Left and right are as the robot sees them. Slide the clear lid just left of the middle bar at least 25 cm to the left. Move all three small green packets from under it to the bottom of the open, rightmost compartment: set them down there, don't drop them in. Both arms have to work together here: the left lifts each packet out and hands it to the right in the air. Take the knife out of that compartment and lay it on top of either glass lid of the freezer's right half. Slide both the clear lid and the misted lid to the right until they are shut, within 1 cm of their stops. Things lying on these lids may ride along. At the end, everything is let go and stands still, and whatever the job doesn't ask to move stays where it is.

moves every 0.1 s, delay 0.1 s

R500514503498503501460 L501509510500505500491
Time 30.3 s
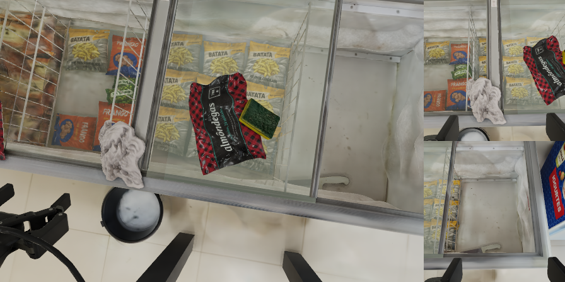C584 R614613214508587548599499485087 L431612240507587548599500486088

R500528506496506502460 L502518519501511499491
R501552512492511504460 L504535537501520498492
R501566515490515504476 L504544546502525497500
R501579518488517505491 L505553555502529497500
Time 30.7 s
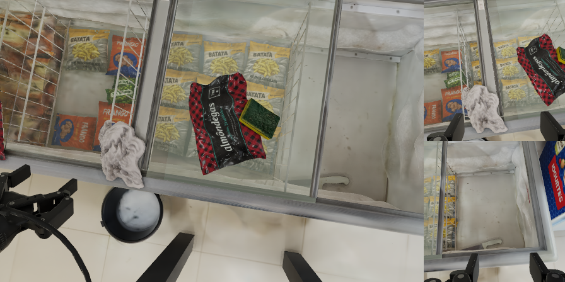C584 R614629217510591539597501474046 L432622251518587547594498466079

R501580518488518505500 L505553555502530497500
R502582519488518506500 L506554556502531498500
R501582518488518505500 L506554555502531498500
R501582518488518505500 L506553556502531498500
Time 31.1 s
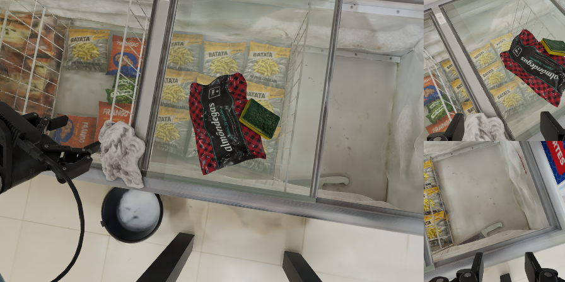C584 R615654223511596525589502455047 L433639268535585539577497437079

R500581518488518505500 L505553556502531497500
R501581517488518506500 L505553556502531497500
R500582517488517506500 L505554555502531497500
R501582517488517506500 L506554555502531497500
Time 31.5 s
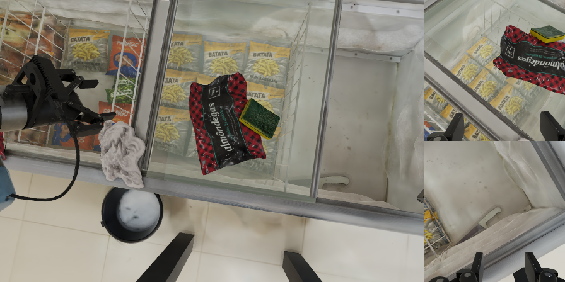C584 R615687230507600506576499434047 L436660291553582522543497410079

R500582517488518505500 L505554555502530497500
R500581517488518505500 L505555554502530497500
R500581517488518505500 L505555552502529498500
R500581516489517506500 L504552542502523498500
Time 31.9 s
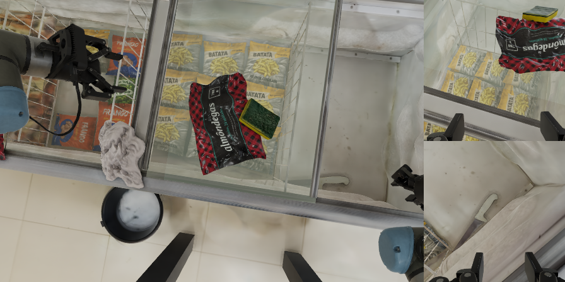C584 R615717236500600490560493420047 L437680310560580503506499400079

R500582516489517506500 L504548533501517499500
R500583514489517506500 L503542522500511499500
R500582515488517506500 L503538518500508499500
R499582512489517506500 L501537513500505499500
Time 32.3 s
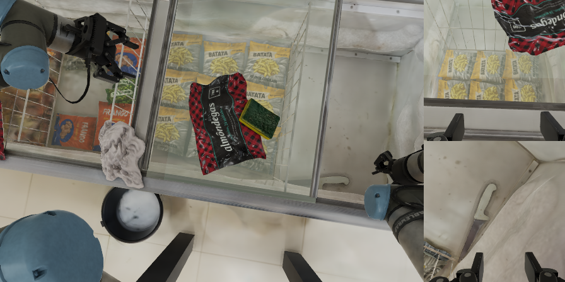C584 R615746242489597478542485411047 L438695320561579493489500401079

R499582512489516507500 L501537511500503500500
R498583508490515507500 L501532508
R497583508490515507500 L502527505
R496584502490514506500 L501515503
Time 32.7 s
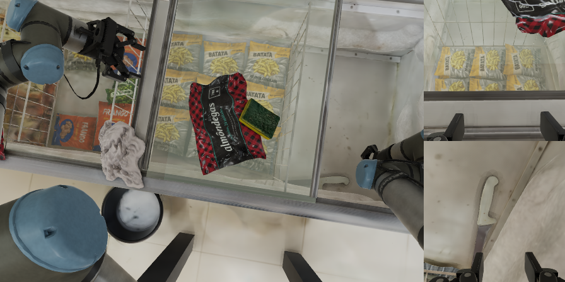C584 R614776245475592469526476407047 L439707323561579491486500401079

R496584501491514507500 L501507501
R498577496492512508500
R499569494494511508500
R499551492496507506500
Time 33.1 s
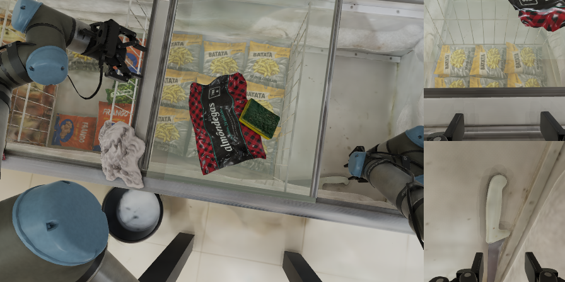C584 R613804245461585465514468406047 L439708324561579491486500401079

R497539491498505504500
R498519495
R499509498
R500501500
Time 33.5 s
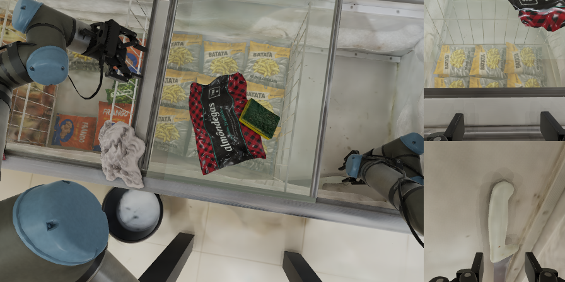C584 R612814243457583465511467406047 L439709324561579491486500401079

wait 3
L500501500
L500502500
L500503500
L500503500
L501504500
L501504500
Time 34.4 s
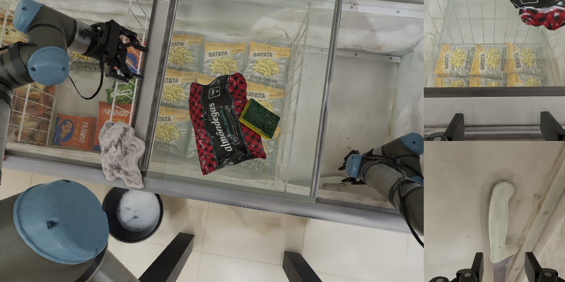C584 R612814243457583465511467406047 L439710324561579491486500401079

L501503500
L500502500
L500502500
L500503500
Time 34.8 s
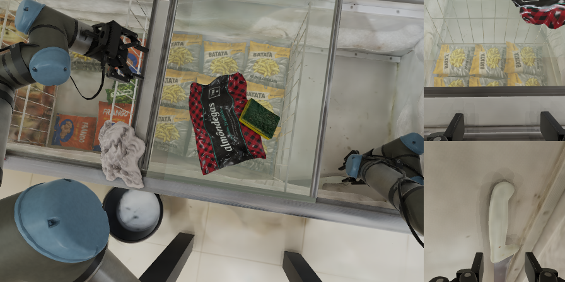C584 R612814243457583465511467406047 L439710324561579491486500401079

L500503500
L500504499
L500503499
L500503499
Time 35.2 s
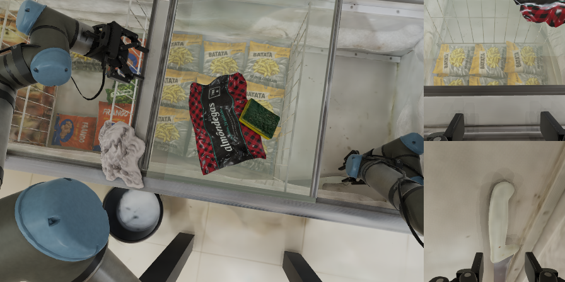C584 R612814243457583466511467406047 L439712324561579491486500401079

L500503500
L500503500
L500503500
L500503500
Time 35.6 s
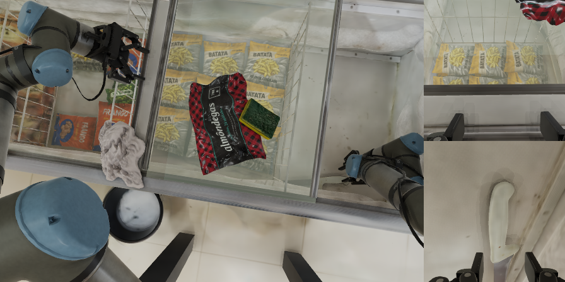C584 R612814243457583466511467406047 L439712324561579491486500401079

L500503500
L500503500
L500503500
L500503500
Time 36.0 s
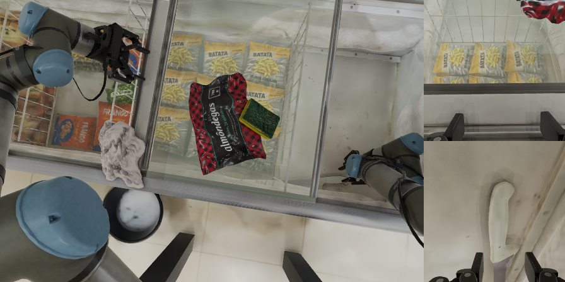C584 R612814243457583466511467406047 L439713324561579491486500401079

L500503500
L500502500
L500503500
L500503499
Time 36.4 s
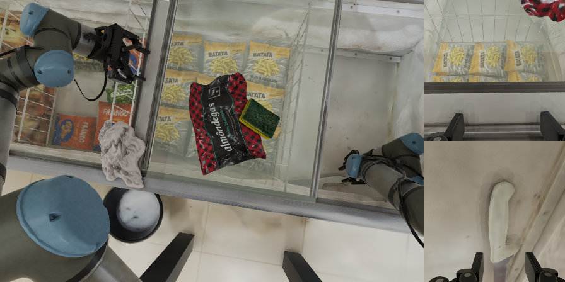C584 R612814243457583466511467406047 L439714324561579491486500401079

L500503499
L500503499
L500503500
L500503500
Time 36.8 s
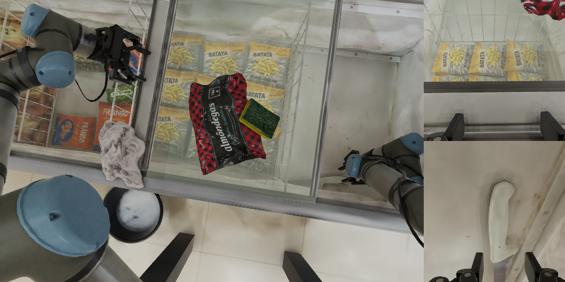C584 R612814243457583466511467406047 L439715324561579491486500401079

L500503500
L500503500
L500503500
L500504500
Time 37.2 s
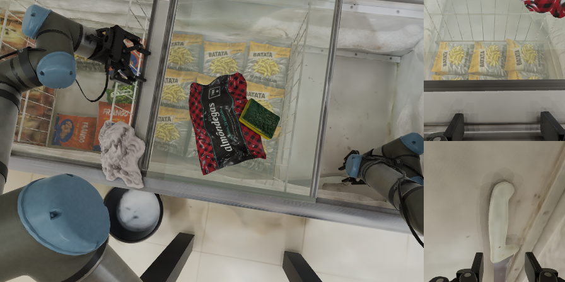C584 R612814243457583466511467406047 L439716324561579491486500401079

L500500500
hold
L500499499
L499499500
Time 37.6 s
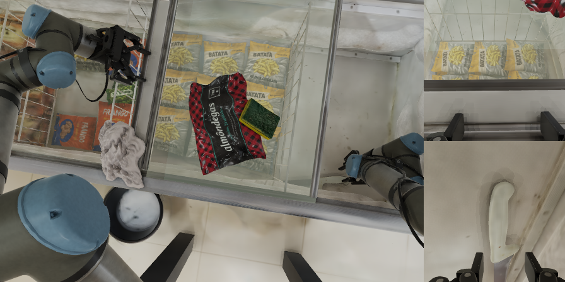C584 R612814243457583466511467406047 L439716324561579491486500401079

hold
R496513497500499502500 L495500501
R492527494500497504500 L491502502
R488535492500497505500 L485503502501500503500
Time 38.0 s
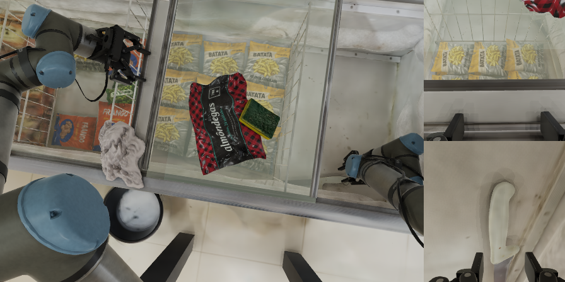C584 R611818242456582465513467406047 L438716324561579491486500401079

R487532491500498504500 L481503502501500505500
R487525490 L471504503501500510500
R488521491 L464502505502500513500
R489517492 L450503507503500519500
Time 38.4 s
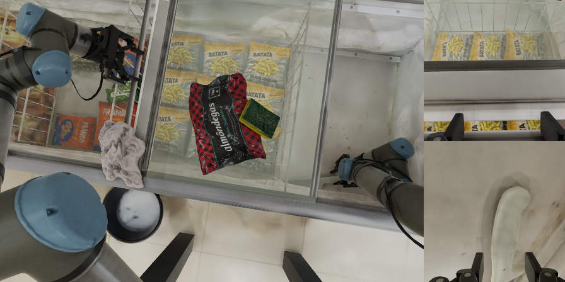C584 R607828239453581464516468407047 L430717325553585492486500401079

R490517492 L442503507503500522500
R494510496 L431504509504500526500
R497505499 L425504510504500527500
R500500500 L500500500500500500500
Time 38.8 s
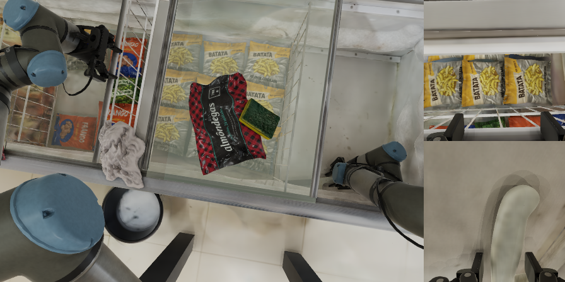C584 R605832237453581464515468407047 L408719329525597496485500401079

R500500500 L500500500500500500500
R500499498 L511500499500500497500
L479501503502500508500
L498499499
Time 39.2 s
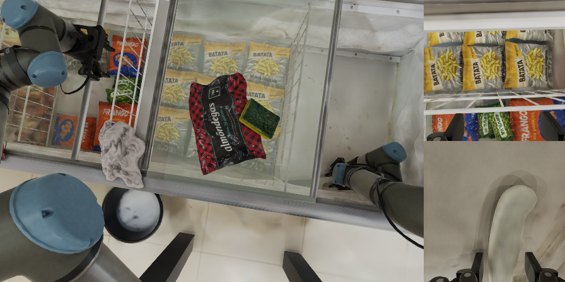C584 R605832236453581464515468407047 L408720328525597496485500401079

L499498501
L499498501
L499498501
L499498500
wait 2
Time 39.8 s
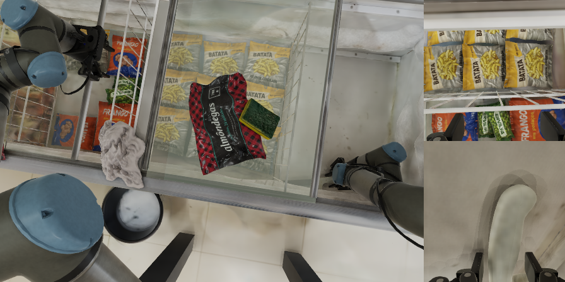C584 R604832237453581464516468407047 L408719329525597497485500401079

hold
hold
R500499500500500500460 L494500500
R500499500500500500460 L488501501
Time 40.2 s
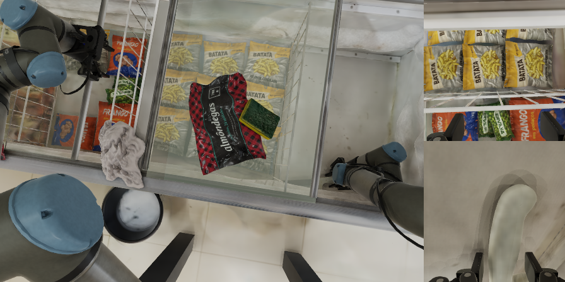C584 R604832237453581464516468407046 L408719328525597497486500401079

R500499500500500500460 L477500503500500503500
R500500500500500500468 L470502503500500505500
R500500500500500500468 L457502504500500507500
R500500500500500500468 L449502506500500506500
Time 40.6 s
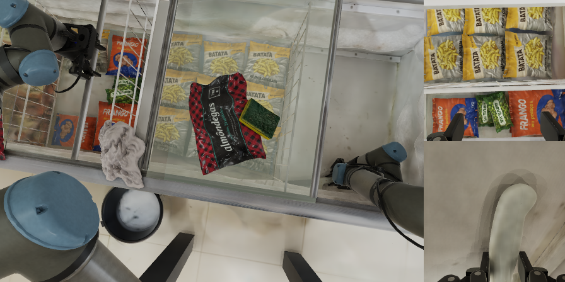C584 R604831237453581464516468407032 L397719330520598497486500401079

L437502508500500504500
L430502508
L426502509
L425503509
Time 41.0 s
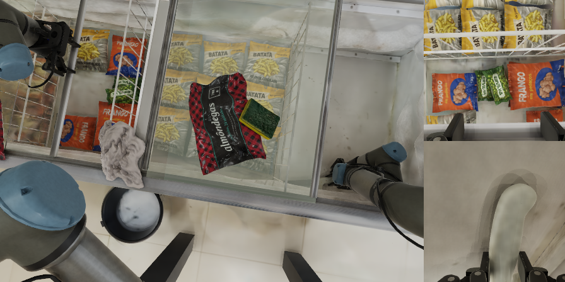C584 R604831237453581464516468407032 L374719333517599498486500401079

L433503508
L440503506
L458503504
L468503503
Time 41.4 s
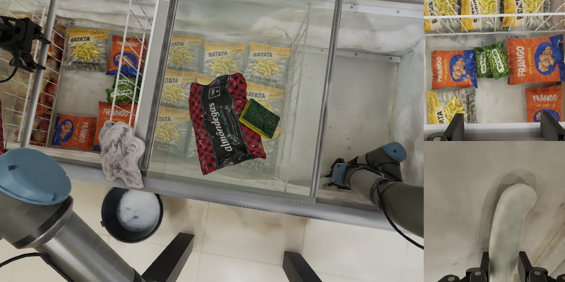C584 R604831237453581464516468407032 L352719336517599498486500401079

L486503501
L494502501
L500503499
L500503499
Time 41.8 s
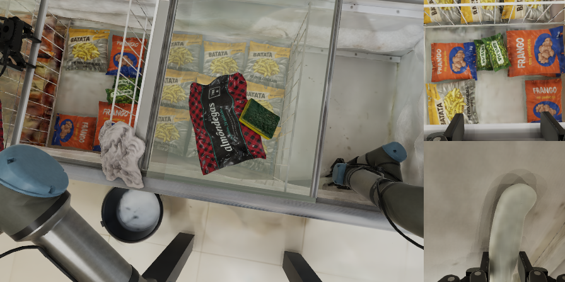C584 R604831237453581464516468407032 L348719337517599498486500401079

L500503499
hold
hold
R502493512 L513502498500500500495
R503486524 L525502496500500500495
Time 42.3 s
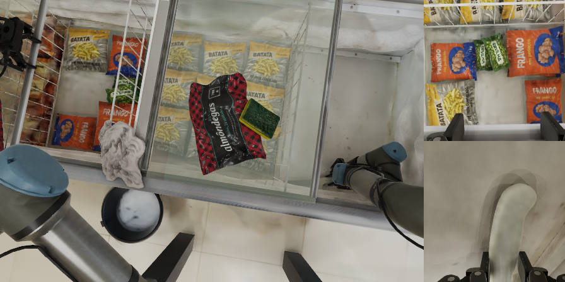C584 R605831237453581464516468407032 L348720336517599497486500401079

R507479534 L538512492502498502495
R509478534500499499490 L540520491503496504500
R521475531499495495490 L538544487505493507500
R531472528499491492490 L534557486506491509500
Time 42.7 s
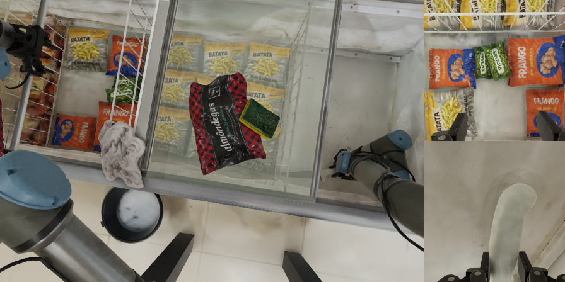C584 R607824247454581463516467407032 L360726333514599500489502401074

R538462526498489487490 L527570486506490510500
R538455525498490484490 L522571488505490509500
R521443527498498482490 L517575492503491507500
R503436528499506482490 L516578493501491506500
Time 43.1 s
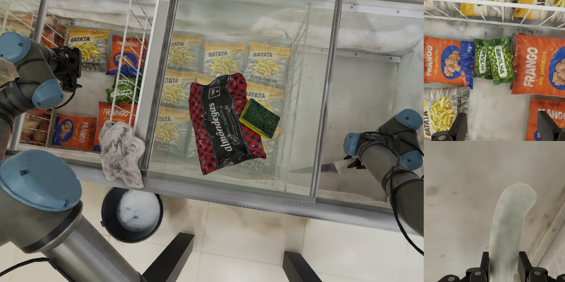C584 R621808258476587456521461410032 L370754328501600509502509400074

R489427525500517485490 L514578498499492503500
R489423521501524487490 L514577500497492501500
R491419515503531491490 L513569505496493498500
R491418513505535493490 L513562506494494497500
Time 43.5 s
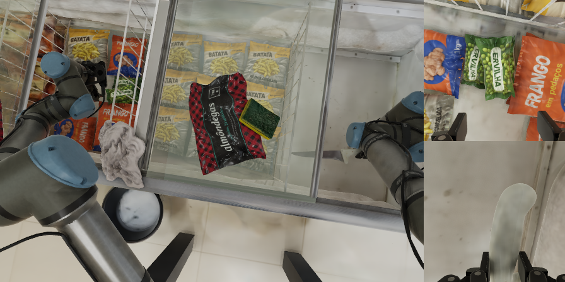C584 R617781266480591463489460409032 L374781328498600506512506401074

R489418509506538496490 L511547506494496496500
R486420508507540497490 L509536506495497495500
R483423505507541498490 L505517504497499497500
R483425504507542498490 L503508502
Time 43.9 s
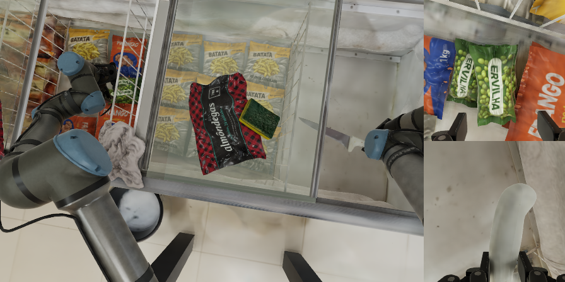C584 R613752269471594483445469422032 L377796330503600499516499401074

R479427503507541499490
R475428503508541500490
R467429502508540501490
R462429501508540502490
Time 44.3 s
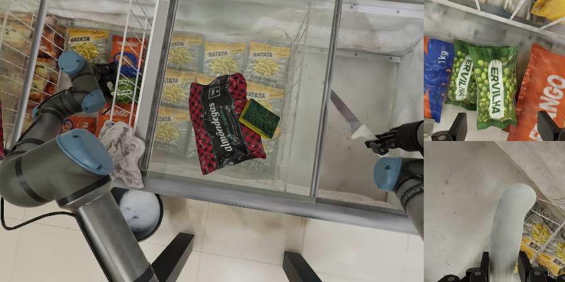C584 R604726270469595508413475458032 L377796330502600499516498401074

R452435501508536502490
R445439501508533503490
R434452502507527504490
R429459503506522505490
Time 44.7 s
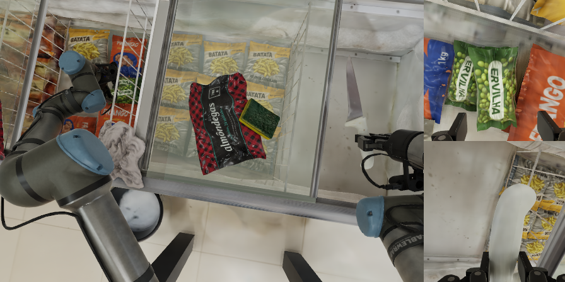C584 R585703271474592529404474495032 L377796330502600499516498401074

R429476503505516504490
R433486503504512504490
R448499502503507503490
R461503502502504503490
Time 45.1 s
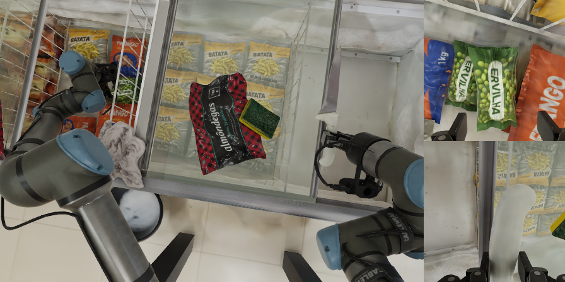C584 R560697272475589539405469510032 L377796330502600499516498401074

R482505501
R492503500
hold
hold
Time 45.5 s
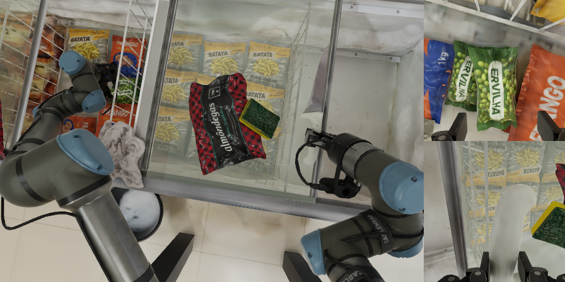C584 R556698272474588540406468510032 L377796330502600499516498401074

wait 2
R488507501 L503512503498499498500
R476514502501501501490 L505525507496498496500
R473524502 L507537508495497496500
R480529502 L507539506495497497500
R491529501 L506537502497498498500
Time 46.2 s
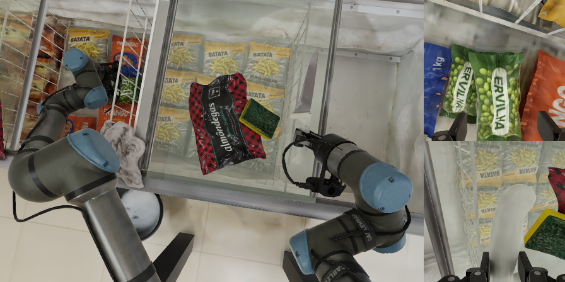C584 R548705273474588541406467511032 L380807332507600494518493402074

R496524500 L504533500
R500518500 L502526498
R500517500 L501522499
R500510500 L500512500
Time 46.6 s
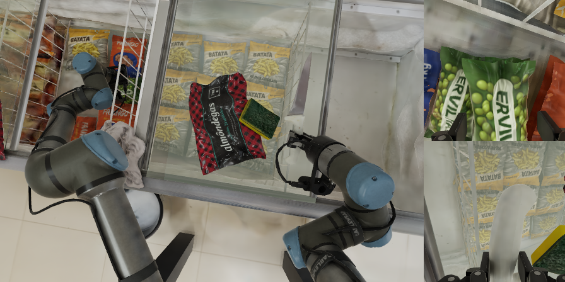C584 R547713273474588541406467511032 L381817331508599492519491402074

R500505500 L500505500
R500500500501500500516 L499499501500500500460
R500500500501500500516 L500499500500500500460
R500500500500500500516 L499499501500500500460
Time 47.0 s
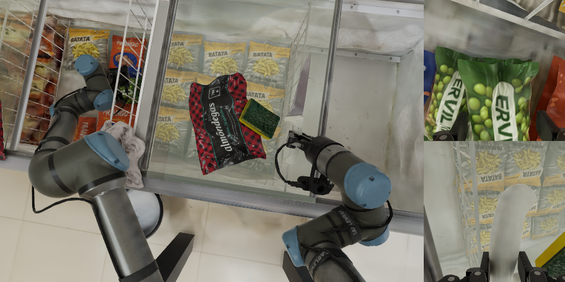C584 R547714273474587541406467511034 L381819331508599492519491402065

R499500500500500500511 L500499500500500500460
L500499500500500500460
L500499500500500500460
L499499501500500500460
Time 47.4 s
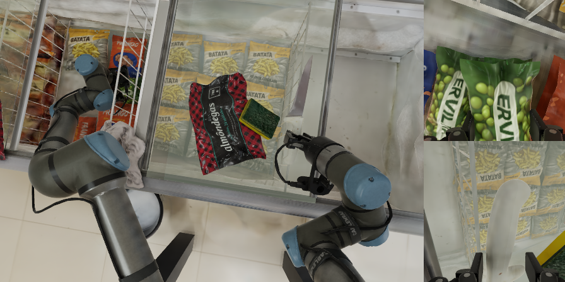C584 R547714273474587541406467511048 L381819331508599493519491402056

hold
hold
hold
hold
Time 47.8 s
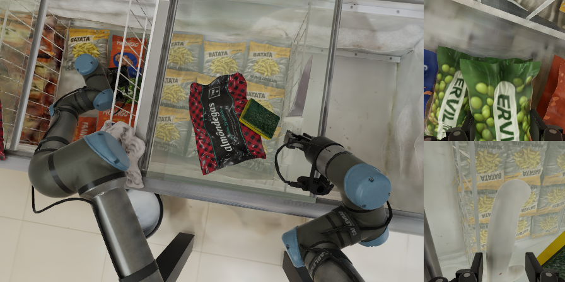C584 R547714273474587541406467511048 L381818332508599493519491402056

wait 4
R503487496 L500489502
R505473492 L501478505
R506453489500498500500 L498460505501499502490
R504444489500496499500 L496450504502499503490
R491434494502484496500 L491444497504497506490
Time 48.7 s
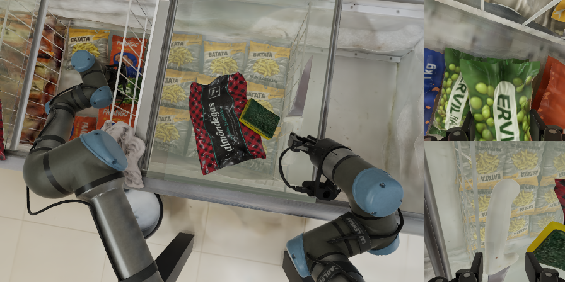C584 R549701269474588540406468509048 L381808332506600493520492402055

R478429500503473493500 L488443493505496507490
R464433508504463491531 L484438488507494508490
R459441512504461490531 L482434486507493508490
R455452516504460489530 L482428485507490508490
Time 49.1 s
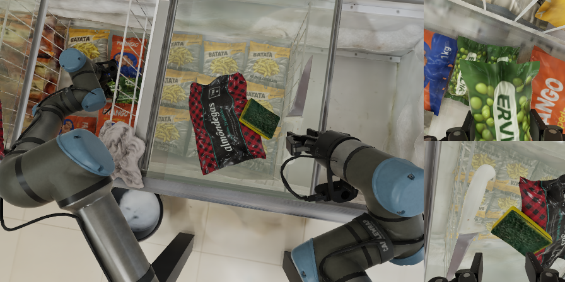C584 R539678271469589532407478471061 L376787328498600500526501403055

R455456516504460489518 L483425485506488508490
R455462517504460489506 L491421485505484506490
R455464518504460490500 L499420485503482505490
R458470517504464490500 L512419486502479503490
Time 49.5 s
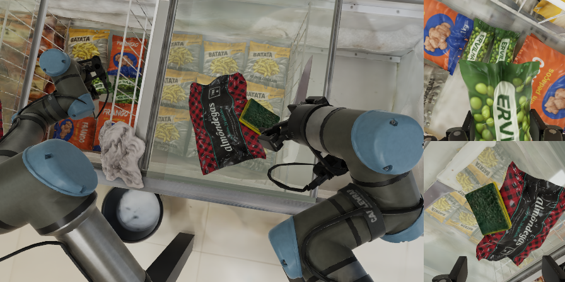C584 R522664278468593520431492428079 L372760322489599505543509410055

R463473515503468491500 L522422486501478501490
R473481511502477494500 L534426486501475500490
R480485509501482496500 L540429486501473499490
R490494504501491498500 L549434487500472499490
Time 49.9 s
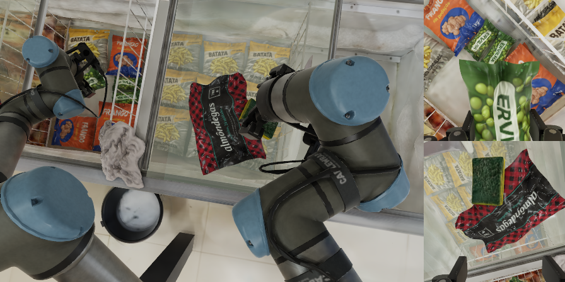C584 R512656282471595513455499410079 L381737318488599502564510424055

R495496502501496499500 L553438487500471498490
L559443489499471497490
L561447489499470495490
L565451489498470494490
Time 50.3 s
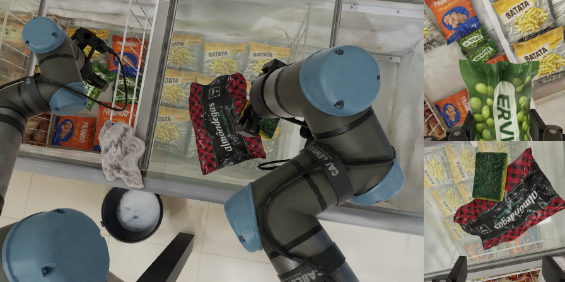C584 R510655283472595512460500408079 L403713312492600496590506456055

L567452488498470494490
L569455487498470494490
L570457487498469494490
L571460486498468494490
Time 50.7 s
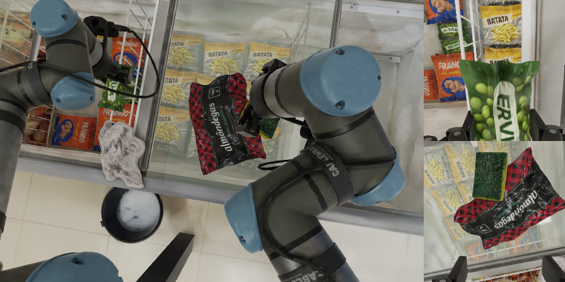C584 R511655283472595513460500408079 L427698307502600492600497493055

L572460486498468494490
L572462484498466494490
L572464483497465495490
L573467481497463496490
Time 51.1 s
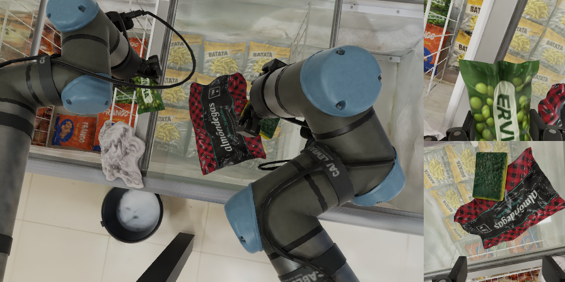C584 R510655283472595513460500408079 L453684301513599492593491535055

L574469481497463496490
L573473480497462497490
L573475480497461498490
L563481482497465499490
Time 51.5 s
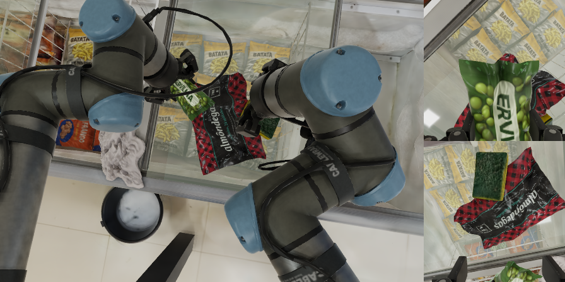C584 R510655283472595513460500408079 L479675294520598495566490575055

L555484484498469499490
L538489489499478499490
L528491491499484500490
L513495496500493500490
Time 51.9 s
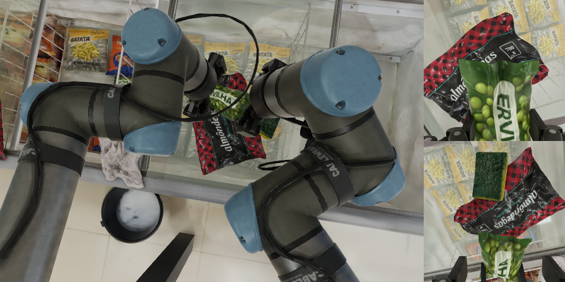C584 R510655283472595513460500408079 L495671289521598500539492592055

L506497498
L501498500
hold
hold
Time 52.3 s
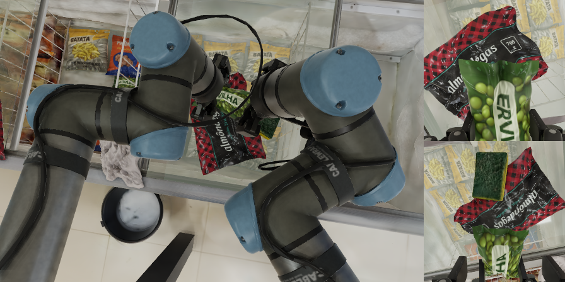C584 R510655283472595513460500408079 L496670289521598500537492592055

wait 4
R497510502
R494520504
R491530505
R491533505
R492529504
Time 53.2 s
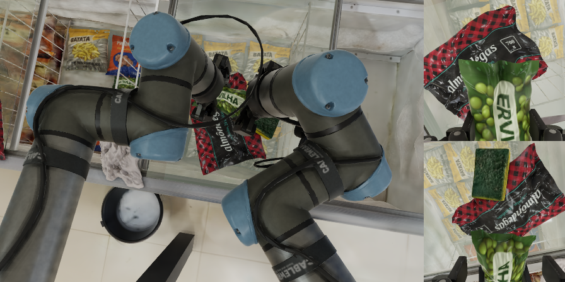C584 R508663284471595513460500408079 L496670289521598500537492592055

R494524503
R496514501
R498507501
R499502500499500499460
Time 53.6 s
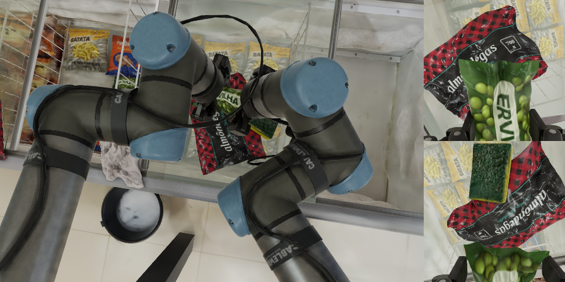C584 R507668285471595513460500408079 L496670289521598500537492592055

R499502500499500499460
R499502500500500500460
R500502501500500500460
R500502500500500500460
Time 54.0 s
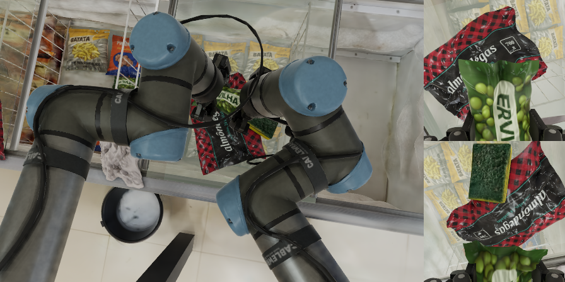C584 R506669285471595513460500408055 L496670289521598501537491592055

R500501500500500500460
R500501500500500500460
hold
hold
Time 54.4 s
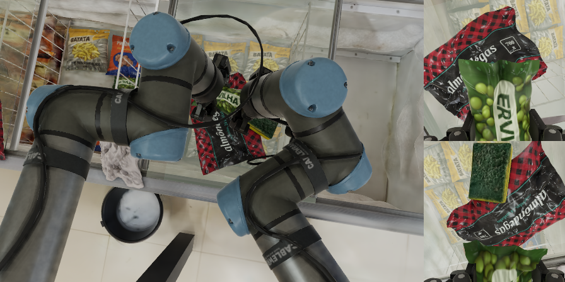C584 R507669285471595513460500408055 L496670289521598501537492592055

hold
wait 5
L500499500500500500524
L500499500500500500524
L500498500500500500524
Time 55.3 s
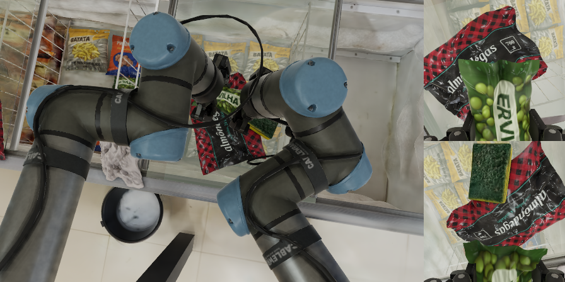C584 R507669285471595513460500408055 L496670289521598500537492592062

L499498500500500500517
L497486500500500500505
L494474500
L488458502
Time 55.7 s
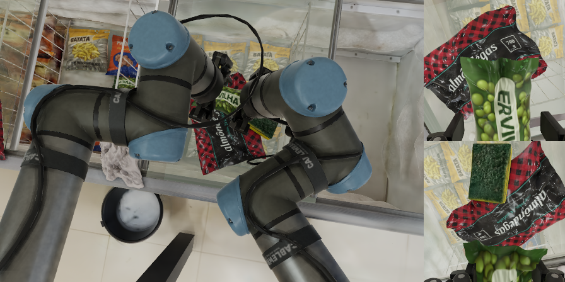C584 R507669285471595512460500408055 L496666289521598500537492592079

L484452502
R510504500500499501490 L471461507499498503500
R521507500501498502490 L460474510499496505500
R544514500501497504490 L442501517499493508500
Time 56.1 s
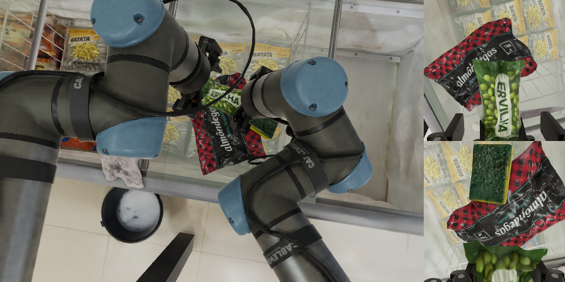C584 R508670285471595512461500408055 L489652290520598500536493593079

R559516500502496506490 L433519520499492508500
R574521500503495508490 L429538522499492507484
R576523500503494508490 L432546521499493506484
R578525500503494508490 L436553519500493505486
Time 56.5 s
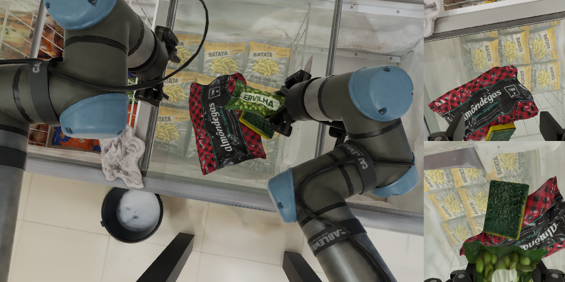C584 R533678285462592513467500406055 L464661298510600501527496596063

R578526500503494508490 L437554519500493505500
R578529499503494508490 L438556517499493504500
R577530500503493508490 L438556518499493504500
R575533500502493507490 L440558517499493504500
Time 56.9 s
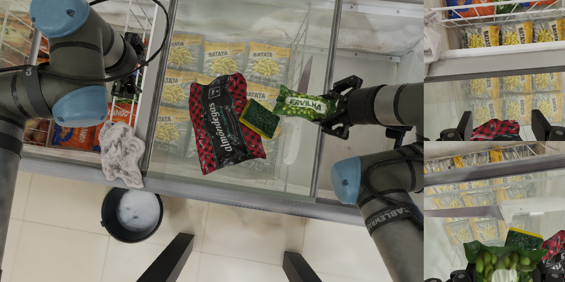C584 R562687285452587513474501403055 L442680305504600501518498598063

R575536501502493507490 L441559517500493504500
R572541502502493507490 L443562516499494503500
R569545503502493507490 L443563515499494503500
R561554504502492506490 L446565514499494503500
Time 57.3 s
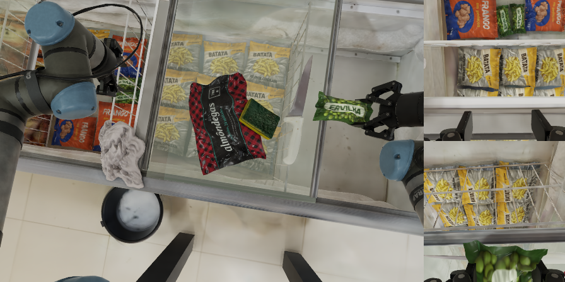C584 R588702285444582511483501401055 L421701311500600501510499599063

R555560505501492504490 L448565514500495503500
R542569508501491503490 L451568514500495503500
R532575509501491502490 L453570514499496503500
R517580510500491500490 L458573512499495503500
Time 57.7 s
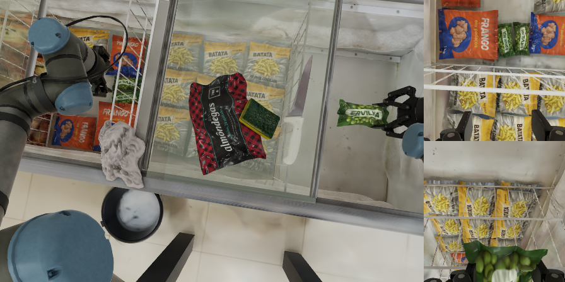C584 R605726288440579505494502400055 L404725317496600501504499600063

R510582509500491499490 L462575511499496502500
R501583510499491498490 L468578510499496502500
R497584510500491498490 L471579510498496502500
R493583511500492497490 L475580509497496500500
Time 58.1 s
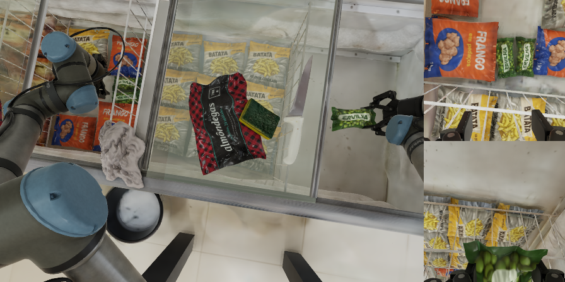C584 R607755291441581498505502400055 L392752321493600500499500600063

R492583510500493497490 L475581509497496497500
R490582510500493498490 L476580509496497495500
R489582509499493498490 L476580510495497494500
R490576507500494498490 L480574509495498496500
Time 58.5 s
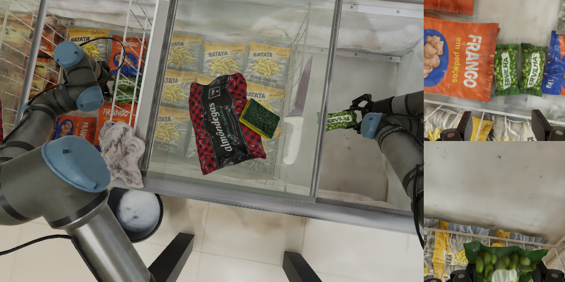C584 R604785295444582493514501401055 L384780325498600495495505600063

R491569506499495498490 L483568509496499498500
R493553504500497499490 L488552505496500501500
R494540503 L490540504497500501500
R497520500 L495522500
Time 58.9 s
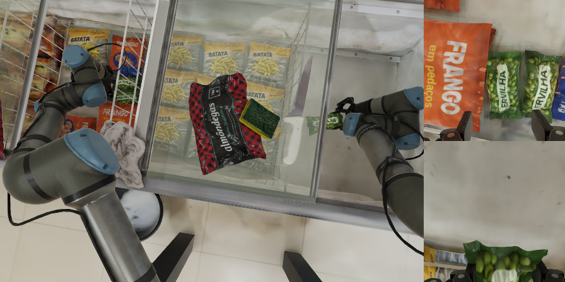C584 R601806297446583490519501402055 L378800329499600491494509599063

R499508500 L499512499
L500503498
L500502498
L500502498
L500502498
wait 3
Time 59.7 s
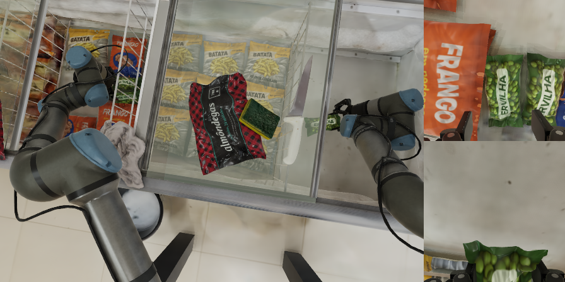C584 R601808297446583490519501402055 L378803328499600490494510599063

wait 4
R498515501500499499490 L497511501
R497530502 L495522502498500500500
R497543502 L495535503498500501500
R498546499499499500490 L497539501498501503500
R499539498 L500537499
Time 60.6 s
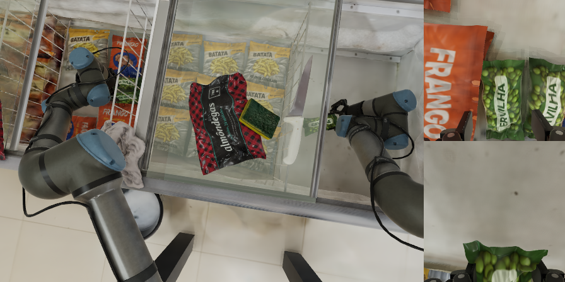C584 R600820298446584490519501402055 L376813329498599488494512599063

R499532498 L501530499
R500524497 L501523498
R500522498 L500520498
R500515497 L500515499
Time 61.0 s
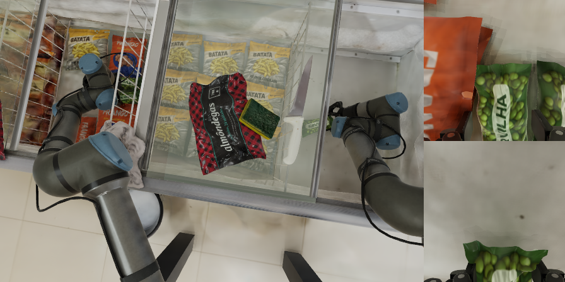C584 R600828298446584489520501402055 L377822328496599488495512599063

R500508498 L499511500
R500503497 L499505501
R500503498 L499502501
R500503498500500500519 L500500501500500500460
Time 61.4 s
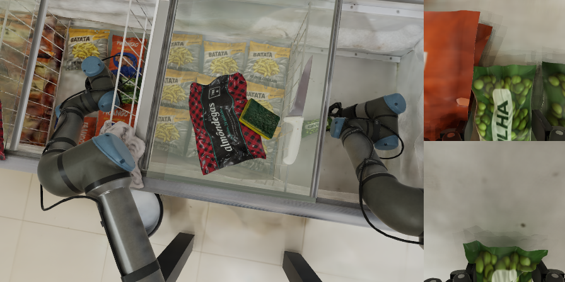C584 R600830298446584489520500402055 L376826328496599488495512599063

R500502499500500500519 L500500500500500500460
R500502499500500500519 L500499500500500500460
R500502498500500500514 L500500500500500500460
L500499500500500500460
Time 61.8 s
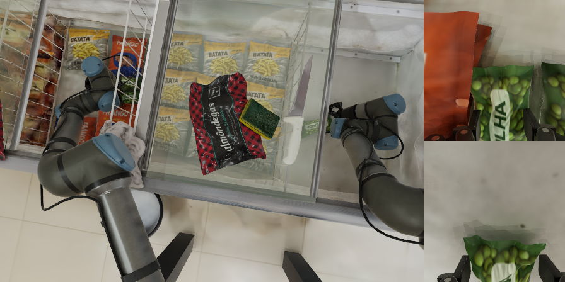C584 R600831298446584489520500402074 L376826328496599488495512599046

L500499500500500500460
L500500500500500500460
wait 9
R505486501 L502489503
R510473502 L504478506
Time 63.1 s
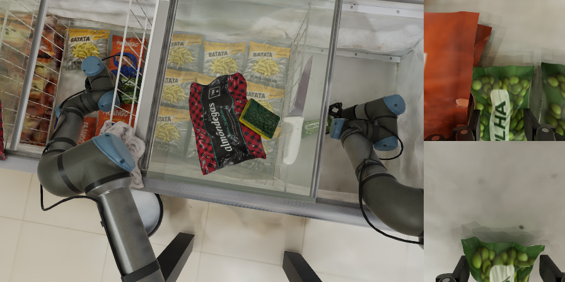C584 R600831297446584490520501402074 L376826328496599488495512599046

R516451504 L505467514501501499490
R518439505 L505464522502501498490
R514425502500502499500 L505467537505504495490
R508420500500504498500 L506470551508507493490
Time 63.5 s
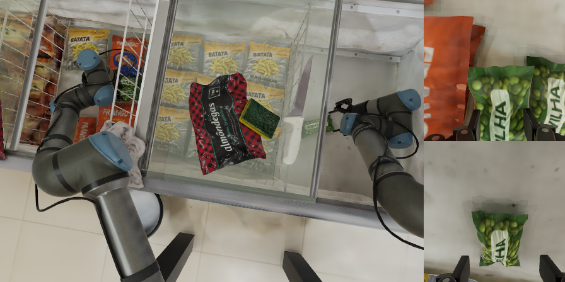C584 R606810299446584490520501402074 L378815334499599489496511599046

R499417497500506498500 L509466550511509494490
R495417498500506498500 L514464537510509497490
R488417495500507498500 L515452518508508502490
R485419494500507497500 L513443511508507505490
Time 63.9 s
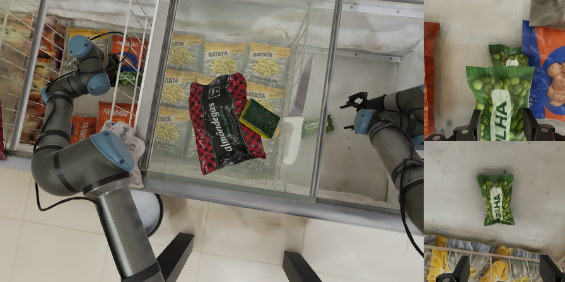C584 R605781297448585493512500401074 L382802348503600501507498600045

R480420492501508497500 L509431500506506506490
R477421492501508497500 L504424500505506506490
R472421492501509497500 L497416499503506505490
R471422492500508497500 L494416498502505503490
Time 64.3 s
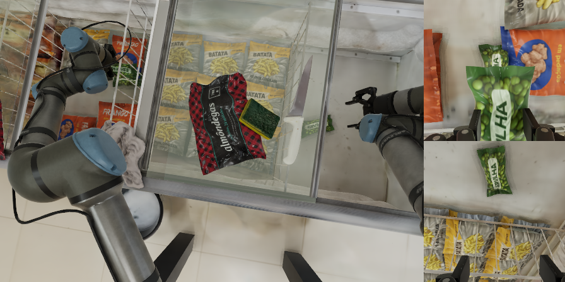C584 R597752294451587499502500400074 L384777347496600507515493599045

R467425491500508496500 L493416493501505501490
R464426490500508497500 L493417488500504501490
R459428490500509496500 L498418484499504500490
R456429491500509497500 L502418482499503500490
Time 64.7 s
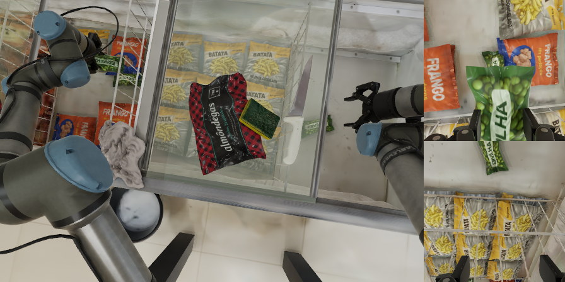C584 R584725291455589504491500400074 L382748344496600507520494598045

R451433492499508496500 L514422479498503499490
R449436492499508497500 L524426476497503499490
R445440492499507497500 L539433474496504498490
R442442492499508497500 L548438472496504498490
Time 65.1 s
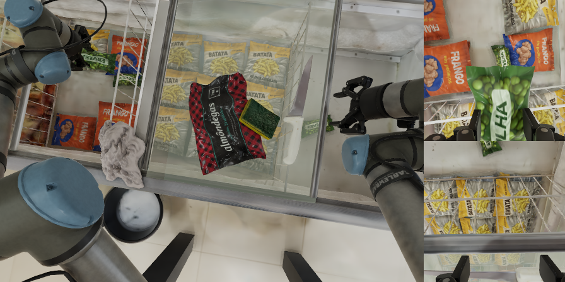C584 R569704289459591507483500402074 L387725336497600504523497597045

R439444492499507497500 L557446471496504498490
R438445493499507496500 L561450472496503499490
R436446494500507496500 L565456472495503499490
R435448494499507496500 L567458472495503498490
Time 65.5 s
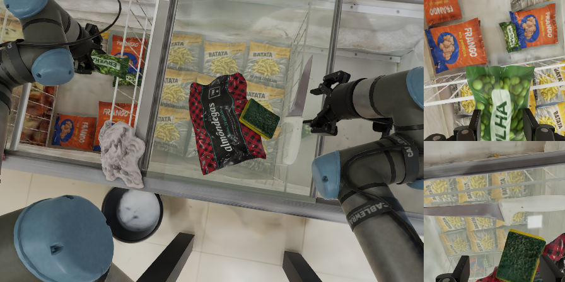C584 R544682286465593510473500404074 L410704324500600498528502596045

R435449493499507497500 L568462471496503497490
R435450494499507497500 L569464472496503497490
R441454495499506497500 L570466472496503497490
R447459495499505497500 L571466472496503497490
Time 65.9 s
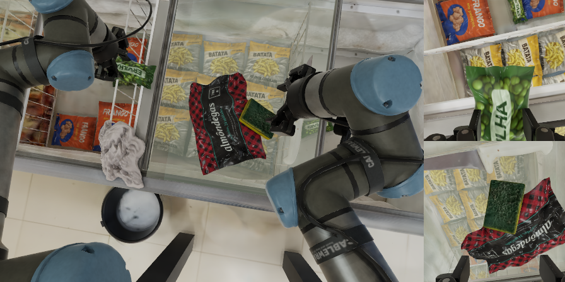C584 R521664284469594512464500407074 L434692314503600491532507594045

R461470496499504498500 L571467471497503497490
R470478497500503499500 L572468471497503497490
R486489499 L572469471497503496490
R493496499 L572469472497503495490
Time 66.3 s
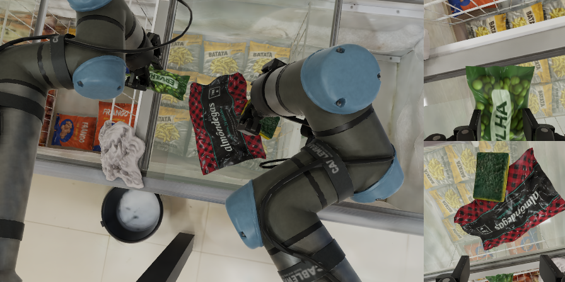C584 R509655283471595513461500408074 L460681303507599487536510593045

L572469472497503495490
L572470473497503495490
L564473475498503495490
L556476479498502496490
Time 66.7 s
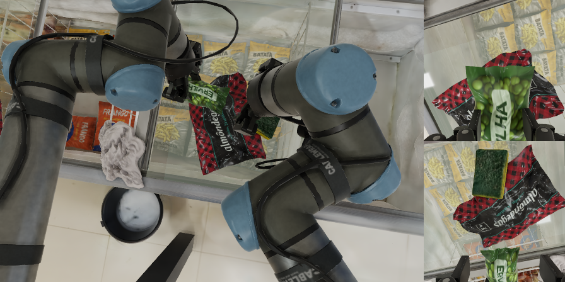C584 R509655283471595513461500408074 L485671293512598482540512591045

L540482484499502497490
L530486489
L514493494
L507495497
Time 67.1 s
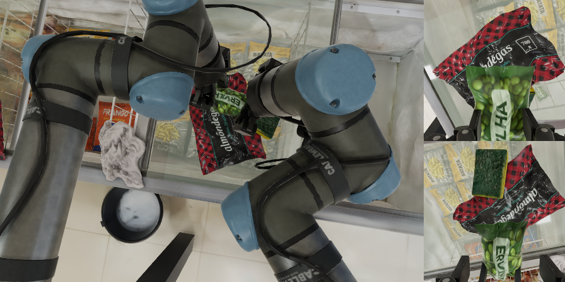C584 R509655283471595513461500408074 L496666289515597481542512590045

L501497499
L501498500
L501498500
hold
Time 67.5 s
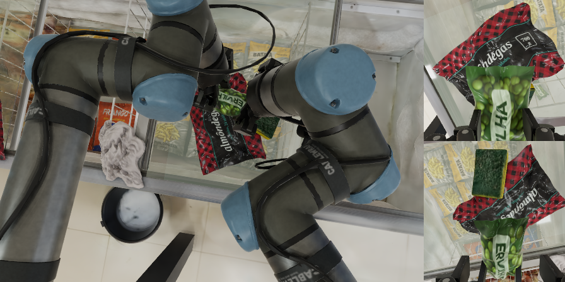C584 R509655283472595512461500408074 L497666289515597481542511590045

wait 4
R497510501
R494520502
R491529503
R491530503
R492526503
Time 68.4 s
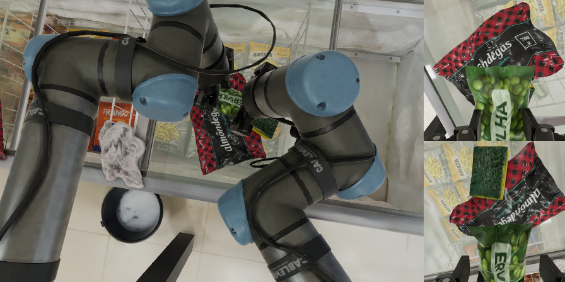C584 R507664284472595512461500408074 L497666289515597481542511590045

R493521503
R496510502
R498504501
R500499501500500500460
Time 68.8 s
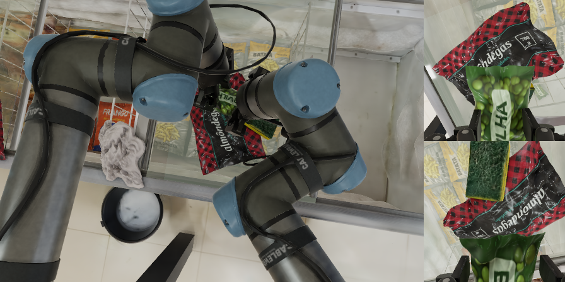C584 R505669284472595512461500408074 L497666289515597481542511590045

R500499501500500500460
R500499501500500500460
R500499500500500500460
R499500499500500500460
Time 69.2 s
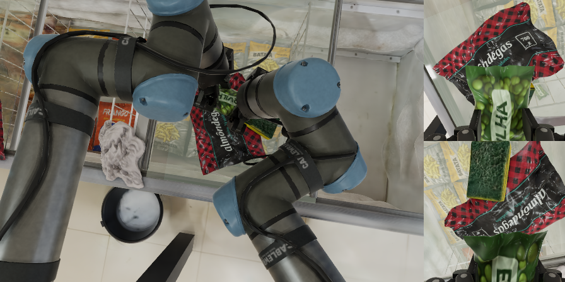C584 R505669285472595512461500408052 L497666288515597481542512590044

R499500499500500500460
R499500499500500500460
hold
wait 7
L500500500500500499535
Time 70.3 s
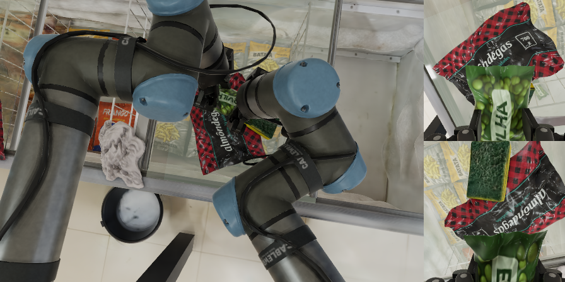C584 R505669285472595513460500408052 L497666288515597481542512590044

L500499500500500499535
L500499500500500499535
L499499500499500500527
L497487503499500500515
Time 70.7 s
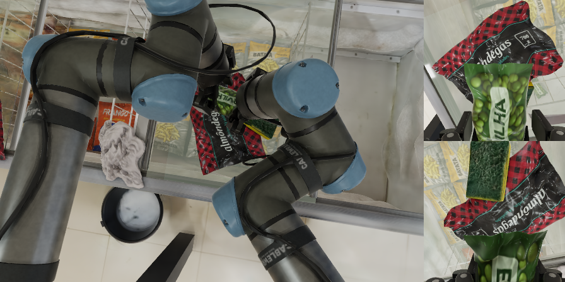C584 R505669285472595512461500408052 L497665288515597481542511590076

L495475505
L491461509
L488455511500499501500
R511502499500499501490 L475462516502498502500
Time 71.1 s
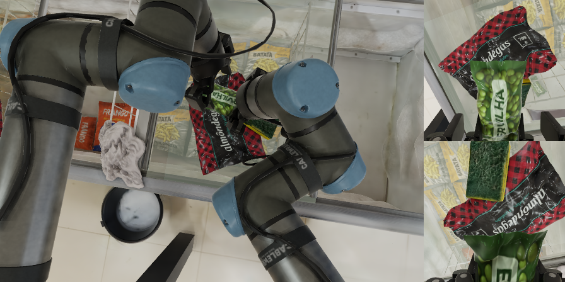C584 R505669285472595512461500408052 L494652291515597481542511590079

R521506497501498502490 L463476518503497503500
R543513494502496505490 L445502522504495504500
R557517491502495506490 L435515525504493504500
R572522489502494508490 L430536525505492505467
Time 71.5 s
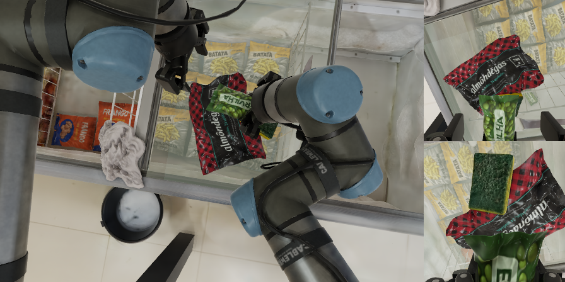C584 R517674282467594512465500406052 L478649299511598486536509593079

R574523488503494508490 L432542523505493505467
R577526488503493508490 L436552521504493505469
R576526488503493508490 L438552520504493504484
R576528488503493508490 L441558519504493504500
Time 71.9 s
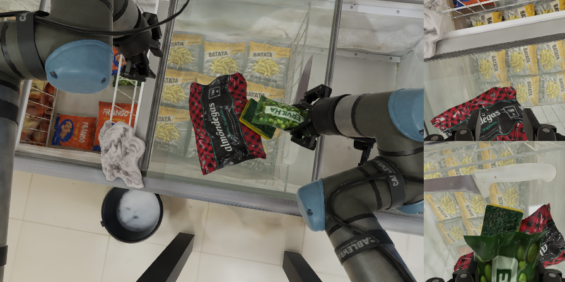C584 R544682277457589512473500404052 L454665308506600493527505596046

R576530488503493508490 L442559518504494504500
R575534488502492507490 L443561518504494504500
R574536488502492507490 L444562518503494504500
R570542487502492506490 L446564517503494504500
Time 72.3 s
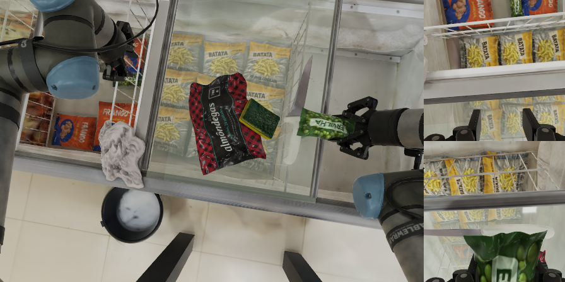C584 R571693273447584510482501402052 L433686315501600500519500598046

R568545488502492506490 L448565517503494504500
R561554489502491506490 L450567516503494504500
R556559490501490505490 L451568516503494503500
R542569491501490503490 L453570515503494503500
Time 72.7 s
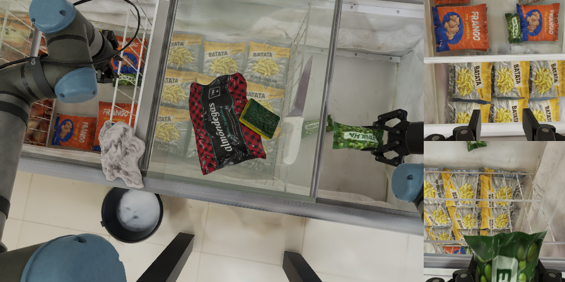C584 R594712268440580506493503400052 L415709322496600504512497599046

R532574493500489502490 L455571515503494502500
R517581495500490500490 L460573515502495502500
R510583496500490499490 L462574516502494501500
R501584497500491498490 L466575516501495501500
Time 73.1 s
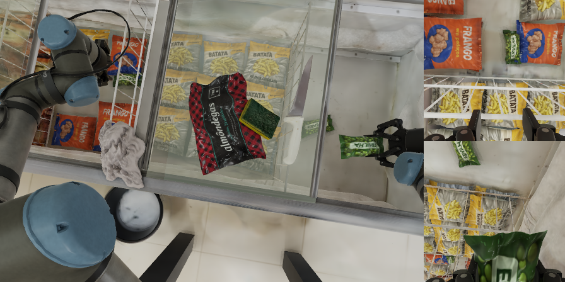C584 R602739266439580499506503400052 L400734328493599507505493600046

R497583498500490498490 L468577515501494500500
R493583499500491497490 L471578516501495498500
R491583498500491497490 L471578516501495497500
R489584499499492497490 L472578517500496496500
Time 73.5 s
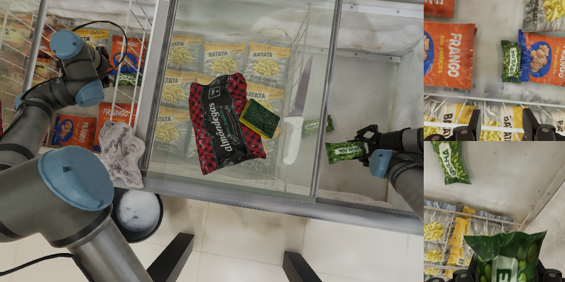C584 R600769265442581492517502402052 L389761334494599509498491600046

R488583499499493497490 L473579516499496496500
R489577499499494497490 L477576516499497496500
R491569499500495498490 L480571515499497497500
R494553499500496499490 L486563513
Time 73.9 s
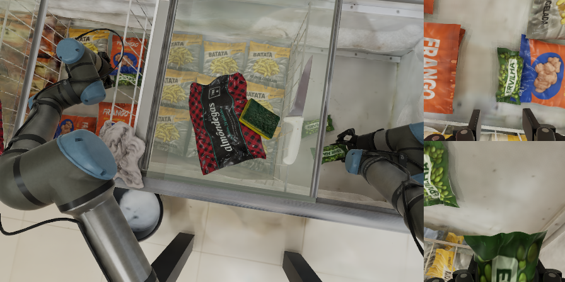C584 R596796265446583486525501403052 L380788341497600508494492599046

R495541499 L489558510499498500500
R498521499 L495551507
R499510500 L498549505
L503542502
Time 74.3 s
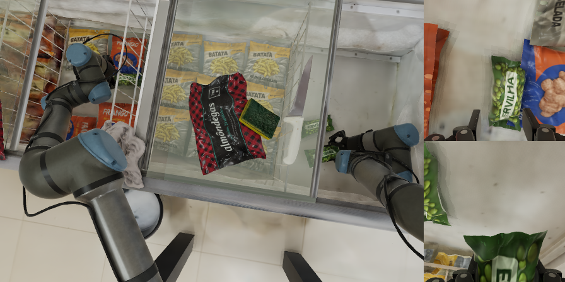C584 R595806265446583486527501404052 L377806345497600508492492599046

L505536501
L505527499
L505523500
L503514499
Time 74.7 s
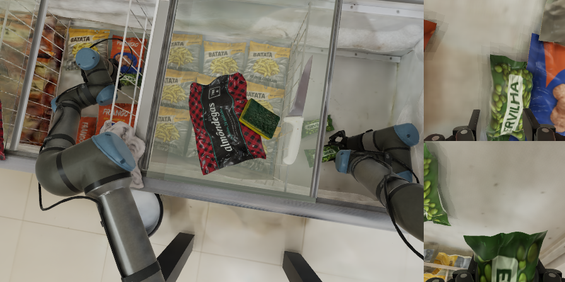C584 R595806265446583486527501404052 L378816346497600508492492599046

L503508498
L501503497
L501503498
hold
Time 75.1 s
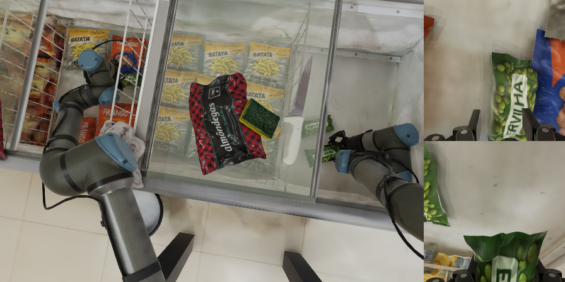C584 R595807265447583486527501404052 L379818346497600507492493599046

hold
L501503497
L501502498
hold
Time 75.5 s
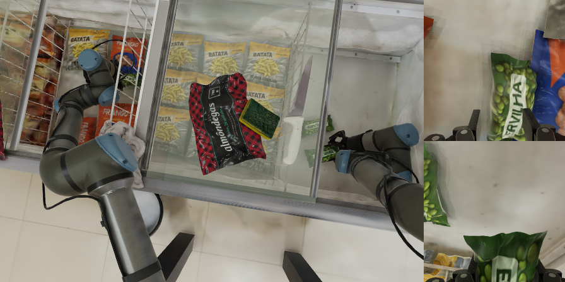C584 R595807265447583486527501404052 L379818345497600507492493599046

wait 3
L500501500
L500502500
L501503500
L501503500
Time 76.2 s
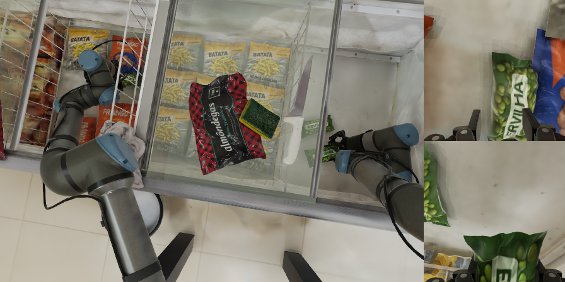C584 R595807265447583486527501404052 L379819345497600507492493599046

L501503500
L501502500
L501502500
L501502501
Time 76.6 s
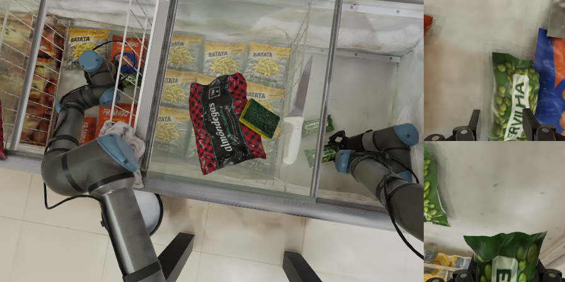C584 R595807265447583486527501404052 L379820345497600507492493599046

L501503501
L501503500
L501503500
L501502500
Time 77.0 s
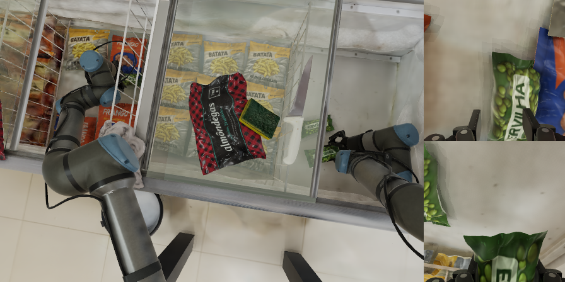C584 R595807265447583486527501404052 L379821345497600507492493599046

L501502500
L501502500
L501502500
L501502500
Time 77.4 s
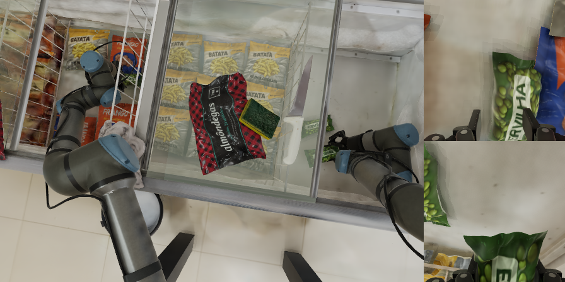C584 R595807265447583486527501404052 L379822345497600507492493599046

L501502500
L501503500
L501502501
L501501500
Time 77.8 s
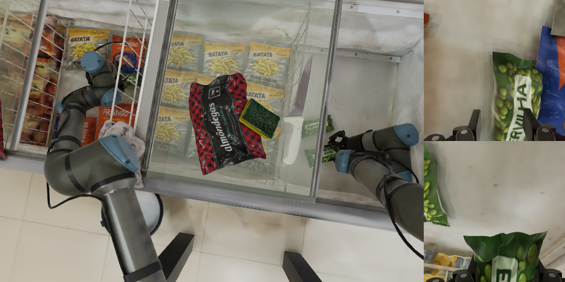C584 R595807265447583486527501404052 L379822345497600507492493599046

L501501500
L500502500
L500502500
L500502500
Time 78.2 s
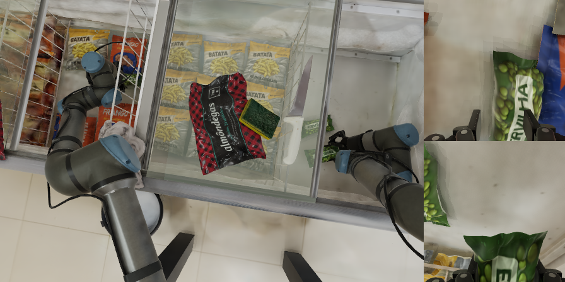C584 R595807265447583486527501404052 L379823345497600507492493599046

hold
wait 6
L500500498
L500500497499499500500
L500500496
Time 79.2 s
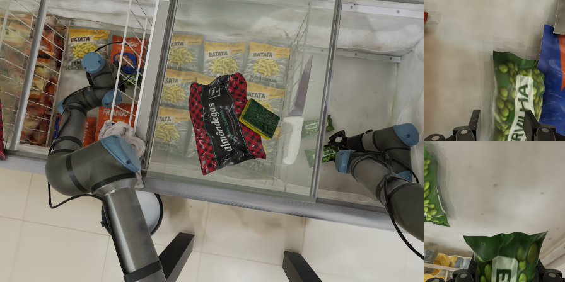C584 R595807265447583486527501404052 L379824345497600507492493599046

L499499497498500500500
L499499497
L499498496498500500500
L499499496
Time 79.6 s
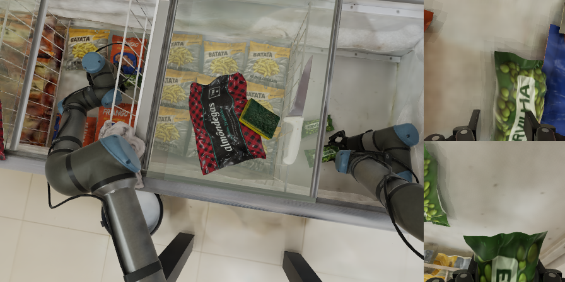C584 R595807265447583486527501404052 L379824344497600505492495600046

L499499497
L499499498499500501500
L499498498
L499498497498500500500
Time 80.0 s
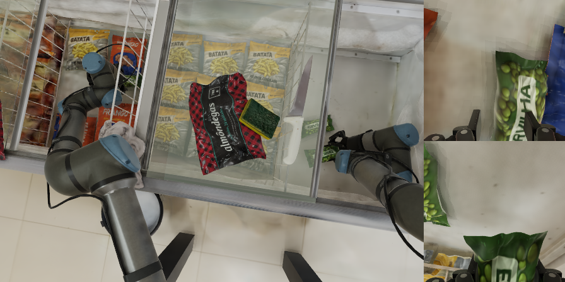C584 R595807265447583486527501404052 L379824343497600504491496600046

L499498497
L499499497
L499500497
L499499498499500500500
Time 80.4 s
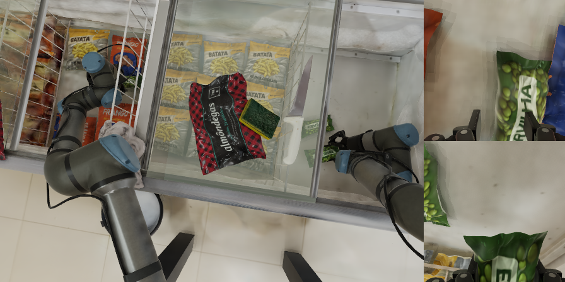C584 R595807265447583486527501404052 L379824342497600503491497600046

L499498497
L498498497498500500500
L499500496
L498499497498500500500
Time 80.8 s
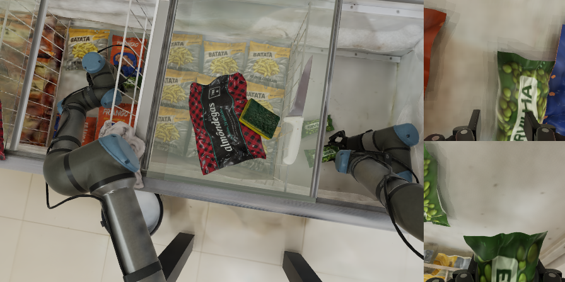C584 R595807265447583486527501404052 L379823341497600501491499600046

L499500498
L499499499
hold
hold
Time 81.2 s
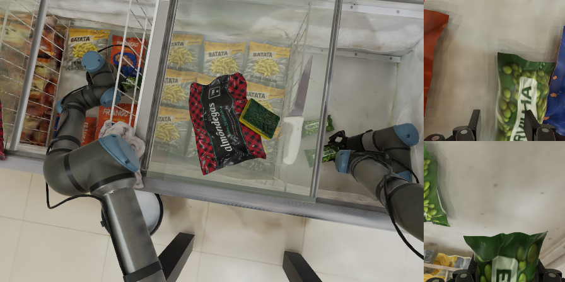C584 R595807265447583486527501404052 L379823341497600500491500600046

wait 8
L500501500
L500503499
L500502496498500500500
L500501493
L500500488495500500500
L500500486495500500500
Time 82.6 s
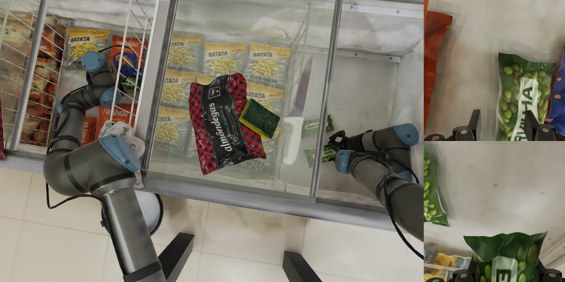C584 R595807265447583486527501404052 L379823339497600498491502600046

L500499484493500500500
L500499483494500500500
L500499482493500500500
L500499482493500500500
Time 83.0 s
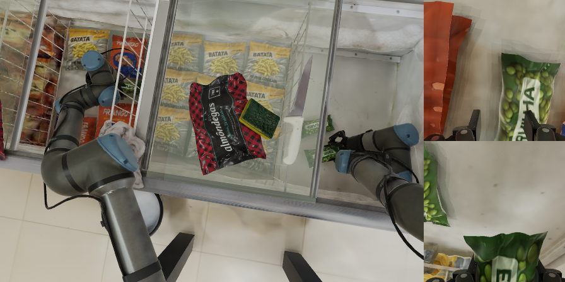C584 R595807265447583486527501404052 L378823333497599490491509599046

L500499483493500500500
L500499483493500500500
L500499485494500500500
L500499486495500500500
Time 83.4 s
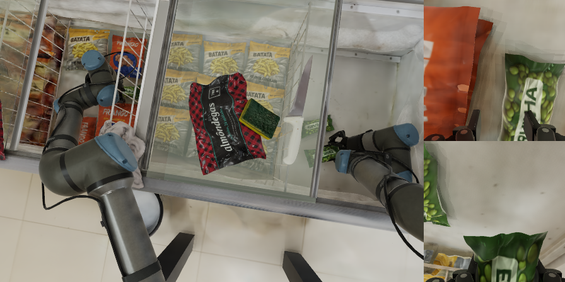C584 R595807265447583486527501404052 L378822328497598482492518598046

L500500490496500499500
L500500492
L500498497
L501496498
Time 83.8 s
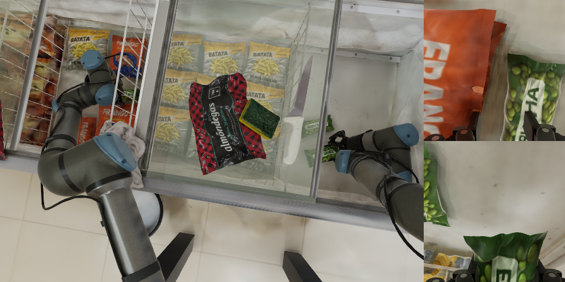C584 R595807265447583486527501404052 L378822325497598479492521597046

L501494503501502500500
L501492507504503501500
L499493515506506501517
L498495518507506501517
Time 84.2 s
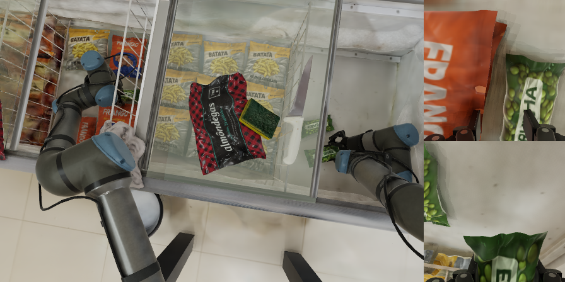C584 R595807265447583486527501404052 L378821326496598482495518598047

L497499519507507500516
L497504514506506500500
L498504508504504500500
L498501504
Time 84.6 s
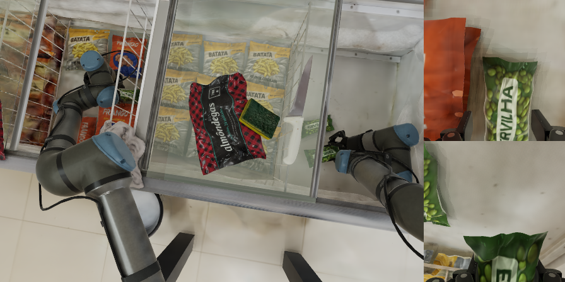C584 R595807265447583486527501404052 L377821331495599489503511599063

L500499502
L500498502
L500498502
L500498502
L500498503
L500498502
L500498502
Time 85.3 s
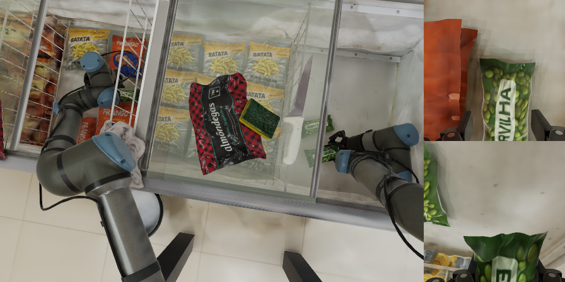C584 R595807265447583486527501404052 L377821331495599490502511599063

hold
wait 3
R499515499500499499490 L500503500
R498529499 L500507500501501500500
R497542499 L500510500501502499500
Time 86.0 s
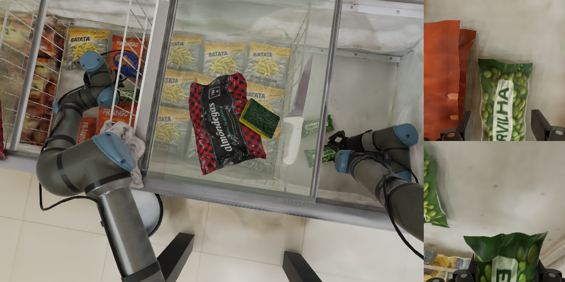C584 R595811265447584485528500404052 L377821332495599490503510599063

R498543500500499500490 L500512498502503499500
R499537500 L499512498501503499500
R499529500 L498512498
R499521499 L499509498
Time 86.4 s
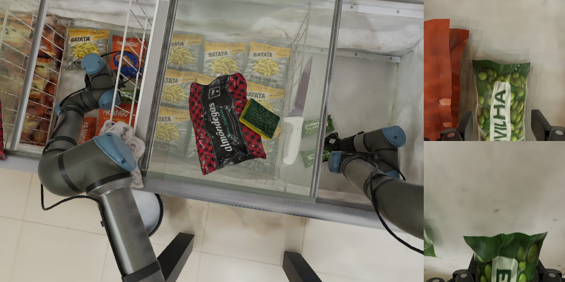C584 R594823265447584485528501404052 L377824332495600492506508600063

R500519500 L500505497
R500512500 L500503497
R500506500 L500502498
R500500500500500499522 L499501499501500500460
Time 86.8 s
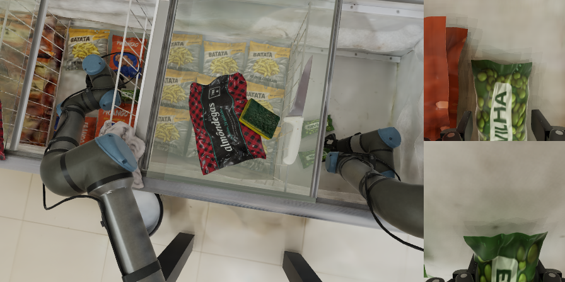C584 R594829265447584485529500404052 L377825332495600492506508599063

R500500500500500499522 L499502498501500500460
R500500500500500500522 L499501499500500500460
R500499502500500500517 L499499500500500500460
L499500500500500500460
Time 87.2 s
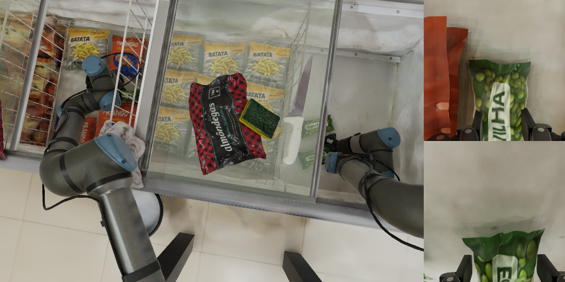C584 R594829265447584485529501404074 L376825332495600492506508599040

L501502498500500499460
L499499501500500500460
hold
hold
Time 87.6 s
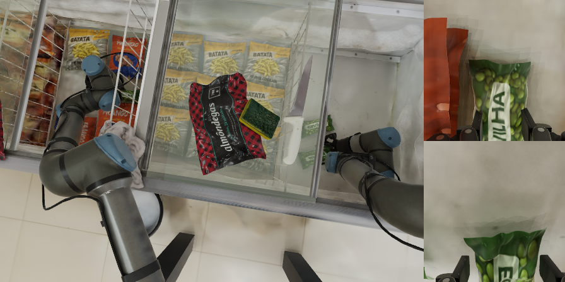C584 R594830265448584484529500404074 L376826331495600492506508599040

hold
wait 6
R505487501 L501489501
R510474502 L502478502
R516453505 L502465508502501498490
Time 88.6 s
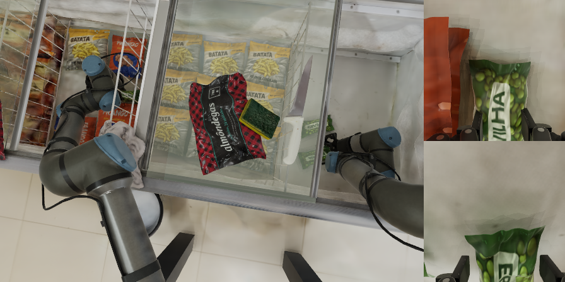C584 R596825265448584484529500404074 L377823331496600492506508599040

R518442507 L501459515503501496490
R515428508501502500500 L501458522507503493490
R510423507501504499500 L501458525510503491490
R502419507501506498500 L505452516511504496490
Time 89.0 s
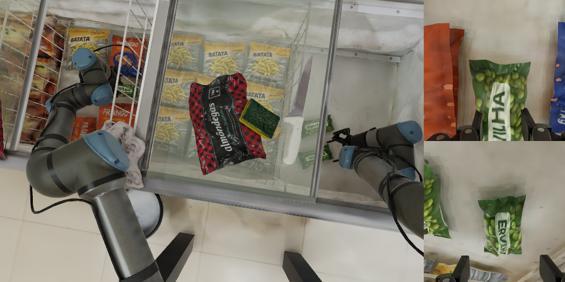C584 R601802267448584486527500404074 L379810337503600499510501600040

R497419506500507498500 L509445505509502501490
R492420506500508498500 L509436493505502506490
R488420505500508498500 L508430492504501507490
R483421506501509497500 L502423491501501506490
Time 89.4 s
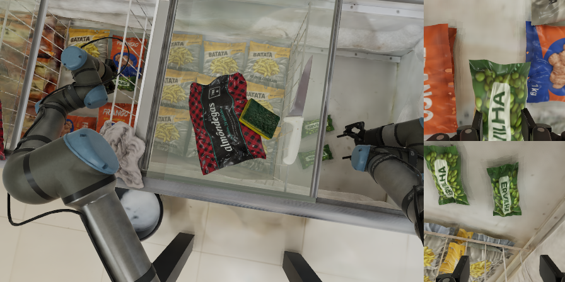C584 R599773270449586491517500402074 L382789336500600507512493599040

R480422505501509497500 L499419492500501505490
R477423506501510497500 L496418493497501503490
R475424505501510497500 L496419492497501503490
R471425505500510496500 L497419492496501502490
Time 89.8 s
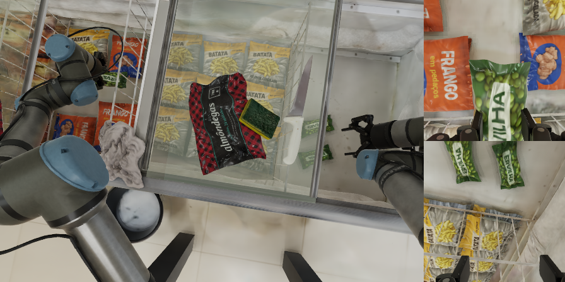C584 R591744271452588498505500400074 L382761333495600504513496599040

R468426505500510496500 L499418490496501502490
R463428506500509496500 L503419489496501501490
R460431506501509497500 L507420488496501501490
R454435506500509497500 L515423486496502500490
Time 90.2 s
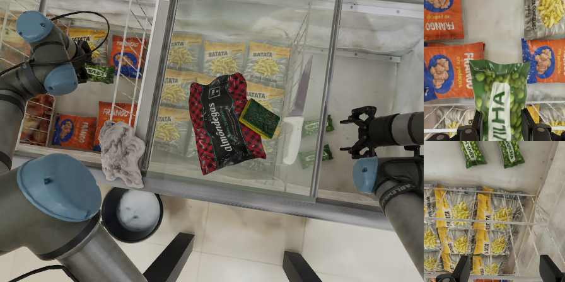C584 R578718274456590503494501400074 L382733329494600499515502599040

R452437506500510497500 L521423485496502500490
R447440506499509496500 L531427483497502498490
R445441508499509496500 L538431481497502497490
R441445508499508496500 L547438480497502495490
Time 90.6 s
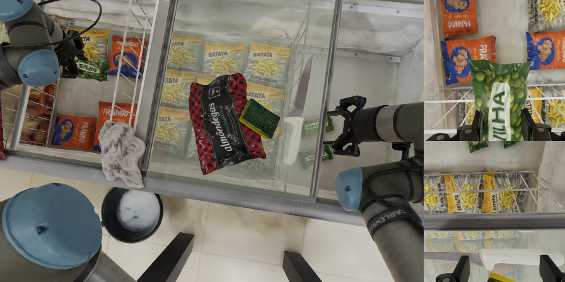C584 R559696276461592507482500402074 L392707322496600494517507598040

R440446508499508497500 L552441479497503494490
R438448508499508497500 L558448480497503493490
R438448509499508497500 L562452480498504492490
R437450508499508497500 L566458480498504493490
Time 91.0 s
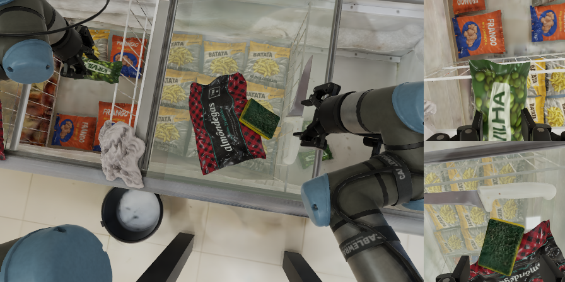C584 R537677279466594510472500404074 L413688315504599490522509597040

R437451508500508497500 L568462480499504493490
R442457507499507497500 L571468479499505495490
R449461507500506498500 L572472479500505495490
R463473505499504498500 L573476478500505496490
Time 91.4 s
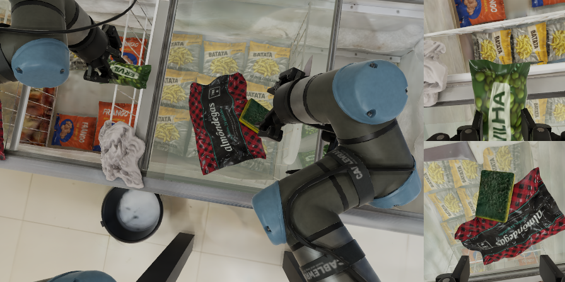C584 R516660282470595512463500407074 L438676307511599488528509596040

R472481504500504499500 L573478478500505497490
R486492502 L574481477500505497490
R494497501 L575483477500505497490
L574486477500505497490
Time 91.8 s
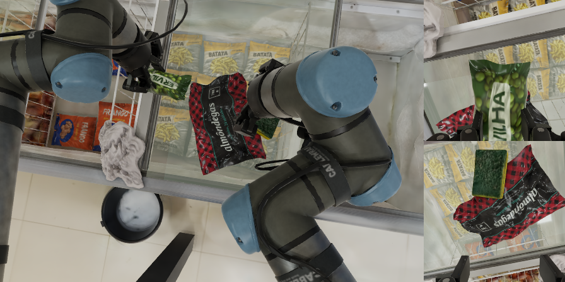C584 R509655283471595513460501408074 L465670299514598487534508594040

L574487476500505497490
L565490478499504498490
L557492481499503498490
L541495488500503499490
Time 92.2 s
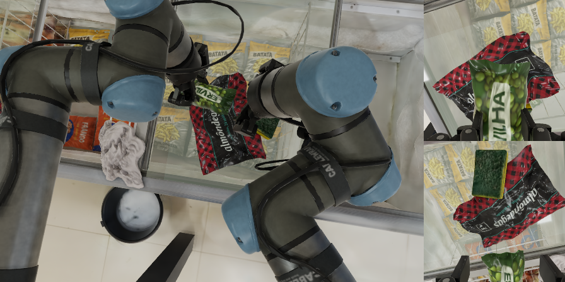C584 R509655283472595513460501408074 L489666290516597485539508592040

L530497491500502498490
L514497496
L506498498
hold
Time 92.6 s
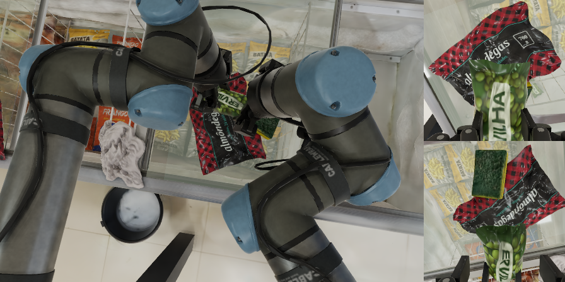C584 R509655283472595513460501408074 L496666288517597484541508591040

L500498500
L500498500
L500498501
hold
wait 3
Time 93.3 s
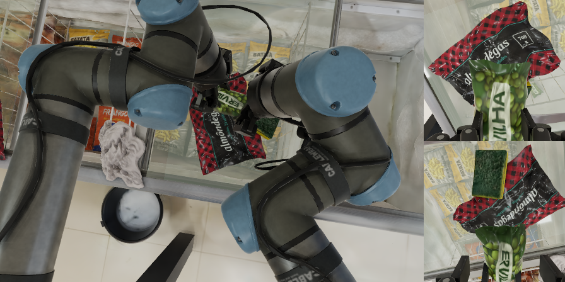C584 R509655283472595513460501408074 L497665288517597484541507591040

R497510501
R493520501
R490530502
R489532502
R492528502
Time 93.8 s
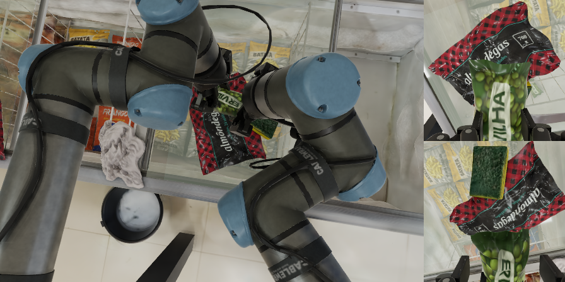C584 R507664284471595513460501408074 L497665288517597484541507591040

R493522501
R497512501
R498506500
R500501500499500500460
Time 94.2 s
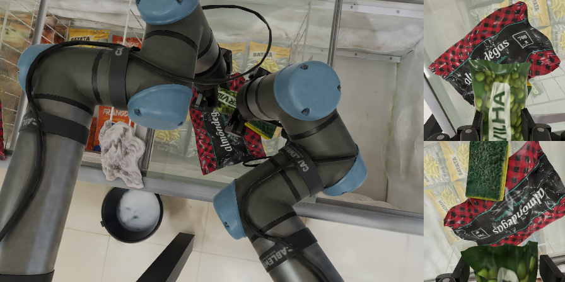C584 R505669284472595513460501408074 L497665288517597484541507591040

R500500500500500500460
R500500500500500500460
R500500499500500500460
R499500498499500500460
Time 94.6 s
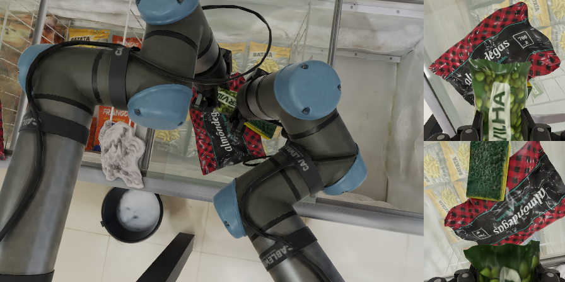C584 R505669285472595513460501408049 L496665288517597484541508591040

R499500498499499500460
R499500499500499500460
hold
hold
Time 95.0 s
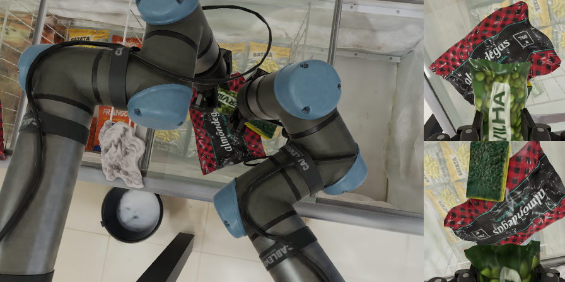C584 R505669284472595513461501408049 L496665288517597484541508591040

hold
hold
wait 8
L500500500500500500539
L500499500500500500539
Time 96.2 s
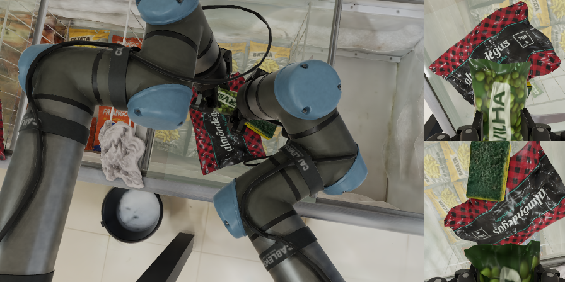C584 R505669284472595513461501408049 L496665288517597484541508591039

L500499500500500500539
L499498500500500500531
L497486502500500500519
L495474504500500500507
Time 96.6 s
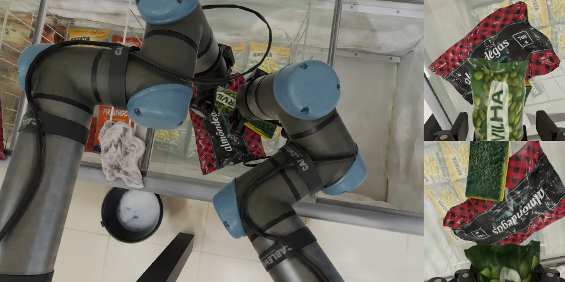C584 R505669284472595513461500408049 L496664288517597484541507591079

L489458508
L484451509500500501500
R510503498499497501490 L466454515501499503500
R520507497499494502490 L451464519502498505500
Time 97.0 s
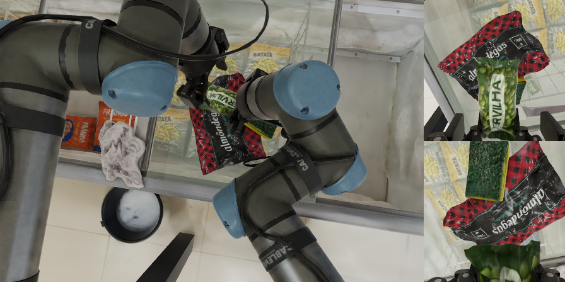C584 R505670284471595512462500408049 L491647292516597485541507591079

R543515494499487505490 L432482524502497507500
R557519492500482507490 L425492525503497508500
R572524490499477509490 L420505526503497509500
R574525489499476509490 L420509526503497509500
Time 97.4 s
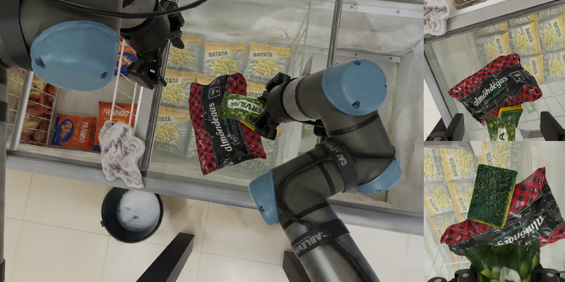C584 R523676281463593504481497402049 L466642301508599489537507593079

R577528489498475509490 L421515525503496509500
R576531489498475509490 L421517524503496508500
R576532489498475509490 L421521523503496508500
R575532490499475509490 L421523523503497508500
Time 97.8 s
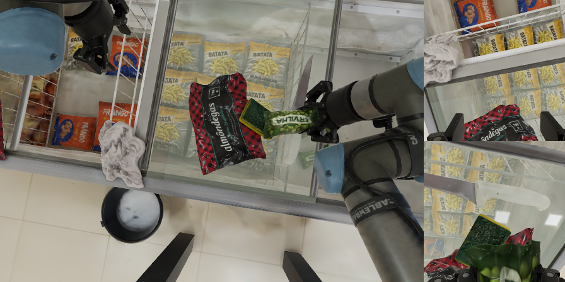C584 R551687276453588488514494401049 L437648310498600494532507595079

R574535490499475508490 L422526523503497509500
R573538490499475508490 L423528522503497509500
R570543490499475507490 L423531522503496509500
R569547490499475507490 L424531521503496508500
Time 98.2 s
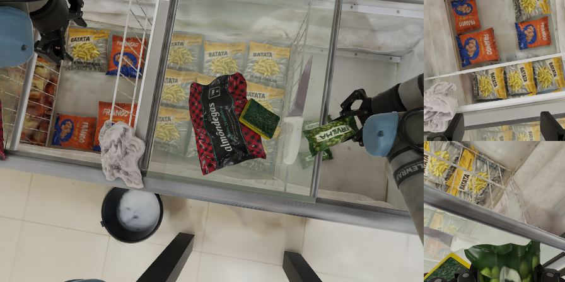C584 R577700272451582472545496411049 L410656319486599499527505596079

R564553491500475505490 L425534521502496508500
R560558492500476505490 L426534521502497508500
R552565493501477503490 L426536521503497509500
R547569494500478502490 L427537520503497508500
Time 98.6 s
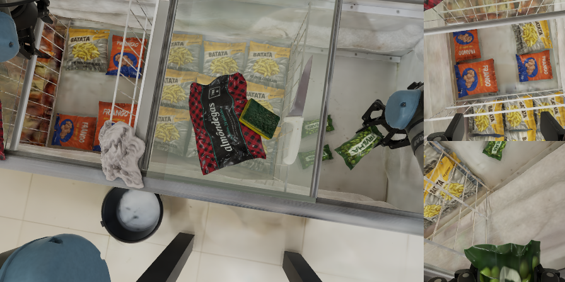C584 R599720269457579458570500428049 L383668327476597502523504597079

R540573494501479500490 L428541520503496508500
R537575495501479500490 L429543520503496508500
R532578496502481500490 L432547519503497508500
R530580497502481500490 L433550518502497508500
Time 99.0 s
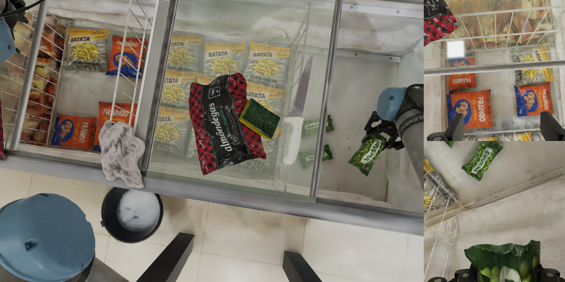C584 R612747266469580449586501449049 L358682335466594505518501598079

R525581496502483499490 L440555516502497506500
R524581497503483499490 L445559514502497506500
R520581497502485499490 L463558509501499504500
R519582498502486499490 L476553505
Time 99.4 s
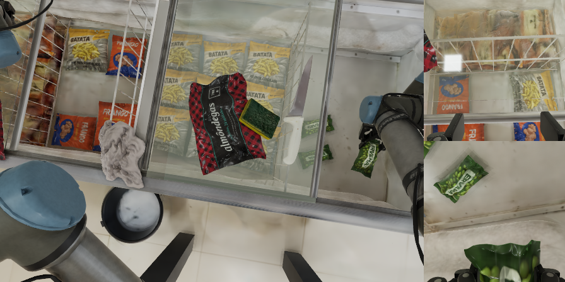C584 R620772265479582446594502466049 L340699340460591506515500599079

R515576498502489498490 L491542501
R513569498502491499490 L495534500
R508552499501493499490 L499527499
R506540499500495500490 L500526499
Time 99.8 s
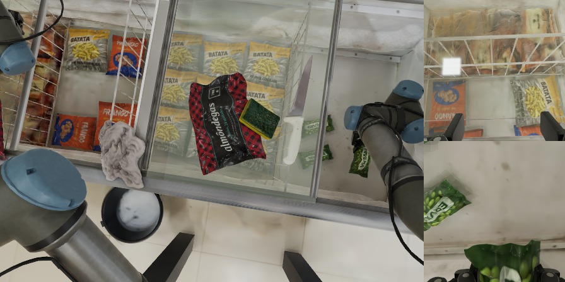C584 R625798265488583446598501480049 L336713341458591506515500599079

R503520499 L500517498
R502509500 L500509499
L500504498
L500503499
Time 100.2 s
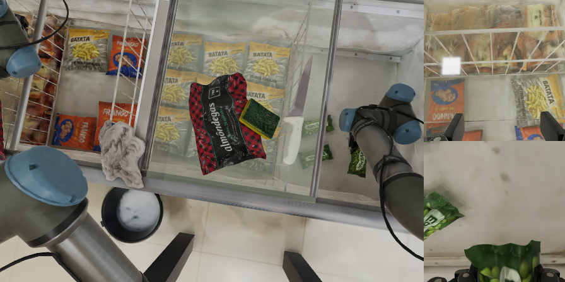C584 R626805265490583446598501483049 L336718341458591506515500599079

L500503499
L499502499
L499502499
hold
hold
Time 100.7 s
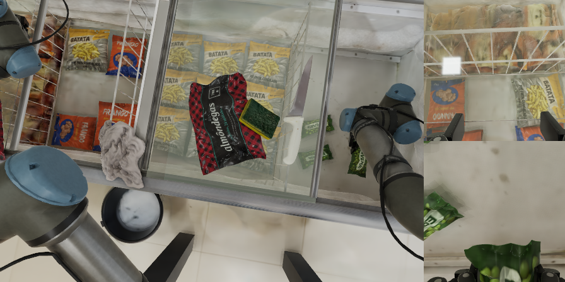C584 R626805265490583446598501483049 L336718341459591506515500599079

hold
hold
R501511499501499500490 L505500499
R502522499 L509500499
R502536500501498499490 L516500498
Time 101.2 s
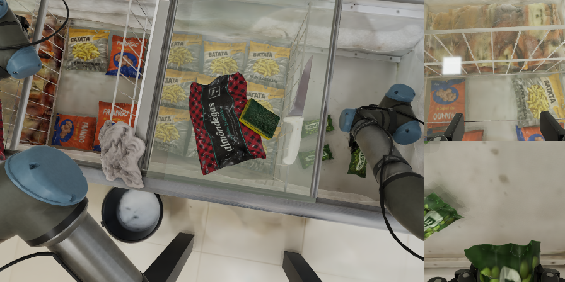C584 R627809264490584446599501484049 L337719340459591505515501599079

R502541501500498499490 L519496499
R501538500 L529496497
R500530500 L537497497
R499522500 L550498495
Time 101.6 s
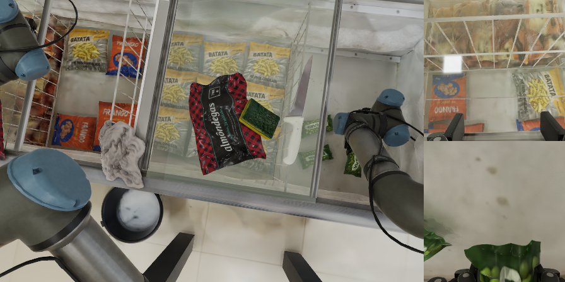C584 R628822264492584446599500485049 L345719339459591505515501599079

R500520500 L556498495
R500517501 L566498493
R499515500 L569498493
R499509500 L572498491
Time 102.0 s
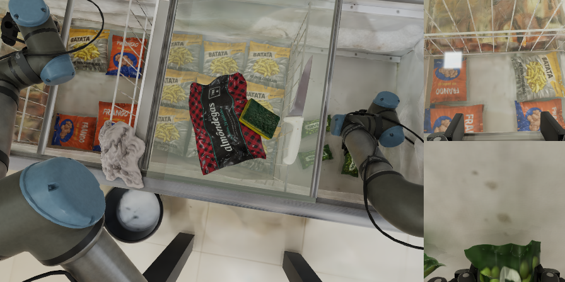C584 R628829265492584446599500485049 L367719336459591505515501599079

R499504500 L572498492
R500500501500500500525 L571498491
R500500501500500500525 L572497492
R499500500500500500525 L572498491
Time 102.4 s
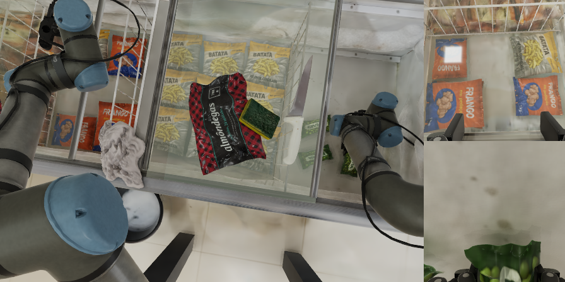C584 R628830264492584446599500485052 L389719333459591506515501599079

R499500500500500500519 L572498491
R500488504500500500507 L569498491
R501475509 L565498492
R501454517 L552498494
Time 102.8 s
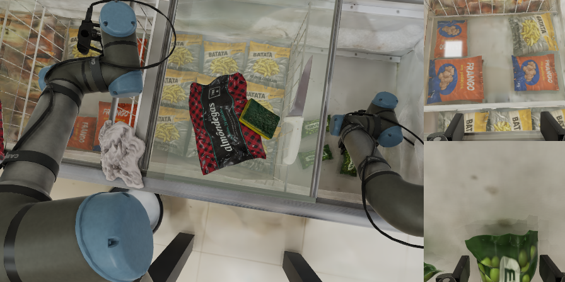C584 R628826265492584446599500485074 L416719329458591506515501599079

R500443522502500500500 L542498495
R495431524503500500500 L527498496
R490427524505500500500 L520498497
R485424524506501500460 L511498499
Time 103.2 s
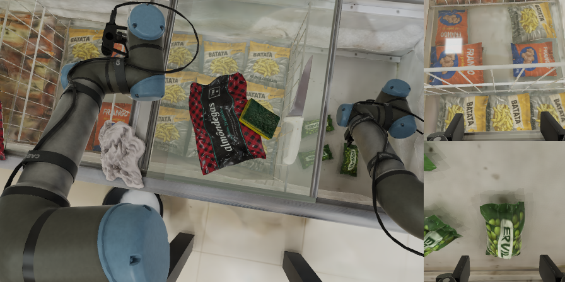C584 R626804273492585448599500485074 L427719328459591506515501599079

R483425524507501500460 L506498499
R479426524507501500460 L501485499
R478426523507500500460 L499472499
R475427522508500500460 L505449495
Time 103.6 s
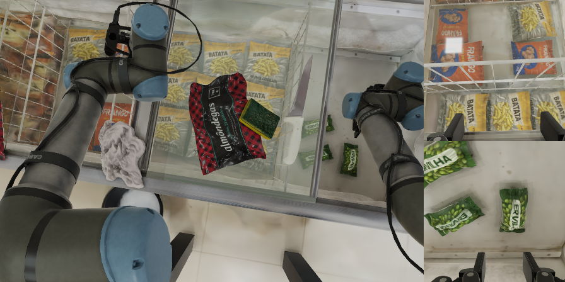C584 R620778281492589455599502485033 L429715327459591505515501599079

R474427521508500500466 L511436493
R471428522509500499476 L516433491
R470428522509500499492 L516440492
R468429521509500499500 L512457493
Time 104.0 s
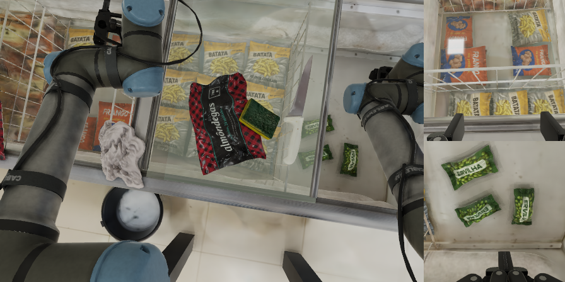C584 R610753289493593465599502485000 L432694324459591505515501599079

R467429522509500499500 L509467495
R464431522509500499500 L505484498
R463432522510500499500 L503491500
R460435521510500499500 L501497501
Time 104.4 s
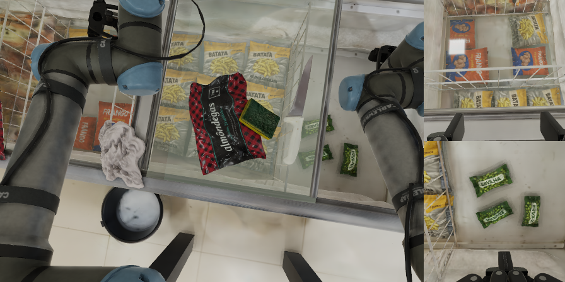C584 R598728297494597476599502485000 L434686323459591505515501599079

R458436522510500498500 L501498500
R454441523510500498500 L501498500
R451442525511500498500
R450457524511500498500
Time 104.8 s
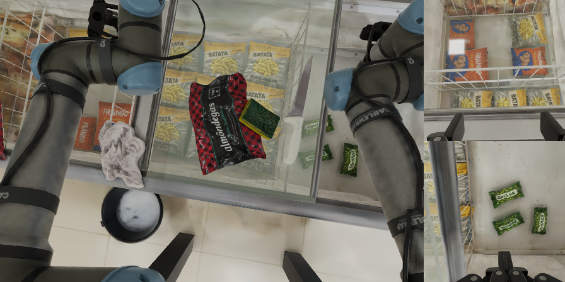C584 R582707305496599488599502486000 L434686323459591506515501599079

R452468523510500497500
R461492518508500498500
R469505514506500498500
R484522507504500499500
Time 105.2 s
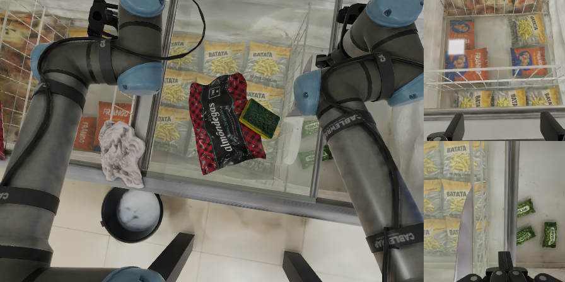C584 R568700312499600498599501486000 L435686323459591506515500599079

R492528503
R499529500
R499526500
R500523499
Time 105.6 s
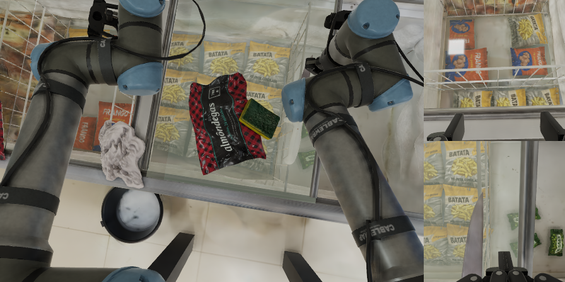C584 R565711313500600500599500486000 L435686323459591506515500599079

R500521499
R500512500
R500506500
hold
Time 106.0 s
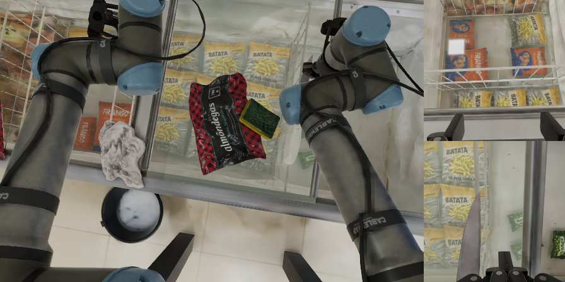C584 R565716313500600500599500486000 L435686323459591506515500599079

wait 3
R504500499
R509500499
R516500498
R520498498
R530497496
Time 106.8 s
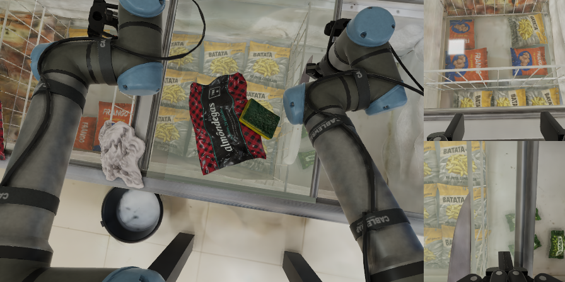C584 R569716312500600500599500486000 L435686323459591506515500599079

R539498495
R552498493
R559498493
R568498491
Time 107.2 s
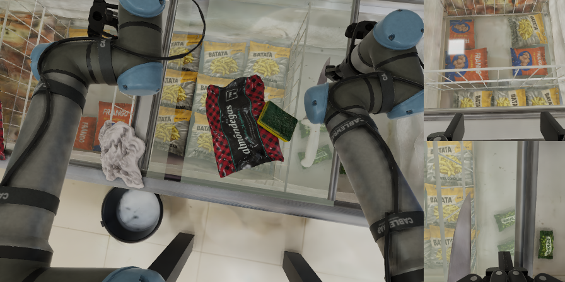C584 R585716310500600500599500486000 L435686323459591506515500599079

R571498491
R573498490
R573497490
R573497490
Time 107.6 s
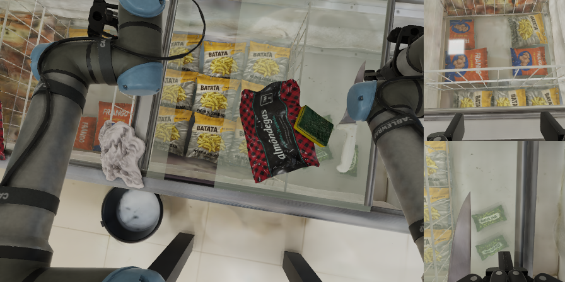C584 R611716306500600500599500486000 L435686323459591506515500599079

R573498490
R573498491
R573500491
R570500491
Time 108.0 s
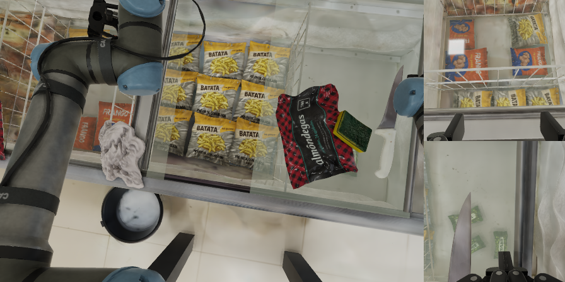C584 R637716303500600500599500486000 L435686323459591506515500599079

R567500491
R554500492
R544500494
R528500496
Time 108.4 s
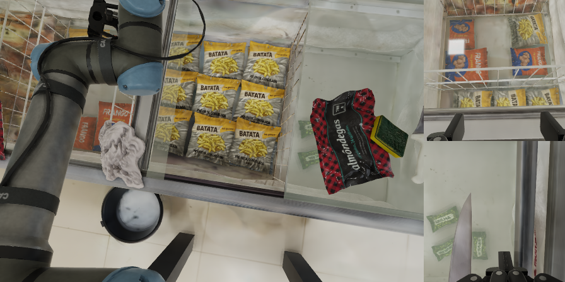C584 R657716300500600500599500486000 L435686323459591506515500599079

R520500497
R509500498
R504500499
hold
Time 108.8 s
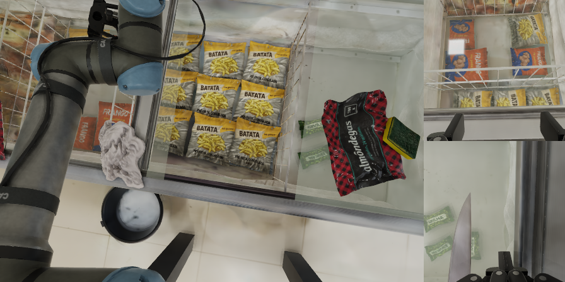C584 R662716299500600500599500486000 L435686323459591506515500599079

hold
R497490500
R494479499
R491459495
R491446492
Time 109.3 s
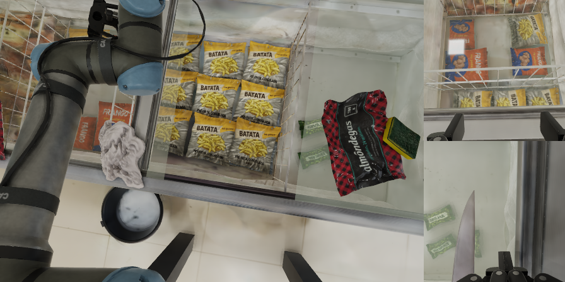C584 R660710298500600500599500486000 L435686323459591506515500599079

R491437489500500500540
R491437488500500500540
R493443490500500500540
R494450491501500500540
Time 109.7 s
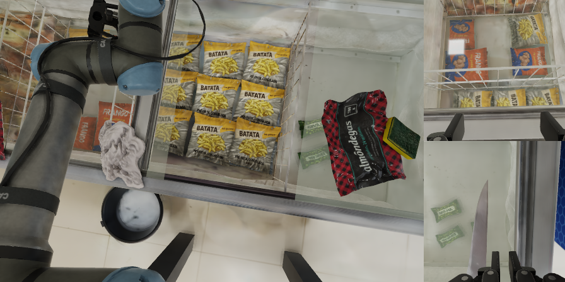C584 R657689294500600499599500486025 L435686323459591506515500599079

R495465494501500500540
R496473496501500500540
R497486498500500500537
R498492499500500500525
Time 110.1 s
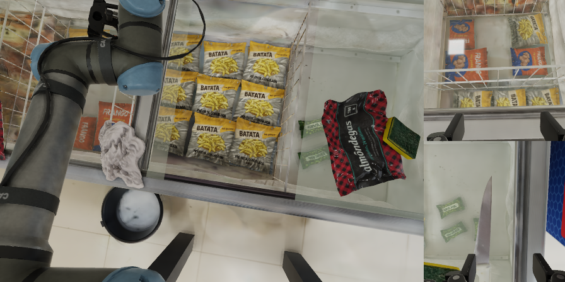C584 R656679292500600500599500486074 L435686323459591506515500599079

R499497500500500500513
R499497501
R500498501
R499499500
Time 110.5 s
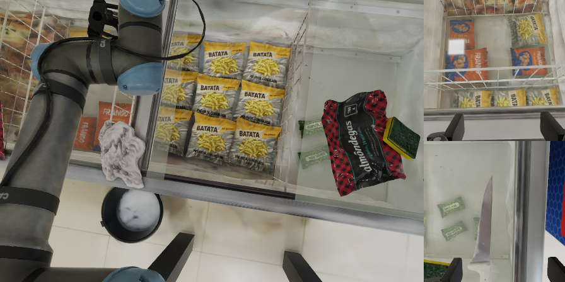C584 R656679292500600500599500486087 L435686323459591506515500599079

hold
hold
hold
hold
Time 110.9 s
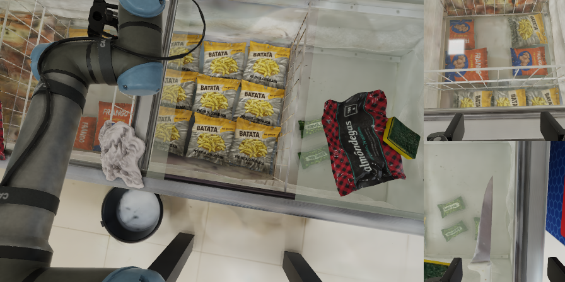C584 R656678292500600500599500486087 L435686323459591506515500599079

hold
hold
hold
hold
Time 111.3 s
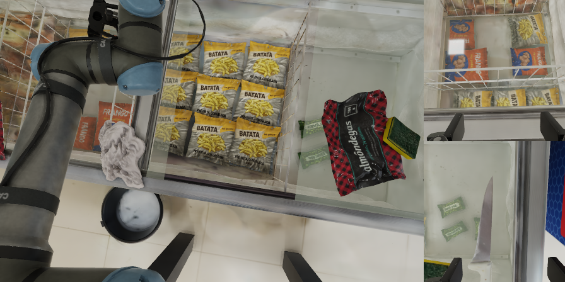C584 R656678292500600500599500486087 L435686323459591506515500599079

hold
hold
hold
hold
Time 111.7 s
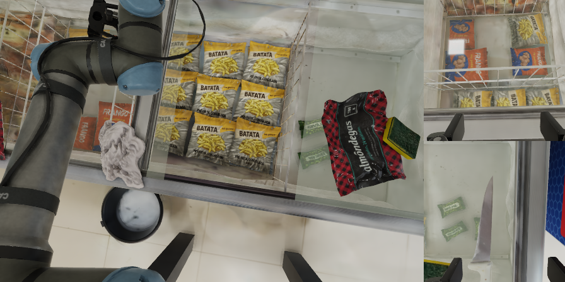C584 R656678292500600500599500486087 L435686323459591506515500599079

done
